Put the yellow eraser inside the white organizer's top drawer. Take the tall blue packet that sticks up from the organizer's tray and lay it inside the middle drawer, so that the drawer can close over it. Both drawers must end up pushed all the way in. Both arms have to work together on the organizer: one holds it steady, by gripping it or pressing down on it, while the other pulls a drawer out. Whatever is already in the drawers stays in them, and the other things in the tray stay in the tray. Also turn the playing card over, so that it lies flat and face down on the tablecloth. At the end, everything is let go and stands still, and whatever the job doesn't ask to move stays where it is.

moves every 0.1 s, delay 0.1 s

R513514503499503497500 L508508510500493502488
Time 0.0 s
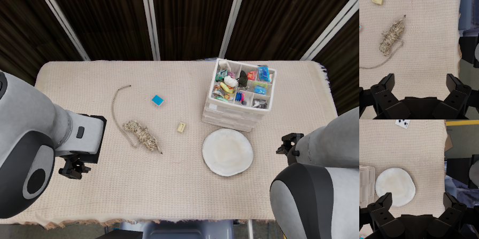C569 R569637269502600498492498400085e560552153 L445635281500600501492501400085e436552162

R526527505499505494500 L517515521501485504488
R544547509497509490500 L530528536501474506488
R557564510496512488500 L540540547500467508500
R563574511494513487492 L547550555499464506480
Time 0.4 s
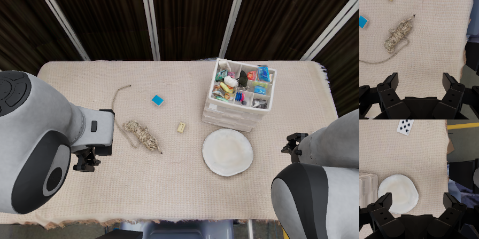C569 R576642271507600499488500401085e559550156 L450638286496600505507505400073e438550167

R564578512493513486492 L551555559499463504480
R563577513493513486493 L554559560499464502481
R561576514494513486500 L555560558499464501500
R560575515494513487500 L555560555500465499500
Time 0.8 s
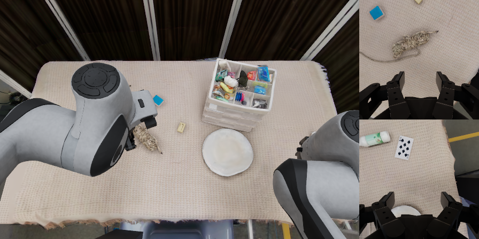C569 R595662274521598493474499403077e559545175 L466652300490599505542509410053e444545189

R560573516494513487500 L557560552501466498500
R558569518494513488500 L559561548500466496500
R556567520495513489500 L560562544500466494500
R547558519496510491490 L560561540499467493500
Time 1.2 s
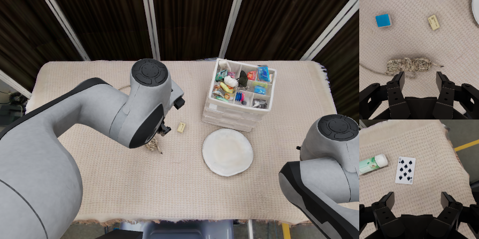C569 R615683276534593484460499408077e568546201 L485670314492600503574508433053e447548219

R539550517497508492490 L560560536498469492500
R526533513498505495491 L551552529498474494500
R516519509499503497500 L542544524498479495500
R508508506 L525529518499487498500
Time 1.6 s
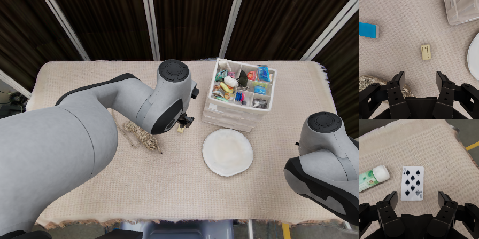C569 R623695280537590479454498411068e577550216 L501685321500600499590500456053e448555238

R506502504 L512516513500492500500
R505501502 L503506509501496501500
R504502500 L499501507502498502500
R503502500 L498501504
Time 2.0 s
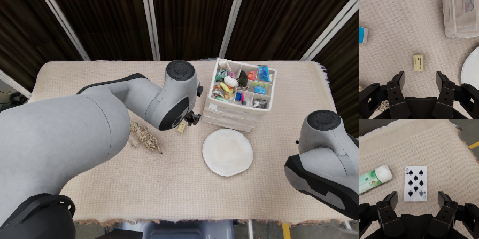C569 R624695281538590479454499411068e577551218 L505689324502600498592498462053e450559244

R502502499 L498502503
R501503499 L499502502
R501503500 L500502501
R500503500
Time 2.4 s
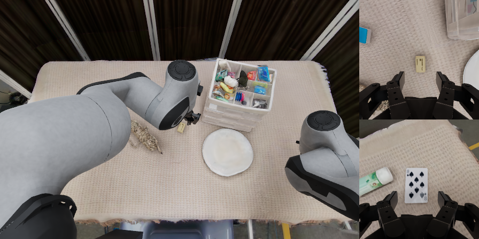C569 R625695280539590479454500411068e578551218 L504689325500600500593500462053e450559244

R499502501
hold
hold
hold
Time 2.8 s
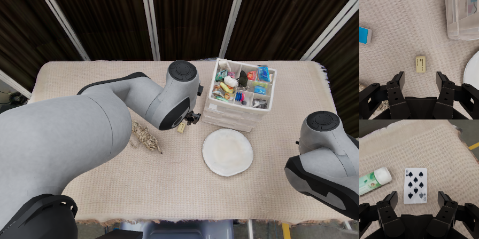C569 R625695280538590479454499411068e578551219 L504689325500600500593500462053e450559244

hold
hold
hold
hold
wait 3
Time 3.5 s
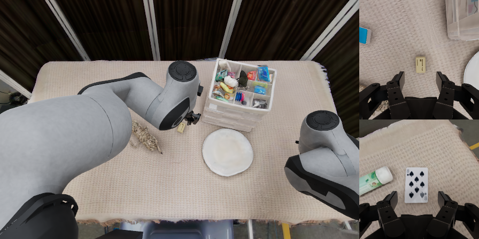C569 R624695281539590479454499411068e578552219 L504689325500600500593500462053e450560245

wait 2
R501514501 L501513503500499500500
R503527502500502500500 L503527506500498500500
R503535502 L503539506
R503538502 L504548505
R503532503 L504543504
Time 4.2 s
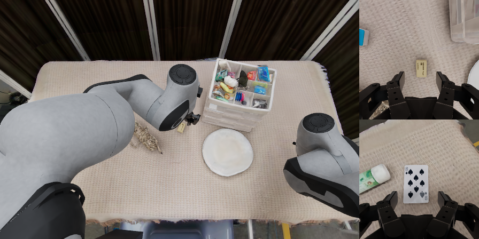C569 R624701281538590479453500412068e580554223 L504695326500600501593501463053e451562248

R503524504 L503535503
R503514504 L502524503
R503507504 L501515503
R502502503 L501508503
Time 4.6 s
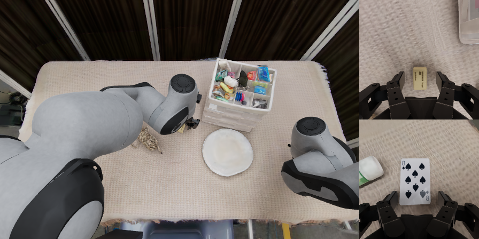C569 R625709281538590478452498412068e583558229 L505708326500600499593500464053e453569255

R502499503 L500505503
R502499502501499499495 L500502502
R502499502501499499495
R501499502501499499495
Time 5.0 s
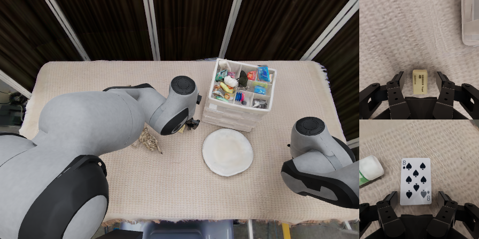C569 R625709281538590478452499412065e583558230 L505709326500600499593500464053e454570256

hold
hold
hold
hold
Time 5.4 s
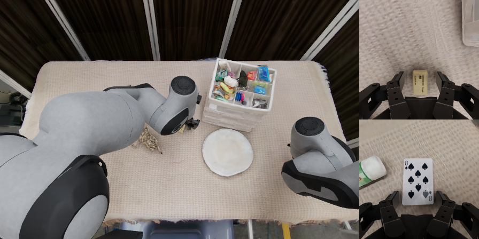C569 R625709282539590479453500412062e583558230 L505709326500600500593500464053e454570256

hold
hold
hold
R499500499500500501494
R500500499500500501494
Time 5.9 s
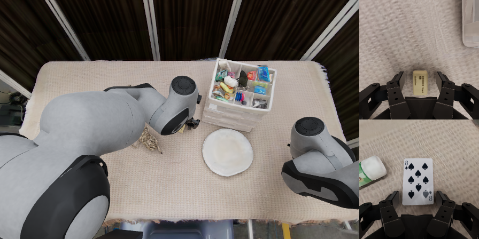C569 R625709282539590479453500412062e583558230 L505709327500600500593500464053e454570256

R500500499500500501495
R500501498
R500501498
R500501498
R500501498
R500501498
R500501498
R500501498
R500501498500500501494 L500499500500499500460
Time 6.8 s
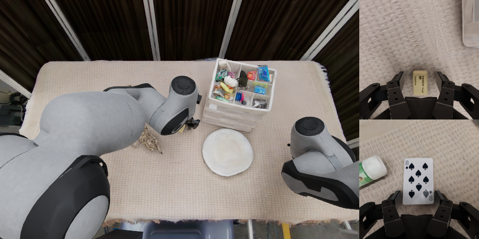C569 R625709282539590479453500412057e582558229 L505709327500600500593500464053e454570256

R500501498500500501494 L500499500500499500460
R500501498500500501494 L500499500500499500460
R500501499 L500499500500500500463
L500499500500500500477
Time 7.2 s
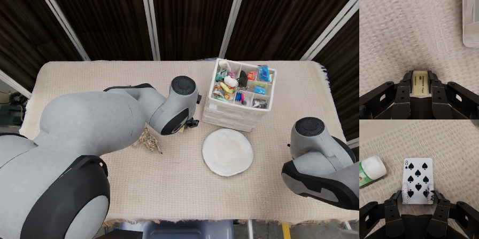C569 R625708282539590479453500412051e582558229 L505709327500600500594500465023e454570256

L500499500500500500477
L500499500500500500477
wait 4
R500489499
R500478499
R501468499501500504500
R501459499503500507500
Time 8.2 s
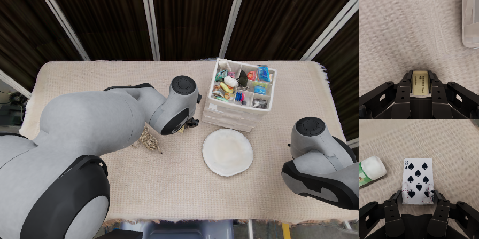C569 R625708282538590479453500412051e582557228 L505709327500600500594500465023e454570255

R501448497508500515500 L500483499
R498442495513500522500 L500466499
R494447492517499527500 L500447493498499499490
R492454490519499528500 L501435485497499497490
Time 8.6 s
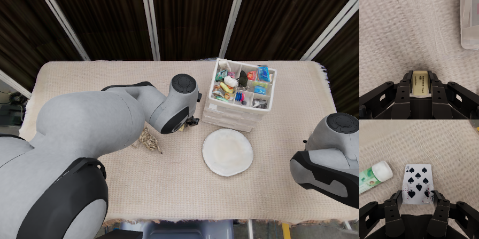C569 R626697283517598488451498413051e581552219 L505704328499600502594501465023e453566252

R486466489519498529500 L502426468493497492490
R481476491519498530500 L501423454491496489490
R477483493518498531500 L501422446489495484490
R475485495518497531500 L502421445489494481490
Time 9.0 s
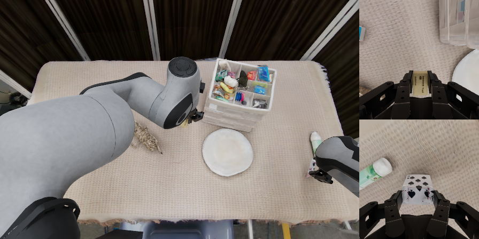C569 R625690279486599508450499413051e580549209 L509681321509600495595490471023e450556239

R476485499516497529500 L511422458490494476490
R479483504516497526500 L520424471491494472490
R483484508514497522500 L533434497494495467490
R486486509512498518500 L542444518496496463490
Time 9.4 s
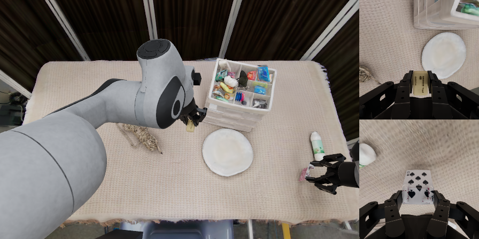C569 R620689276463591520450498413051e581548207 L514659312531594489592467480023e448549224

R490490511508498512500 L547460538498497463490
R492493512506497508500 L549472552500499465490
R493494513504497505500 L544483554500500470490
R493494514504497504500 L540490551500500473490
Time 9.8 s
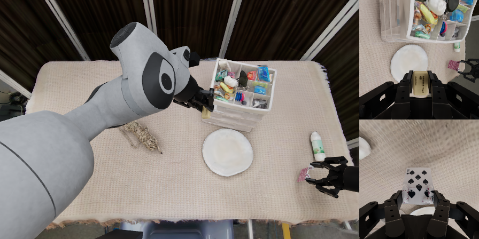C569 R619688275454586525450499413051e583549207 L527644321562578491577438484023e446549225

R493493513504497504500 L529496538500501481490
R493493513504497504500 L520499525500501487490
R495494511503498503500 L513498514500501491490
R497497508 L509496508500501493490
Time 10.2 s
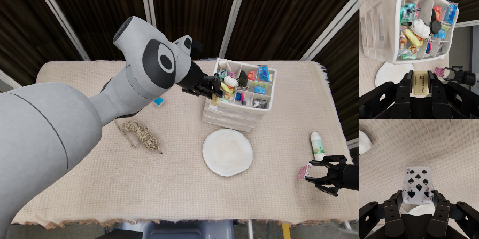C569 R618686277452584526452499413051e583549207 L532645329570571491570430485023e446552234

R497499505 L507495505501501493490
R497501502 L506495505501501494490
R498501500 L504498504501501495490
L502500504500500497490
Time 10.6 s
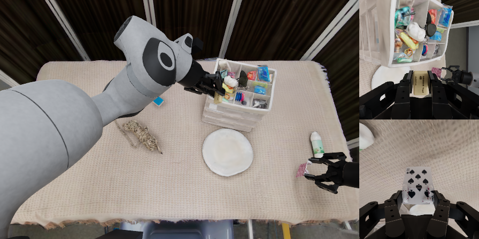C569 R617686278451583526452500412051e584549208 L533643330573568491567427484023e445553235

L502501503
L501501501
L501501500
hold
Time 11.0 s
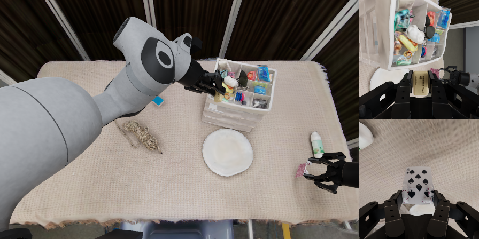C569 R617686278451583526452500412051e584549208 L534643331574567491565426484023e445554236

hold
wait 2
R504505497503500504500
R507511495505500509500
R511516493507500514500
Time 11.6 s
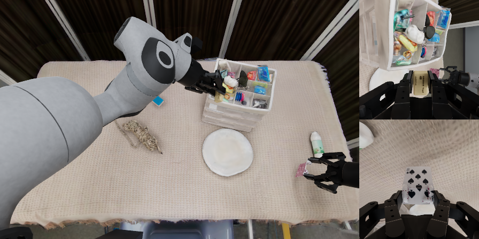C569 R617686279450582527452500412051e585550208 L534644331574567491565426484023e445554236

R516521491508500517500
R524523490506500513500
R528524490504500508500
R528523491502500505500
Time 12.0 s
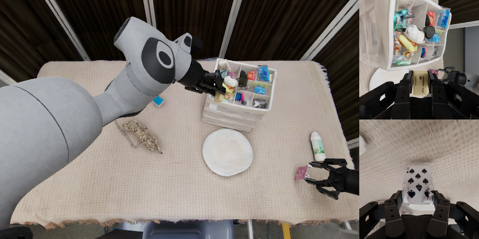C569 R620691275440573533452500412051e593553211 L534644331574567491565426484023e445554236

R526521491
R524522490
R523523489
R522523488
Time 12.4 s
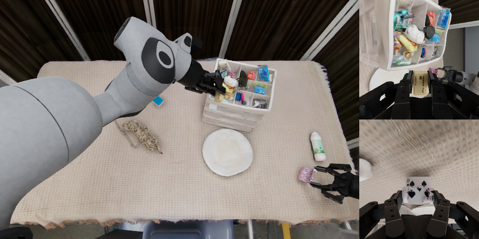C569 R628697273439571535451501413051e601558214 L534644331574567491565426484023e445554236

R520523488
R514516491499498501521
R509510493499498501521
R505504495499497501520
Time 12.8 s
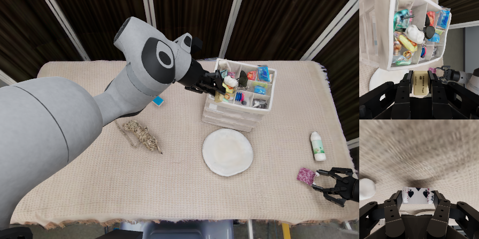C569 R632703270439571536450501413058e606562216 L534643331574567491565426484023e445554236

R503500496499497501508
R502499496
R502499495
R502500494
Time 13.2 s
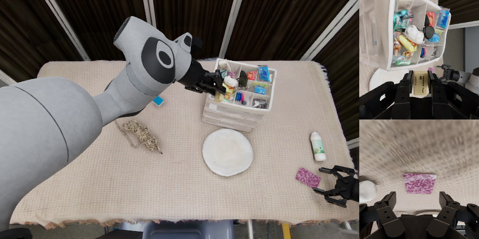C569 R633703271439570535451501413072e607563216 L534643331574567491565426484023e445554236

R502501495
R501502497
R500502499
hold
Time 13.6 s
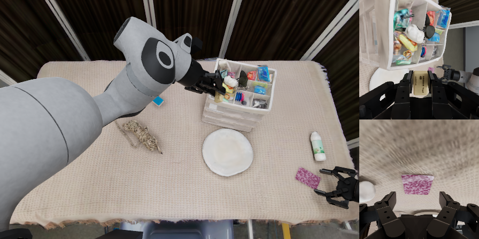C569 R634703269438571534453500412072e608563216 L534643331574567491565426484023e445554236

R505483497
R512464494
R509457497501497495500
R504454501502494491500
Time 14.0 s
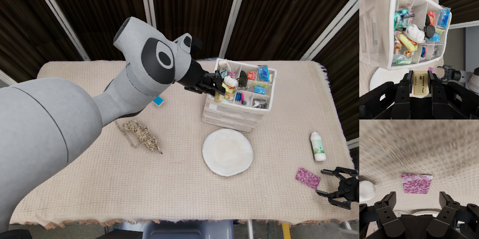C569 R636700268436570532455500411072e606562215 L534643331574567491565426484023e445553236

R491461506503488484500
R480469509504484481500
R470479512505480477500
R465486512506478475500
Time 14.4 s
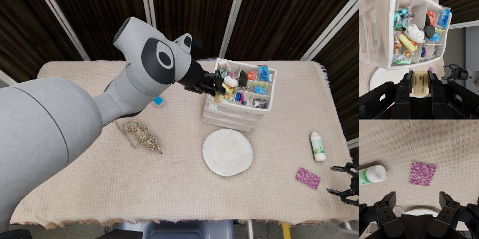C569 R637692270442576527466507406072e601558213 L534643331574567491565426484023e445553236

R464489511507478475500
R465489509507478475500
R467488507507478475506
R469488506507477474506
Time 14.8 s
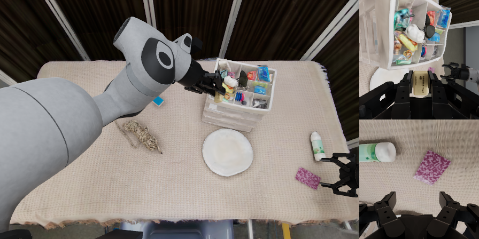C569 R630691276454587520490518402072e591553212 L534643331574567491565426484023e445553236

R469487506507477474505
R469487506507477474500
R469487506507477475500
R470486505507477475500
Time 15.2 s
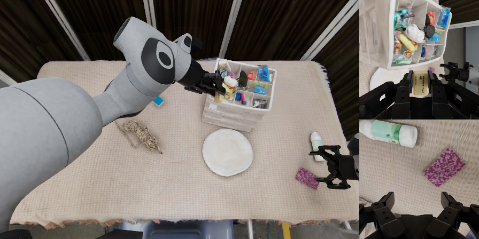C569 R622689282473595517521523405078e581549210 L534643331574567491565426484023e445553236

R471486505507477475500
R471486504508478475500
R472487504508478475500
R472487503508477475500
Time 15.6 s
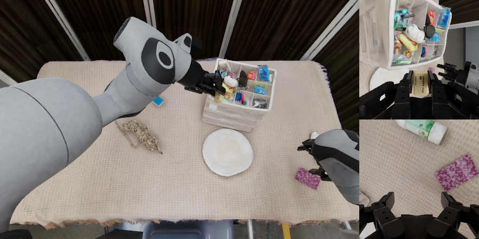C569 R616688287489598518544521413078e575547208 L534643331574567491565426484023e445553236

R473487503507477475500
R473486503507477476500
R469484506508479478507 L501510502
R465483509510480480507 L502520503
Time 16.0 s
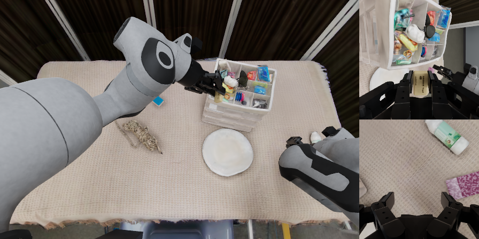C569 R608687292507597523569512429078e571546207 L534643331574567491565426484023e445554236

R456481515511480484507 L502527504
R450479521512480487500 L503532506
R445479526512479489500 L504529507
R442479529512478489500 L504525508
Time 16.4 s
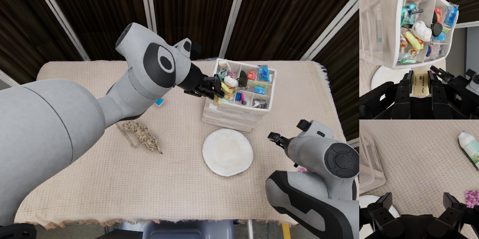C569 R595683300513593535585508447085e569546206 L533648330573568490566426486023e445554238

R439480532512476488500e447503510 L504520508502500498490
R434482535512474486500e442506515 L503516507503500498490
R438485534511474486500e442507517 L503512507503501498490
R445489531510477486500e442509519 L503509506503501499490
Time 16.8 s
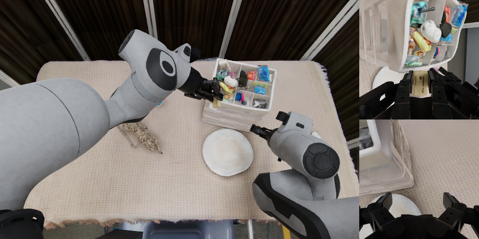C569 R576675312508587549595509469085e562546208 L534653330573567490566426488023e445556240

R465498518506484487500e451509516 L503507506503501499490
R487507504502493490500 L503506506503501499490
R502511495500498492500 L503506506503501499490
R508510492500500494500 L503506506503501499490
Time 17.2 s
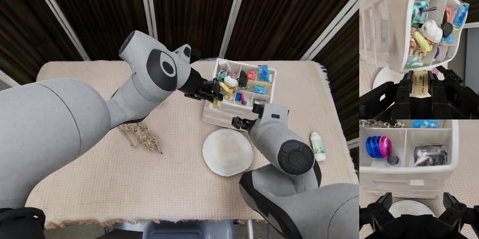C569 R565673318506583555598504483085e556547210 L534654330573567491566426487023e445556241

R510509492500501495500 L503506505503501499490
R509509492500501496500 L502505504
R508510492500501496500 L502504504
R505509492500501497500 L502504503
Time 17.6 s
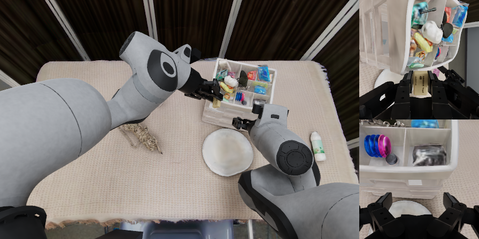C569 R567673317508583555599502483085e553548211 L534654331574567491566426485023e445556241

R503507494 L502504503
R501504497 L502504503
L502504503
R498498502 L502504503
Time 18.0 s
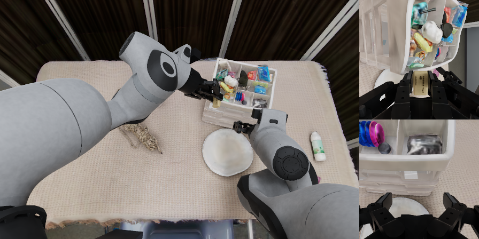C569 R568676315511583555599498483085e550549212 L534654331574567492566426485023e445556241

R498497502 L502504503
R498497502 L502504503
R498497502 L502504503
R498497502 L502504503
R498498502 L502504503
R498498502 L502504503
R498498501 L502504503
L502504503
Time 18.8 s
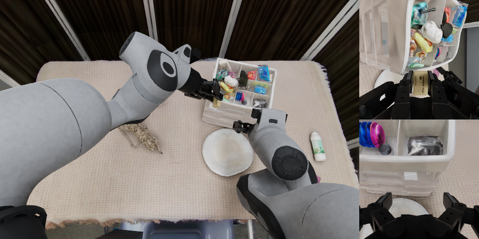C569 R568675316511582556599499483085e549549212 L534654331574567492566426485023e445556241

L502504503
L502504503
L502504503
L502504503
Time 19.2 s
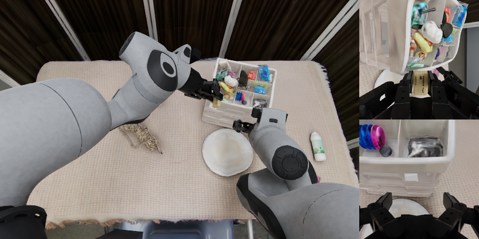C569 R568675316510582556598499482085e549549212 L534654331574567492566426485023e445556241

L502504503
R500501498 L502504503
R500501498 L502504503
R500501499 L502504503
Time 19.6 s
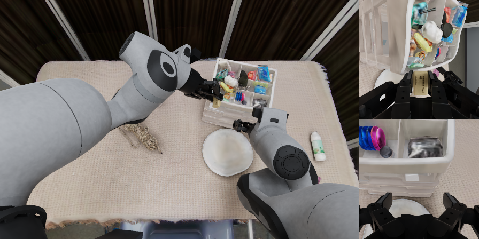C569 R568675316510583556598501482085e550548212 L534654331574567492566426485023e445556241

L502504503
L502504503
L502504503
L502504503
L502504503
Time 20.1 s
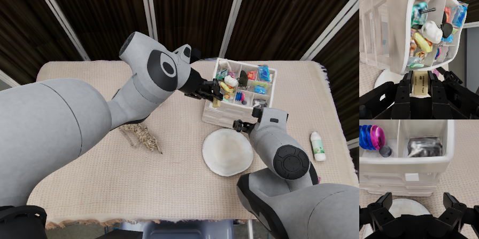C569 R568675316510583555598501482085e551548212 L534654331574567492566426485023e445556241

L502504503
L502504503
R502501502 L502504503
R503501504 L502504503
R504502506 L502504503
R505501509 L502504503
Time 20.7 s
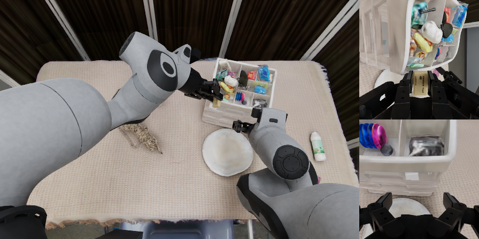C569 R567675316509583555599500483085e551548212 L534654331574567492566426485023e445556241

R506500511 L502504503
R506500512 L502504503
R505501514 L502504503
R505501515 L502504503
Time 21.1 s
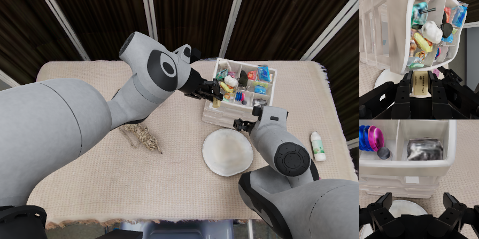C569 R569675318509583555599500484085e552549214 L534654331574567492566426485023e445556241

R504502515 L502504503
R504502513500503500500 L502504503
R503502510500503501500 L502504503
R501503506499503501500 L502504503
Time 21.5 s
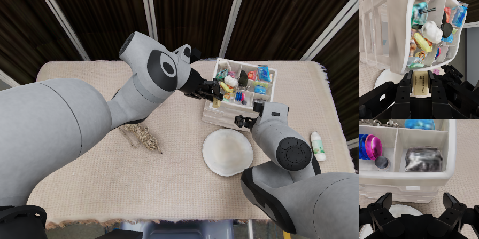C569 R570675321509583556599499485085e553549216 L534654331574567492566426485023e445556241

R500504504499503501500 L502504503
R501504503499503501500 L502504503
R500503503500503501500 L502504503
R500503503500503501500 L502504503
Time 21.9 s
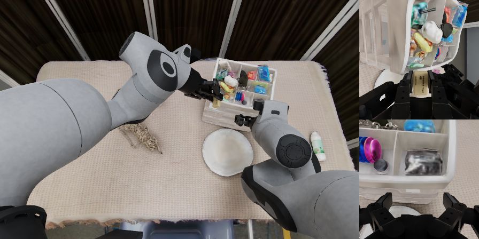C569 R570675322509583555599499484085e553549216 L534654331574567492566426485023e445556241

R501503502500503501473 L502504503
R501503502500502500473 L502504503
R502503501500501499474 L502504503
R501503501500500499490 L502504502
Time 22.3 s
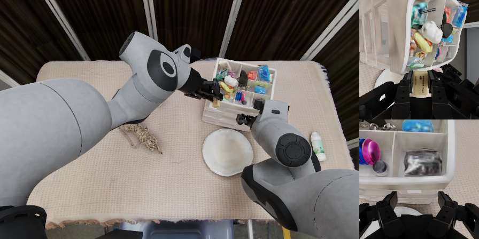C569 R570675322509583555598501482067e554550216 L534654331574567492566426485023e445556241

R500503501500500499492 L502504501
R500503501500500499492 L502504501
R500503501500500499492 L502504501
R500503501 L502504501
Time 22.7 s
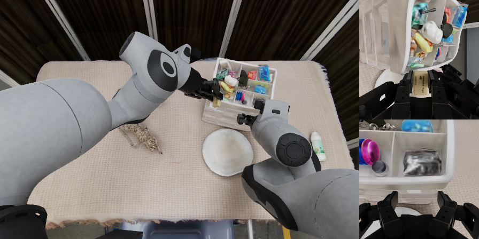C569 R570675322509583555598501482066e553550216 L534654332574567492565426485023e445556241

R500503500 L502504501
R500503500 L502504501
R500503500 L502504500
R499502495 L502504500
R497502490 L502504500
R496502485 L502504500
R495502480498500499490 L502504500
R495502478 L502504500
R495502477497499500490 L502504500
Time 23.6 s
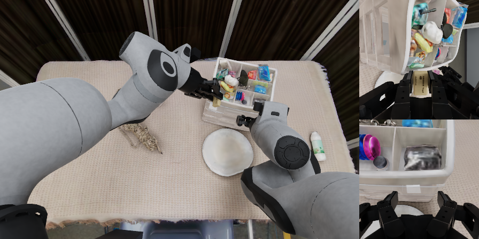C569 R569675320510583555598500481066e552549215 L534654332574567492566426485023e445557241

R495502477497499500490 L502504499
R495502478496499501490 L502504499
R496503479496499501490 L502504498
R496503479496499502490 L502504498
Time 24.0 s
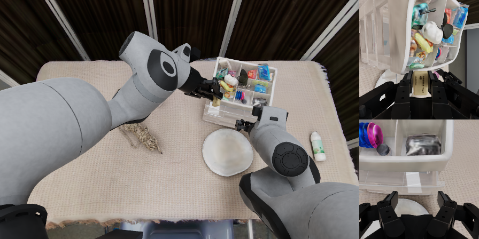C569 R568675316511584554598499481066e550548211 L534654332574567493566426485023e445557241

R496504479496499502490 L503504497
R496505478496499503490 L503504497
R495506479496499503490 L502504496
R495506479496499504490 L502504496
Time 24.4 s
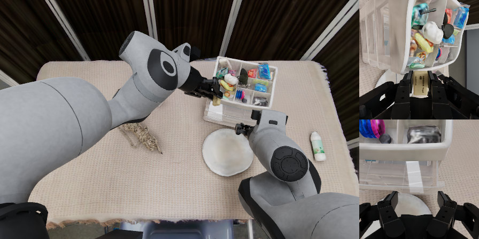C569 R567674312512584552598497481066e549547207 L534654333574567493566426485023e445557242

R495507479496499504490 L502504495
R495508479496500504490 L502505494
R494509479496500504490 L501505494
R494510479495500504490 L501506493
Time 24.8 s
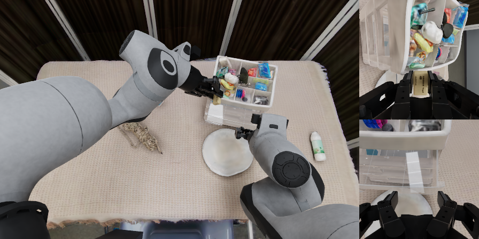C569 R567673308512585551598497482066e550546202 L534654334574567493565426484023e445557242

R494510479495500504490 L501506493
R493510478495500504490 L500506492
R493511478495500504490 L500507492
R493511477495500504490 L500507491
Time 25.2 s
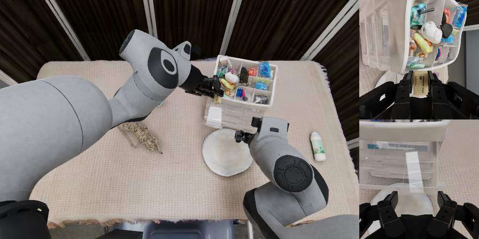C569 R566672305511586550598498482066e552545199 L535653334574566494565426484023e445557242

R494512480496500503490 L499507490
R495512484496500503490 L498508490
R496512487497500502490 L498496489497502501490
R496511488497499502490 L497484488497502501490
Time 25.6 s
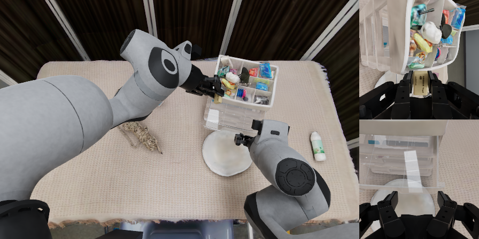C569 R565673302510587548598499481066e555545196 L535653334575566494565426484023e445557242

R496511489497499502490 L501478484496503505490
R497511488497499501490 L503472482496504509490
R496512488497498501490 L507472477495506517490
R496512489497498501490 L508473474495506523490
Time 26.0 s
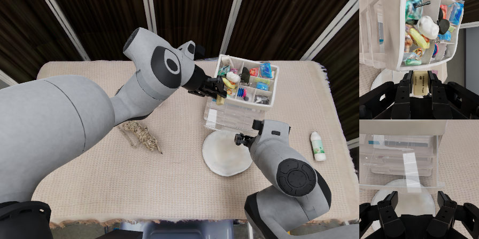C569 R565672302510587548598500481066e555544196 L537652332573568490566427484023e446557242

R497511491497498500490 L509480473496505528490
R498508494 L508487474497504530490
R499505497 L506497476500502530490
R500503500 L504505479503501530490
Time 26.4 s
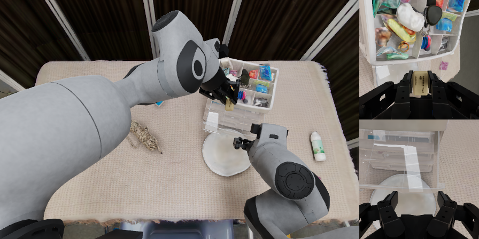C569 R565675299509588547598500481066e555544196 L544650325555582484580443480023e451557240

R500502501 L500511485505499527490
R500502501 L498512490506498523490
R500502501e507500505 L495511496506497519490
R500502501e507500506 L493508502506496515490
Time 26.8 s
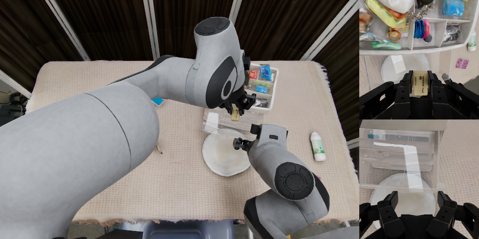C569 R564675299509588547598499482066e555544196 L550656318532594487591465476023e457558239

R500502502 L490502505505496512490
R500503503 L489498506505496510490
R500503503 L489496507505496509490
R500502503 L490496506505496509490
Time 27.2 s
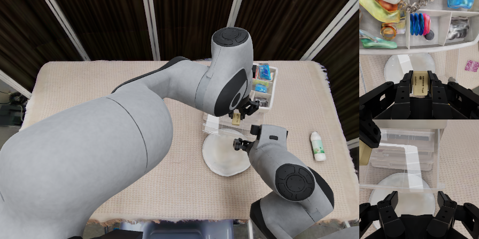C569 R565675299509588547599499483066e556544196 L551660317527596489592471475023e460559240

R499502502 L491496505506496510490
R499502500 L491497505506496510490
L491495505505496509490
L490493506504496507490
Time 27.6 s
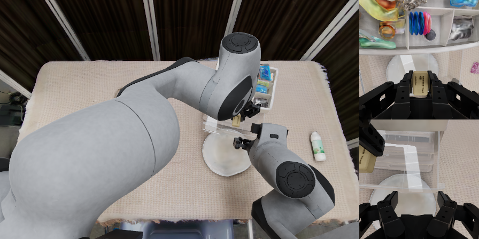C569 R565675300508588546598500482066e557544197 L552663316521597492594477474023e461559240

L488490508504495506490
L487489509503495505490
L486488509503496505490
R499501498 L487488509503496505490
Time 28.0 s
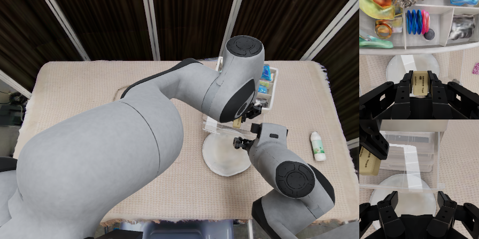C569 R565675300508588546598500482066e557544197 L552663317521598493594478474023e462560240

L488488506503496504490
L490490502501497503490
R500501498 L492492498
R500501498 L494495496
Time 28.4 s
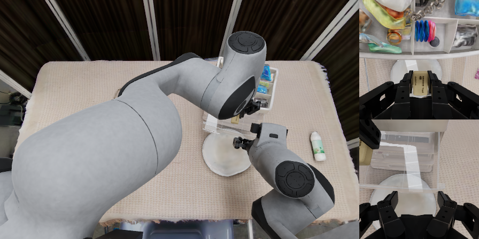C569 R565675300508588546598500482066e557544197 L550661319518598496596481477023e462559240

L496498497
L497500497
L498503498
L498503498
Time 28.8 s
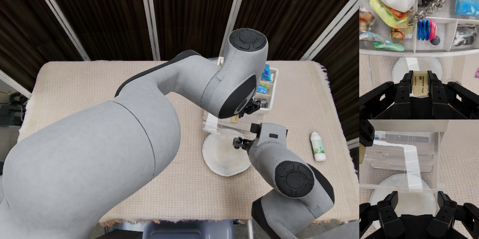C569 R565675300509588546598500482066e557545197 L549659319517598496596482477023e461559239

L498502499
L499501500
hold
hold
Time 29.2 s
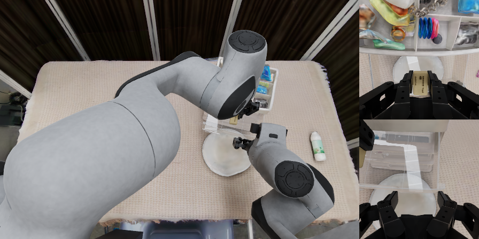C569 R564675300509588546598500482066e557545197 L548660318516599495596483478023e461559239

hold
hold
hold
hold
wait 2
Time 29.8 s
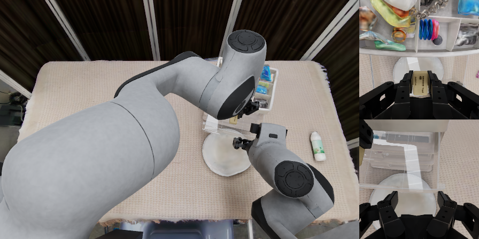C569 R564675300509588546598500482066e557545197 L548660319517598496596483478023e461558239

hold
R500500499500500500519 L502512501500502500490
R500500499500500500519 L502524502
R500500499500500500519 L502531502
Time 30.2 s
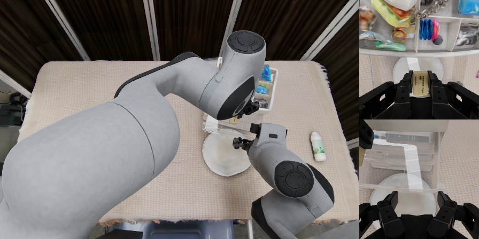C569 R564676299509589546598499483071e557545197 L548661319517598496596483478023e461559239

R502498501501501501510 L503536503
R505495504502502501500 L503533504
R505494505502502501500 L504528505
R505494505502502501500 L503519506500503500514
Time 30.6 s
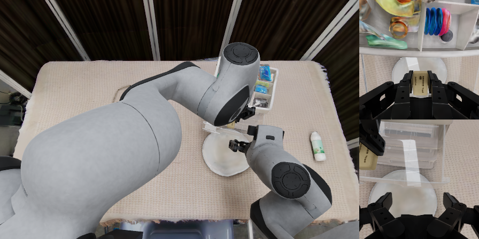C569 R563677298509589545599499484085e557545198 L548669318517598496596482478023e462560241

R505494505502502501500 L503511506500503500512
R502495505 L503507506501503500512
R500496504 L503504506501502501506
R498497502 L502504506
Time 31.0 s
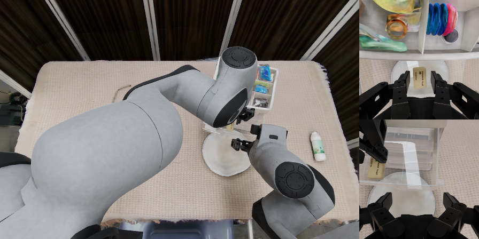C569 R565676299509589546598500482085e557544197 L548671318517598495596482477036e462561242

R499499501 L502505505
L503505504
L504504504
L505503503
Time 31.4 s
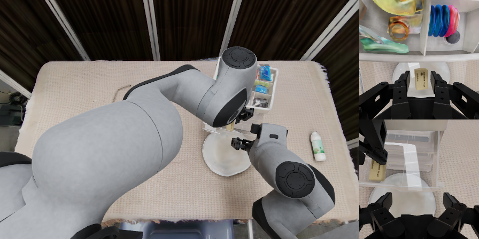C569 R565675299508588546598500482085e557544197 L548672318517599496596483476035e463561242

L504502502
L502500501
hold
L499499500
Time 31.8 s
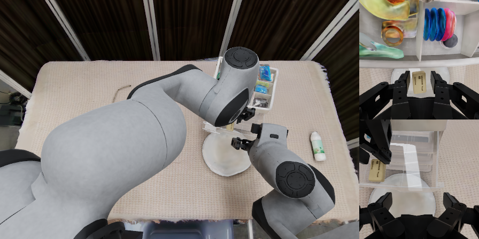C569 R565675300508588546598500482085e557544197 L549673319517599496595483475035e464562243

L498484499
L498471499
L491459498
L484450497502500500500
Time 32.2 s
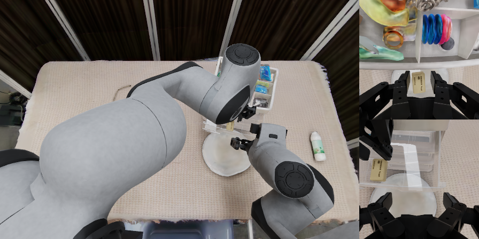C569 R564675300508588546598500482085e557545197 L550669321516599496595483475035e463562242

L483459494
L470469493504500499522
L459481491506499499522
L456491489506499499521
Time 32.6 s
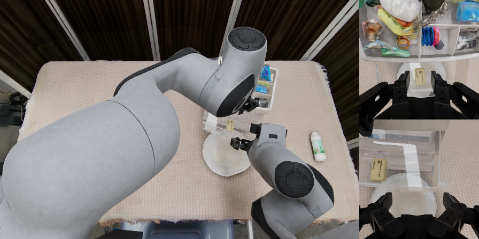C569 R564675300508588546598500482085e557545198 L546658322516599500595485473043e461558238

R502501502 L449494488508499499522
R502502505501501500500 L446493487509499498514
R502502505 L456493486507499498513
R503502508502502500500 L460493486506498498509
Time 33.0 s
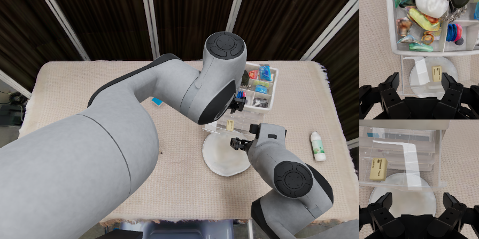C569 R564676300509588546599499483085e556545198 L535657323515599508595487472070e456553231

R503502511502503501500 L465493486505498498507
R503500517503503500500e488505520 L476495487504498498507
R505499521504502500500 L483497488502498497500
R506497525505502500500 L489498488501498497500
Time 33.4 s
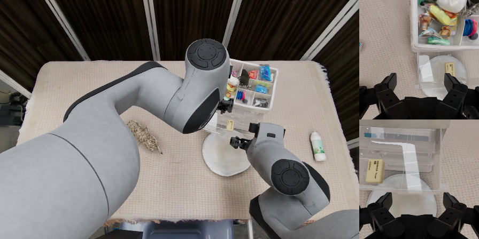C569 R565678302509588546598499481085e553546203 L527656322515598513595490471078e453550225

R508496525505501499500 L492499490500499497500
R510495534506501499500 L494499491499499497500
R512494544508501498500 L494499491499498497500
R512493546508500497500e480515534 L494498492
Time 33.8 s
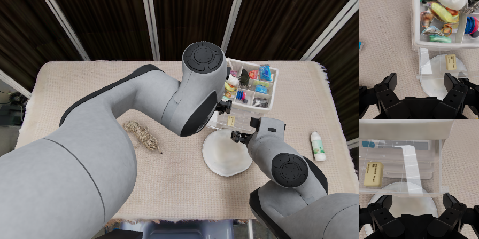C569 R566679307509587549598501480085e551548209 L526656321515598513595489471078e453549224

R512494545507500497500 L495498493
R511494539506500497500 L498498495
R508494535504500498500 L501498497
R504494529503500499500 L503500499
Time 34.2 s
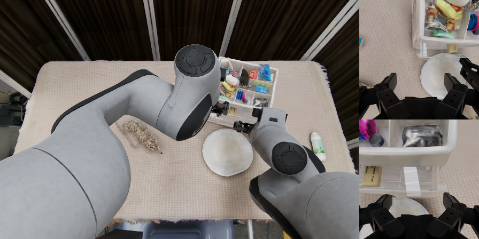C569 R570679318511584552598499480085e549551217 L524655319517598514595487473078e452548221

R503493525503500500500 L503501501
R502493522 L502502502
R502493521 L501502502
R501493518 L501502503
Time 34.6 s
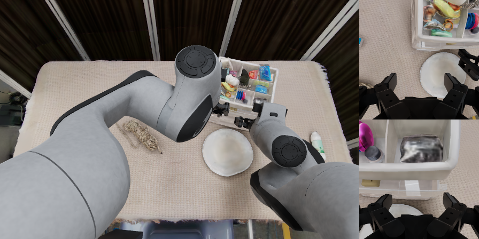C569 R571679321511584553598500480085e550552220 L524655319517598514595487473078e452548221

R501493516 L502502502
R500493514 L502502502
R500493513 L502502502
R497488500 L502502502
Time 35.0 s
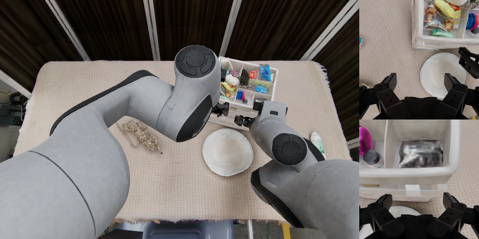C569 R571679322511584553598500480085e550552220 L524655319517598514595487473078e452548221

R494483487 L502501502
R494476482502501499493 L502501502
R491474478501501499493 L502500502
R489474477500501500486 L502499502
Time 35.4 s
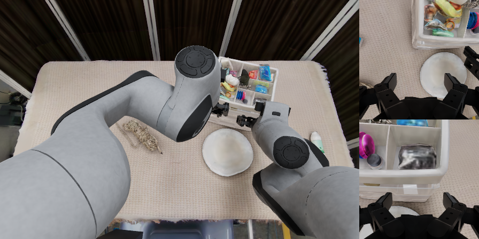C569 R572675320514583555598497480081e548550216 L524655319517598513595487473078e452548221

R490475478500502502492 L502499502
R492475479499502503482
R494476478498503503488
R494478477497503503478e533488449
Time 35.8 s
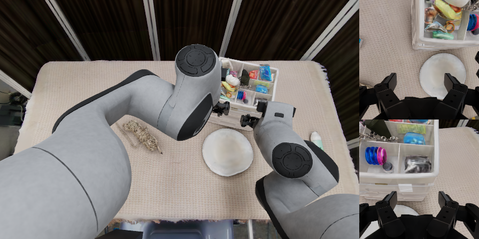C569 R572663317519580557597493478064e546547202 L524655320517598513595487473078e452548222

R494479476496503502488e530491448
R496474475494503502481e530494442
R499467475493503501491e528497437
R501459474493503501491e523501432
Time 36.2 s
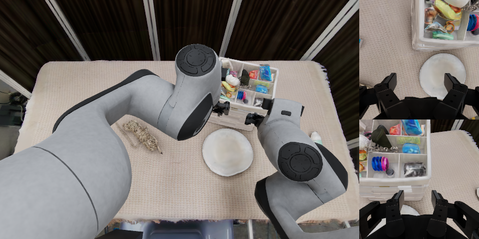C569 R572655315520580556596493475043e552545190 L525655320517598513595487473078e452549222

R500464474494503501500e516503440
R503465482490502503500
R509470491486503505500
R515487509481501508500
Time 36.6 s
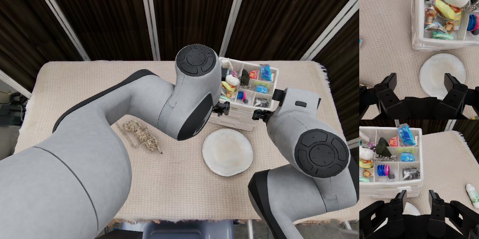C569 R573639310522584550595493470038e558545176 L525655320517598513595487473078e452549222

R517501527478499510500
R514514530480498509500
R513531540480497509500 L497500492504499504500
R511543545480496509500 L494501486507498507500
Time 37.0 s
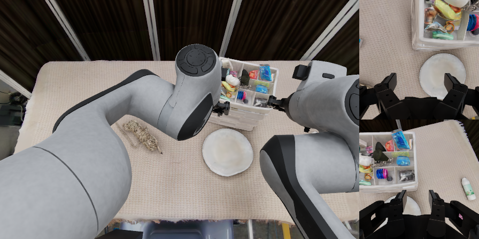C569 R577633314515591539595497470038e562545177 L525655320517598513595487473078e452548222

R509545543481496508500 L492501483509497509500
R509549538484496506500 L491502478514496510507
R507552531488497504500 L489502475519495511507
R504551519491498502500 L495508480523497508506
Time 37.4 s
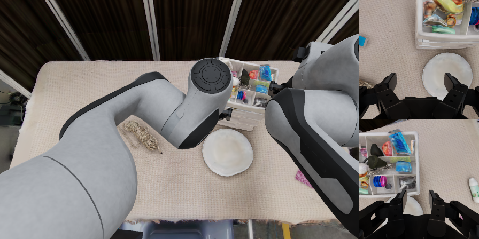C569 R580641326507596526596500473038e565544196 L525658316507597523597499474085e452548220

R502549510493498501500 L502514484525499503500
R501540505495498501500 L508519494521502497500
R501533502496498501500 L510522501516503494500
R502527501497498501500 L510521507511504493500
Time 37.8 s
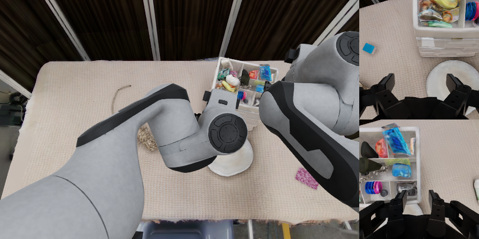C569 R580649328506597523597500474038e565545204 L527662313505589545597507475085e453548219

R502525500497499501500 L510519511507503494500
R503524500497499501500 L508516510505503495500
R503524499497499501462 L509512510504502496500
R503524499497499501462 L510509509504502496500
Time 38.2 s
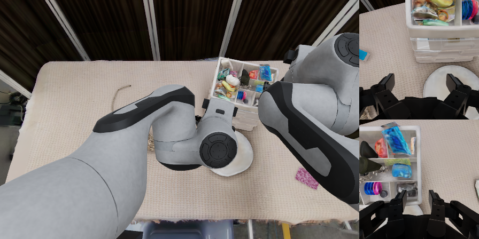C569 R580649328506597523596500474037e565546205 L529667315510586549596505473085e454549223

R503524499497499500464 L510507508503502496500
R502524499497498500479 L510507507503503496500
R502524499497498500494 L509507507503503496500
R502522499497499500500 L509508506503502496500
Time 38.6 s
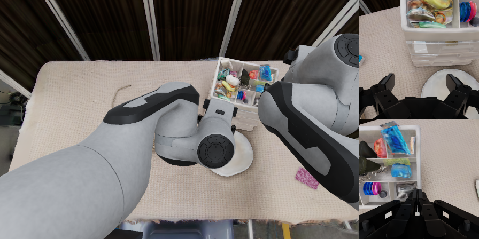C569 R580650328506597522597500474001e565546205 L531669317513585552596503471085e455551226

R501516499 L508507505502502496500
R500508500 L507505503501501497500
L505503502
L503501502
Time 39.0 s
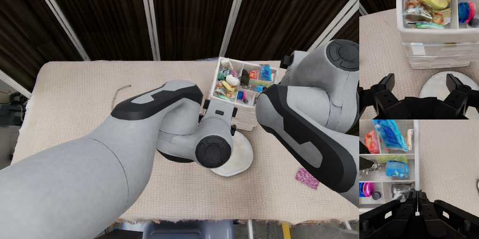C569 R581655328506598520597499475001e565547209 L532670319515584552596501471085e456552229

L503500501
L502500501
L502501500
hold
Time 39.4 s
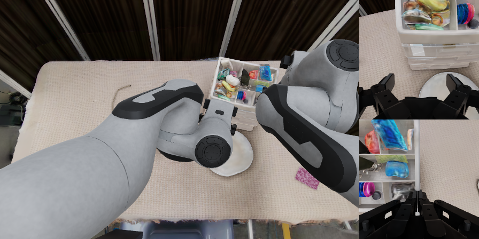C569 R581655328506598520597499475001e565547209 L533670319516583553595500470085e456552229

hold
hold
hold
hold
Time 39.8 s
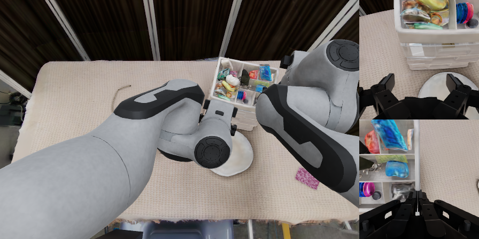C569 R581655328506598520597500475001e565547209 L533671319517583553595500470085e456552230

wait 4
L501513505
L503527510
L506540514
L509549517
R502499499 L510540514
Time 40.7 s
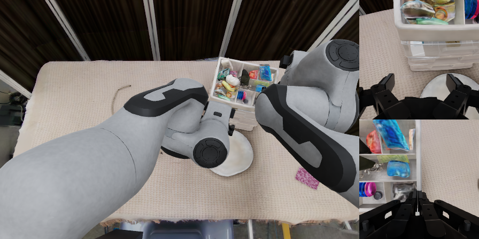C569 R580655328505598520597500475001e565547209 L533676321516583554595501470085e458555234

R503499499 L511538515
R503499499 L511535516500499499500
R503499499 L510526518
R503499499 L510519518
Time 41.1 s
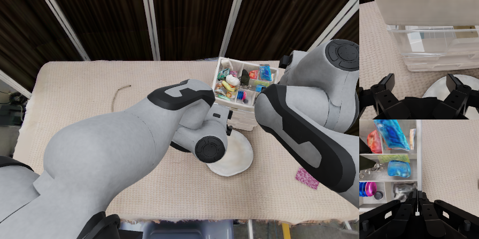C569 R580655328505598520597500475001e565547209 L534689324516583553596500471085e462562243

R503499499 L509510520
R503499499 L508503521
R502499499 L507499518
R502499499 L506497514
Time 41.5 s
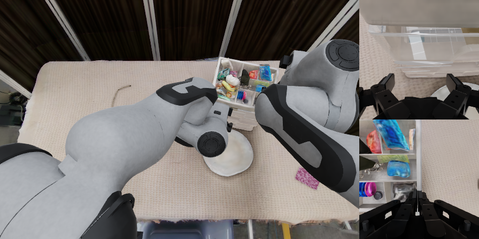C569 R580655328505598520597500475001e565547209 L536694329516583553596500472085e465566248

L504498509
L502498505
L501498503
L501498502
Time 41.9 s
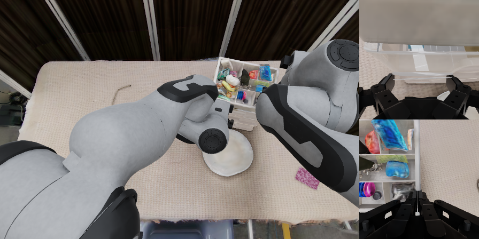C569 R581655328505598520597500474001e565547209 L537693332517583554596499472085e465568249

L500498502
L500498502
L500499502499501501473
L500499501499501501473
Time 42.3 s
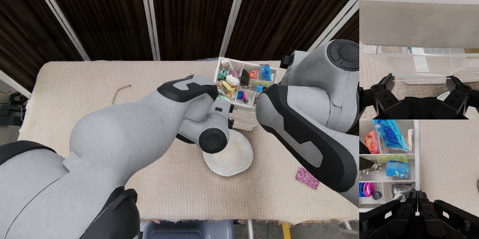C569 R581655328505598520597500474001e565547209 L537693332517583554596500471085e465568249

L500500500499500501474
L499500500499500500489
L499500500499500500492
L499500500500500500492
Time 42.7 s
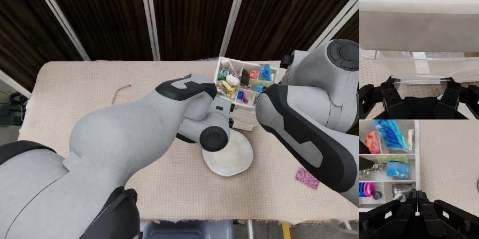C569 R581655328505598520597500475001e565547209 L538693332516583553596500471066e465568249

L499500499500500500492
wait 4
L498500494
L497500489
L494500479499499500490
L491499469498499501490
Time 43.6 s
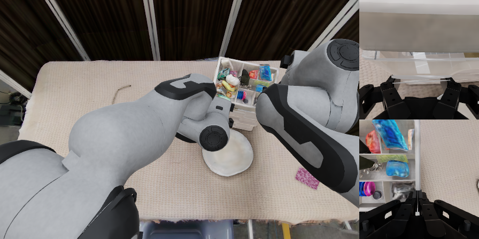C569 R581655328506598520597500475001e565546208 L538693332516583553596500470066e465567249

L489499458497499501490
L487499451496499501490
L486499447495499501490
L486499446495499501490
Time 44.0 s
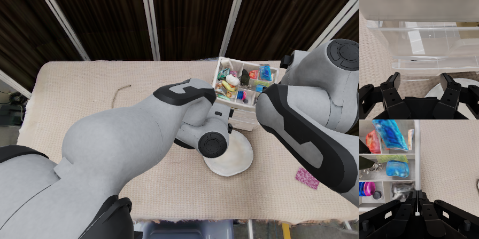C569 R581655328506598520597500475001e565546208 L536693325516585551596500470066e464565246

L486499446495499501490
L486499446495499501490
L487499450495499501490
L488498453495499501490
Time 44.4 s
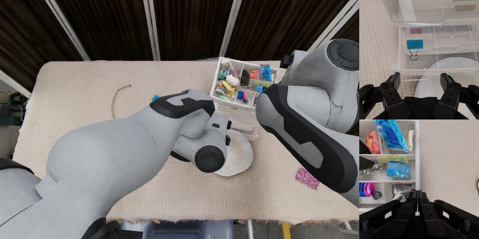C569 R581655328506598520597500475001e565546208 L533693313515587548595500470066e462560241

R500500500500500500524 L491498464496499501490
R500500500500500500524 L494499474
R500500500500500500524 L496499483
R500500500500500500511 L497499488
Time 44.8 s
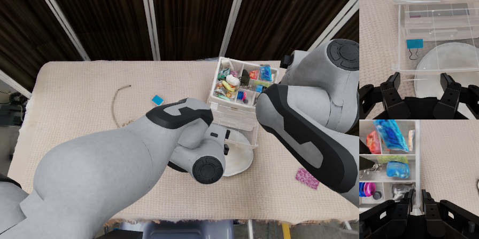C569 R581655328506598520597500475020e565546208 L531693306514588545595500470066e461557237

L498499490
L498499490
L498499491
L498499493
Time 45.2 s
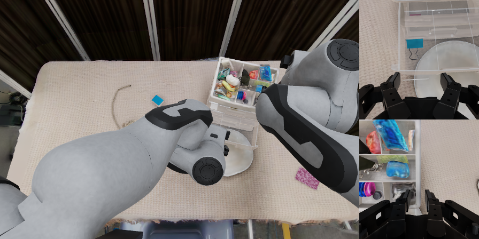C569 R581655328506598520597500475026e565546208 L531693305514588545595500470066e461557236

L499499496
hold
L500499502
R501486501 L500499503
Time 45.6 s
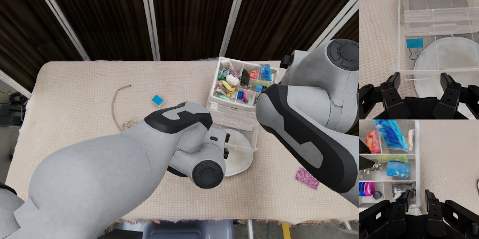C569 R581655328506598520597500475026e565546208 L530693302514589544595500470066e461556235

R502472503500499500500 L500499503
R502460511500496500500 L500499503
R501452519500493500500 L500499503
R500457522500492501500 L500499503
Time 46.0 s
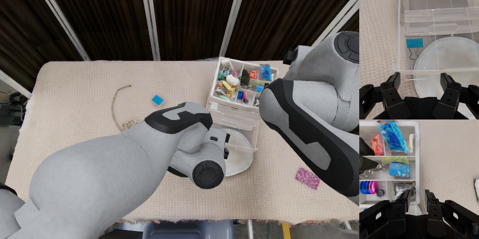C569 R581649328506598520597499476026e565546206 L530693302513589544595500470066e461556235

R498465531500489501516 L500499503
R495473539500486502516 L500499503
R492480542500486502515 L500499503
R491493546499486503500 L500499503501499499519
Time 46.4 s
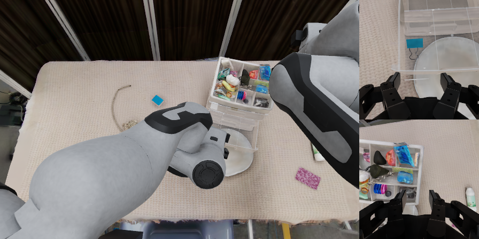C569 R582636334505598521599498486040e565546206 L530693302514589544595500470066e461556235

R490505547499487503500 L500499503501499499519
R491513544499487503500 L500499503501499499519
R492516540499489503500 L501499502501501500510
R493514533499492503500 L504499500
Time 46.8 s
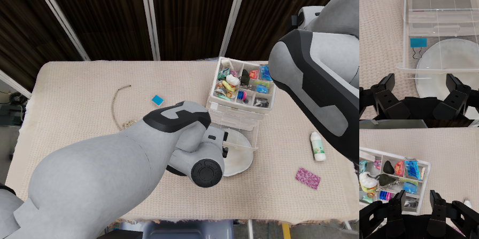C569 R580634342503598521600497498042e565548212 L529693303513589544596499473085e461556235

R493511529499493504500 L505499499501503501500
R493509525500494504500 L504499499501503501500
R493509523500494504500 L504499499
R494510522500495504500
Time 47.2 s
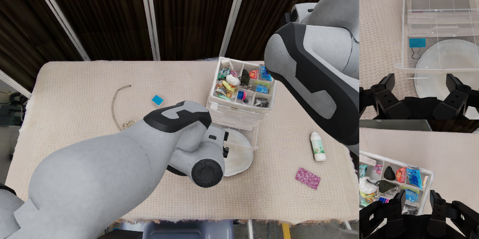C569 R579636347502598521600497504042e565550218 L530692303514589544596499473085e461556235

R493511522500495504500
R493512522500495504500 L498501500
R494510520500496504500 L497501501
R494509517500497504500 L497501501
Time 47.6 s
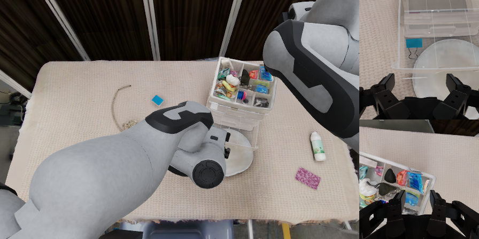C569 R579637349501598520600497508042e565550220 L531692303514588544596499471085e461556235

R495507515500498504500 L497501501
R495506514500498504500 L497501501
R495506513500498504500 L498501500
R494506513500498504500
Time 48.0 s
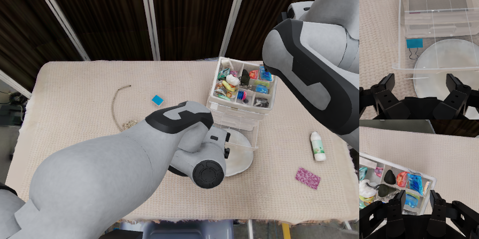C569 R578638350500598520600498509042e565551222 L530692303514588545596500470085e461556235

R496506512
R498505510
R499503506
R500500502
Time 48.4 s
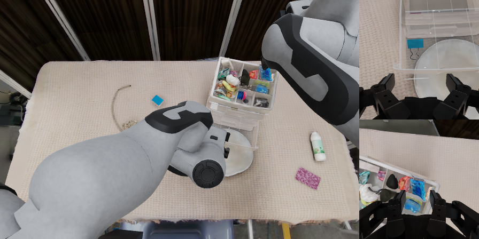C569 R578639353498598520599500510042e565552224 L530692303514588545596500471085e461556235

R499498499
R499497497
R499497496
R500498496
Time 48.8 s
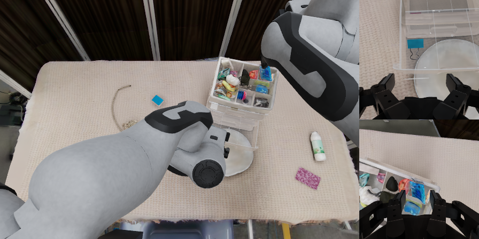C569 R577639354497598520599500510042e565553225 L530692303513589545596500471085e461556235

R500498496
R500498496
R500498496
R500498496
R500498496
R500499496
R500501497
R500502497
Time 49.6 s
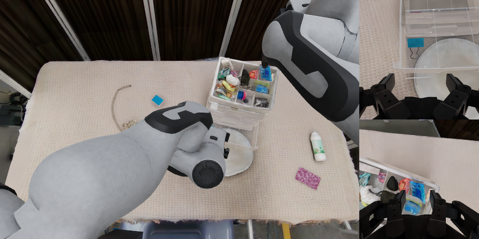C569 R577639354497598520599500510042e565553225 L530692303513589545596500471085e461556235

R500502498
hold
hold
hold
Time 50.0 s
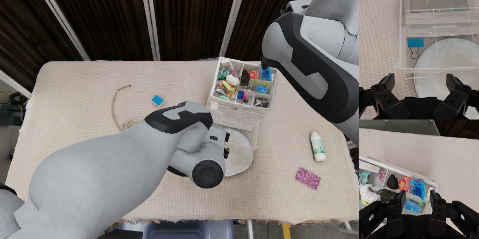C569 R577639353497598520599501510042e565553224 L530692303513589545596500471085e461556235

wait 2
R501509500
R501517500501501499500
R501517500
R501519500
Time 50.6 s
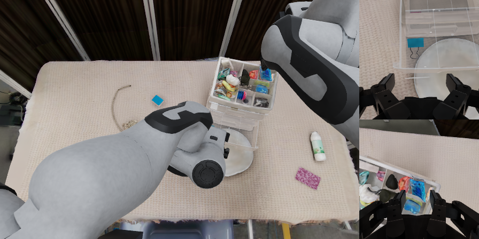C569 R578641353498598520599500510042e565552224 L530692303513589545596500471085e461556235

R500518501
R500516503
R500513504
R500513505
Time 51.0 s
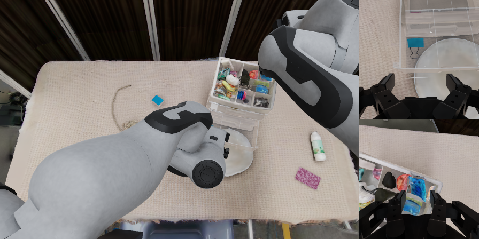C569 R578645351498598521600500510042e565552224 L530692303513589545596500471085e461556235

R500513506
R500512507
R500513507
R501515508
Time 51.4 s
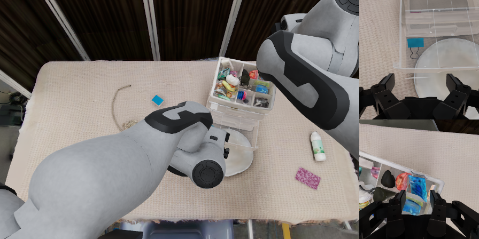C569 R578647351498598521600500510042e565553224 L530692303513589545596500471085e461556235

R501513508
R501512509
R501509509
R501508509
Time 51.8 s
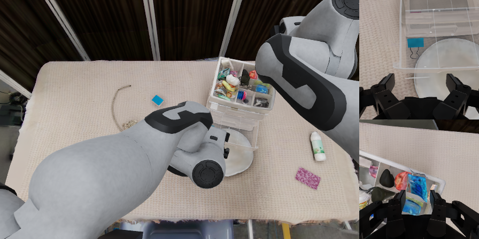C569 R578649350498598521600500510042e565553225 L530692303513589545596500471085e461556235

R501507509
R501507509
R500506509
R500504508
R500501507
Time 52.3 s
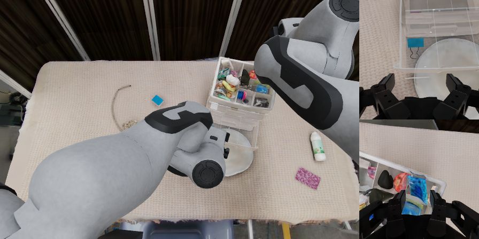C569 R578651351498598521600500510042e565553226 L530692303513589545596500471085e461556235

R501499506
R501497504
R501498501
R500498499
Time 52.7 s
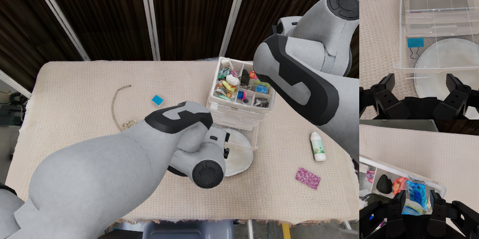C569 R578651353498598521600500510042e565554227 L530692303514589545596500471085e461556235

R499500497
R499500497
R499500497
R500500497
R500500498
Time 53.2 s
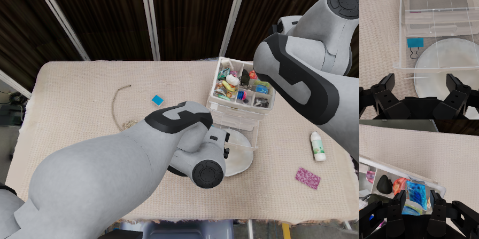C569 R578651353498598521600500510042e565554227 L530692303514589544596500471085e461556235

hold
hold
hold
R500499499500501500460
R500499499500501500460
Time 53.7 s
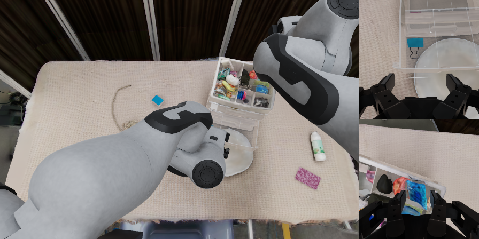C569 R578651353498598521600500509041e565554227 L530692303514589544596500471085e461556235

R500499499500500500460
R500499499500500500475
R500499498500500500478
R500499498500500500478
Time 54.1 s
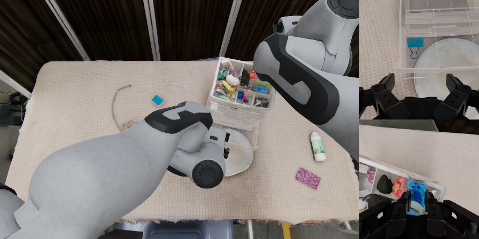C569 R578651353498598521600500509022e565554227 L530692303514589544596500471085e461556235

R500499498500500500478
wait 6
R500494498
R500489498
R500482498
R500475498
R500466497
R499459497
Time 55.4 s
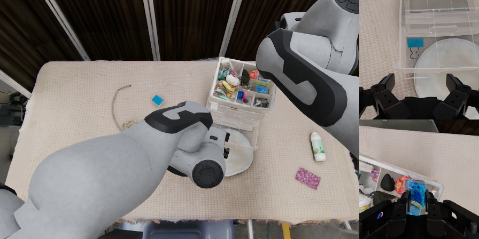C569 R578646352498598521600500509022e565553225 L530692303514589544596500471085e461556235

R499459496
R500461496
R501475499
R502487501
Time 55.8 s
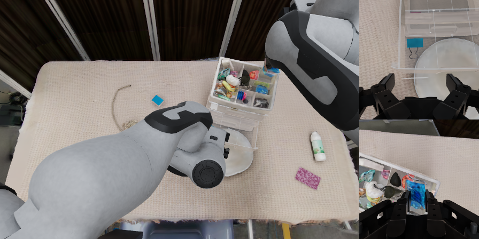C569 R577634350497598521600501509022e565551221 L530692303514589544596500471085e461556235

R502498504
R502503504
R502503505
R502503505
R502503505
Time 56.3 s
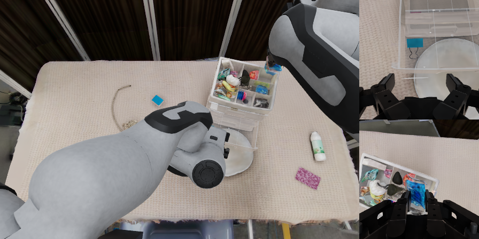C569 R577631350497598521600501509022e565550219 L530692303514589544596500471085e461556235

R502503505
R502503505
R501502505
R501501505
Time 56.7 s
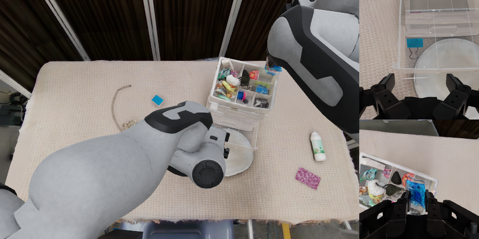C569 R577632350498598520600500509022e565550220 L530692303514589544596500471085e461556235

R501500504
R500499502
hold
hold
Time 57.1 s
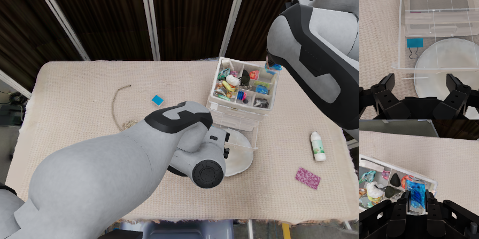C569 R577632351498598521600500509022e565551221 L530692303514589544596500471085e461556235

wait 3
R496500487498506504490
R491500475496513509490
R485499457493521515490
R479498442492527520490
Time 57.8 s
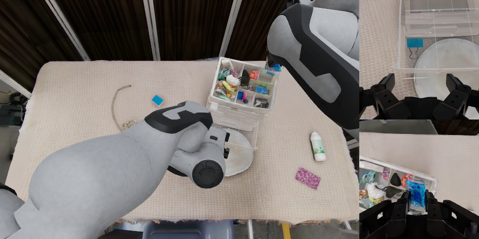C569 R577633349496598518600504498022e565550219 L530692303514589544596500471085e461556235

R475496431492530523490
R473495426492532524490
R474499426492532525490
R475504429492533525490
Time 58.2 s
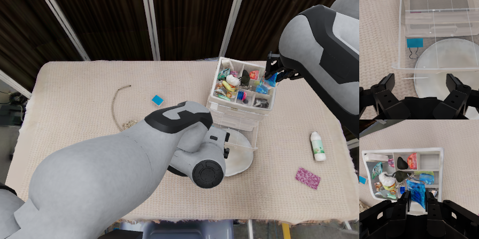C569 R571633333481597512591522466022e566547210 L530692303514589544596500471085e461556235

R479511438492533525490
R482517445492534525490
R485521456492534525490
R488522464493534524490
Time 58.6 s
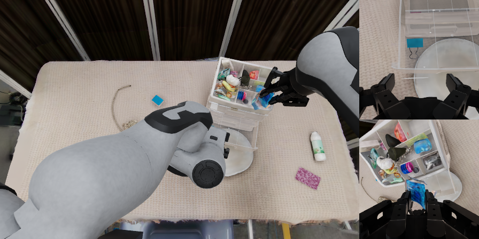C569 R566637319463592511568535436022e566545200 L530692303514589544596500471085e461556235

R491525472493535524490
R493526477493535523490
R495529481493535523490
R496531483493535523490
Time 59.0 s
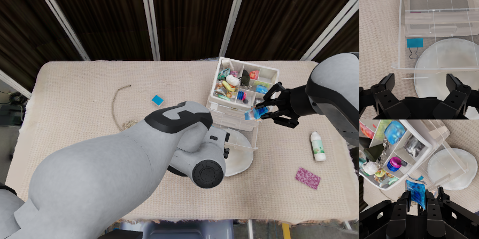C569 R564646314448584518534539414022e566544198 L530692303514589544596500471085e461556235

R497533486493536523490
R499536488492536523490
R500538490492535522490
R502539492491534521490
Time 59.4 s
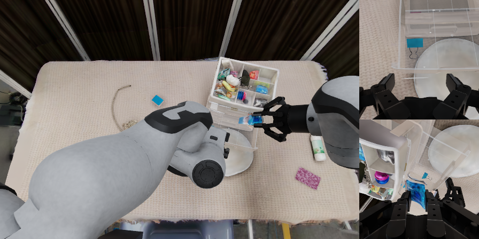C569 R563655311438573531494535406022e567545199 L530692303514589544596500471085e461556235

R503538494492530519490
R503536495493527516490
R503539496495522513490
R504544497496518510490
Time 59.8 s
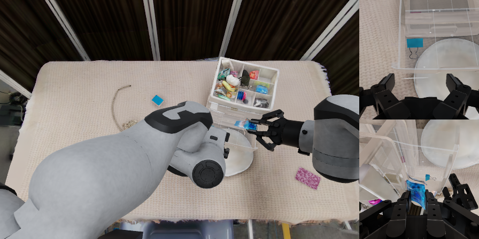C569 R563664310436565541467524409022e568545203 L530692303514589544596500471085e461556235

R504544497498513507490
R505543498499510504490
R506536499500507502490
R506528500501504500490
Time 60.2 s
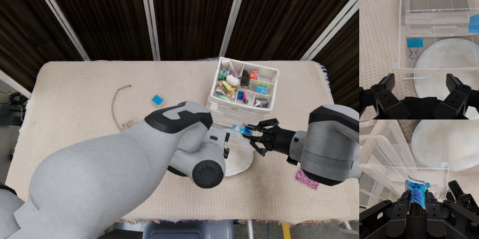C569 R562675309436562545454516413022e569547211 L530692303514589544596500471085e461556235

R506517502503503499490
R506508504504503499490
R506503504504503499490
R505501504504502499490
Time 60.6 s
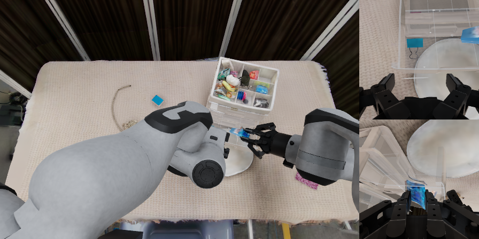C569 R562681308436562545453515413022e570549215 L530692303514589544596500471085e461556235

R505501503503502499520
R505502503503502499520
R505502502503502499520
R504503500502501499512
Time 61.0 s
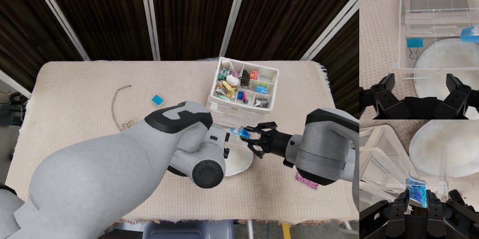C569 R563680309437561548452517414041e570549216 L530692303514589544596500471085e461556235

R502504499
R499503498
R497502498
R497500499
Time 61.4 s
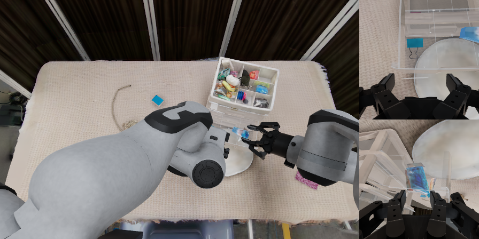C569 R564681309437561549451518415042e570549216 L530692303514589544596500471085e461556235

R497499499
hold
hold
hold
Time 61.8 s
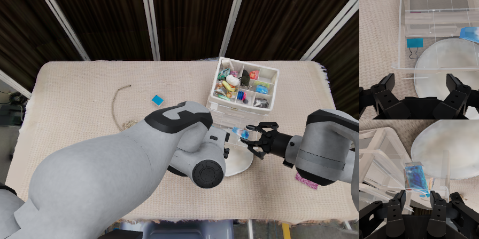C569 R563681309437561548452518414042e570549216 L530692303514589544596500471085e461556235

hold
R503488497
R506477495
R510465493500500500507
R514455490499500500507
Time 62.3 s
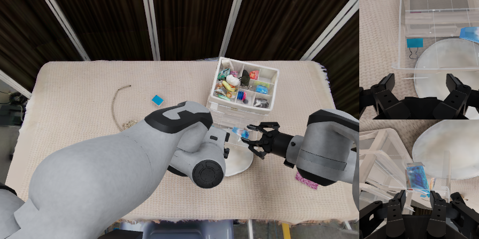C569 R565680309438561549451518415042e570549215 L530692303514589544596500471085e461556235

R521447486499500500531
R527444482499500501524
R526451481499500501535
R523458480499500502522
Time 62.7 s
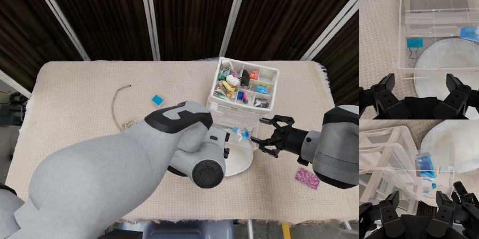C569 R571669309439562549451519415068e570546206 L530692303514589544596500471085e461556235

R513473482499499502512
R505484485
R499492487497498501500
R497496488497498501500
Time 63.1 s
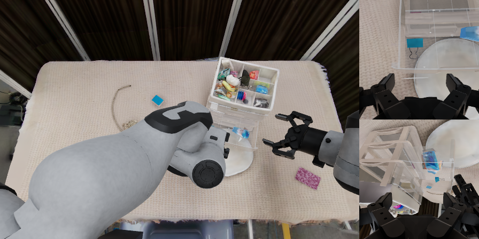C569 R576661308439561551450520416085e570545199 L530692303514589544596500471085e461556235

R497495489497498501500
R498495489497498501500
R499494491
R500494493
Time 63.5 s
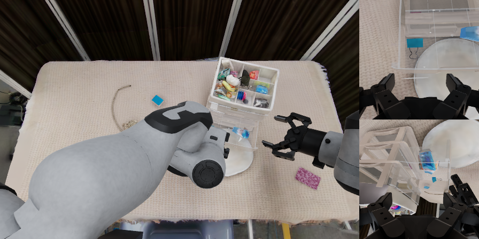C569 R576661306438561549451518415085e570545198 L530692303514589544596500471085e461556235

R500495496
R499497498
R498500500
R498502501
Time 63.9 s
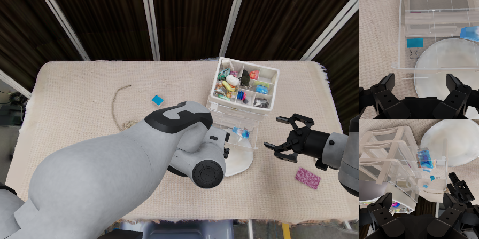C569 R576659304437561548451518414085e570544196 L530692303514589544596500471085e461556235

R499503501
R501502502
R502502502
R502502502
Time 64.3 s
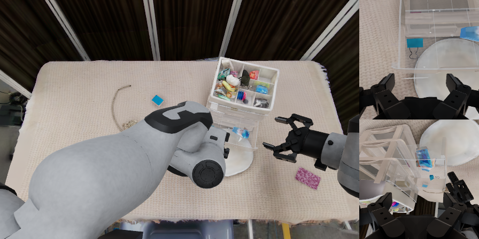C569 R575659304437561548452518414085e570544196 L530692303514589544596500471085e461556235

R502502502
R502502502
R502502502
R502502502 L500503506501501500500
R502502502 L500506512502502499500
R502502502 L504507523503502499500
R501502502 L508507533504502498500
R501502502 L512507542505501498500
R501502502 L515506548506501497500
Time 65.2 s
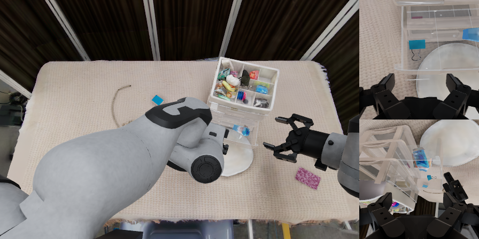C569 R575660304437561548452518414085e570544196 L530693308514588546595501469085e461558238

R501502502 L516506550506500497500
R501501502 L516506551506500497500
R500501502 L515505546505500497500
R500500502 L513504541505500498500
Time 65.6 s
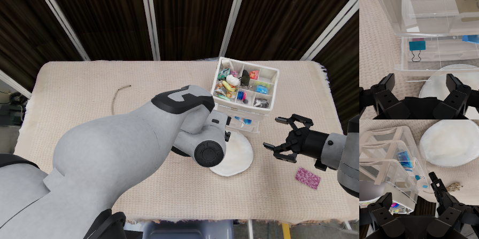C569 R575660304437562548452517414085e570544196 L534693321515585550595501470085e464563244

L511504533504501498500
L509503528503502499500
L507502522502502500500
L506501519
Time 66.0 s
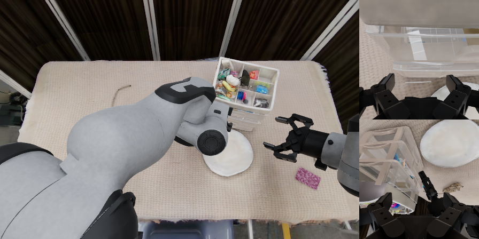C569 R576660305437562548452517414085e570544196 L536694330516584552596500470085e465567248

L505501515
L505501513
L504501509
L503501507
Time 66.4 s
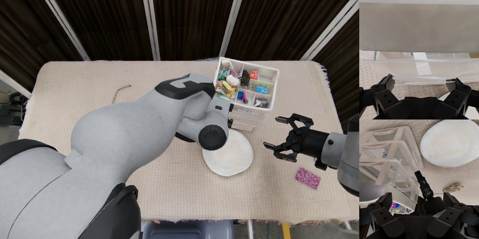C569 R576660305438562548452518414085e570544196 L537694333516583553595501469085e465568250

L503501505
L502501504
L499496492
L496491480
L493478471
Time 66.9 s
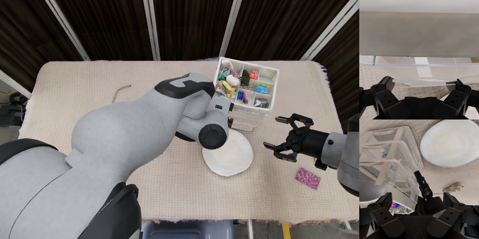C569 R576660305437562548452518414085e570544196 L537694333517583553595501469085e465568249

L490464463
L487445463
L485432464
L483435469
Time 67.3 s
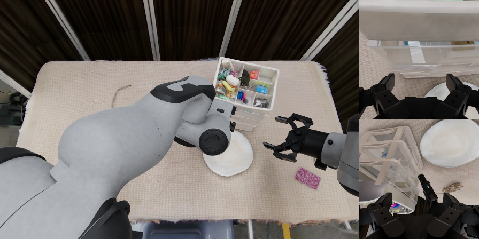C569 R576660305437562548452518414085e570544196 L538687327518584551595499468085e463563244

L480445473
L480466479
L483485484
L487497488
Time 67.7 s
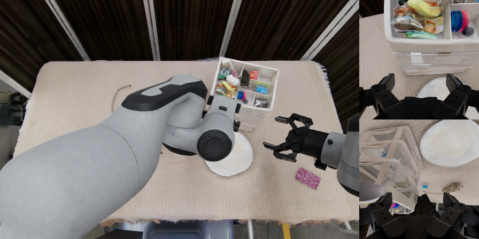C569 R575660305437562548452518414085e570544196 L537671322519583553595498468085e458554233

L490502491
L492502492
L493501493
L494499494
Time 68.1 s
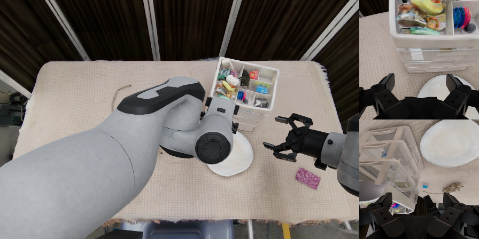C569 R575660305437562548452517414085e570544196 L535671320518583552595499469085e457553231

L495497496
L496496498
L498495499
L499497500
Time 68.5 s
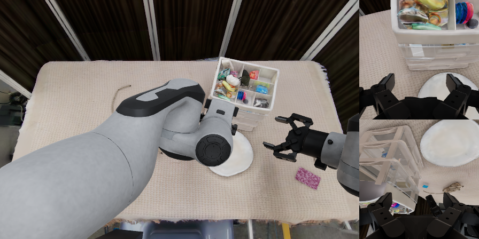C569 R575660305437561548452517414085e570544196 L534671319517583553595500469085e456553230

hold
hold
L501502500
L501502500
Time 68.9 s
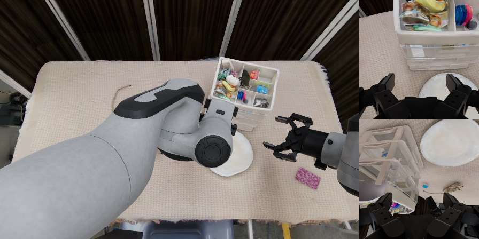C569 R575660305437561548452517414085e570544196 L533670319517583553595501469085e456552229

L501502501
L501501501
L501501501
L501501501
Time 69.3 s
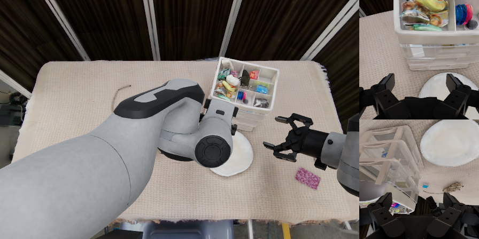C569 R575660305437561548452517414085e570544196 L533670319517583553595501469085e456552229

L501501501
L501501501
L501501501
L501501501
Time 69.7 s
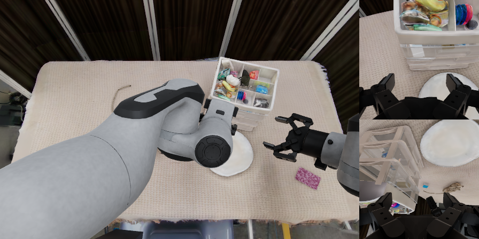C569 R576660305437561548451517414085e570544196 L533670319517583553595501469085e456552229

L501501501
L501501501
L501501501
L501501501
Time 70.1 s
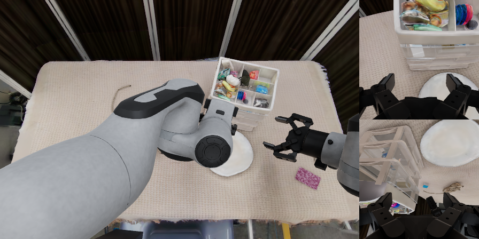C569 R576660305437561548451517414085e570544196 L533670319517583553595501469085e456552229

L501501501
L501501501
L501501501
done
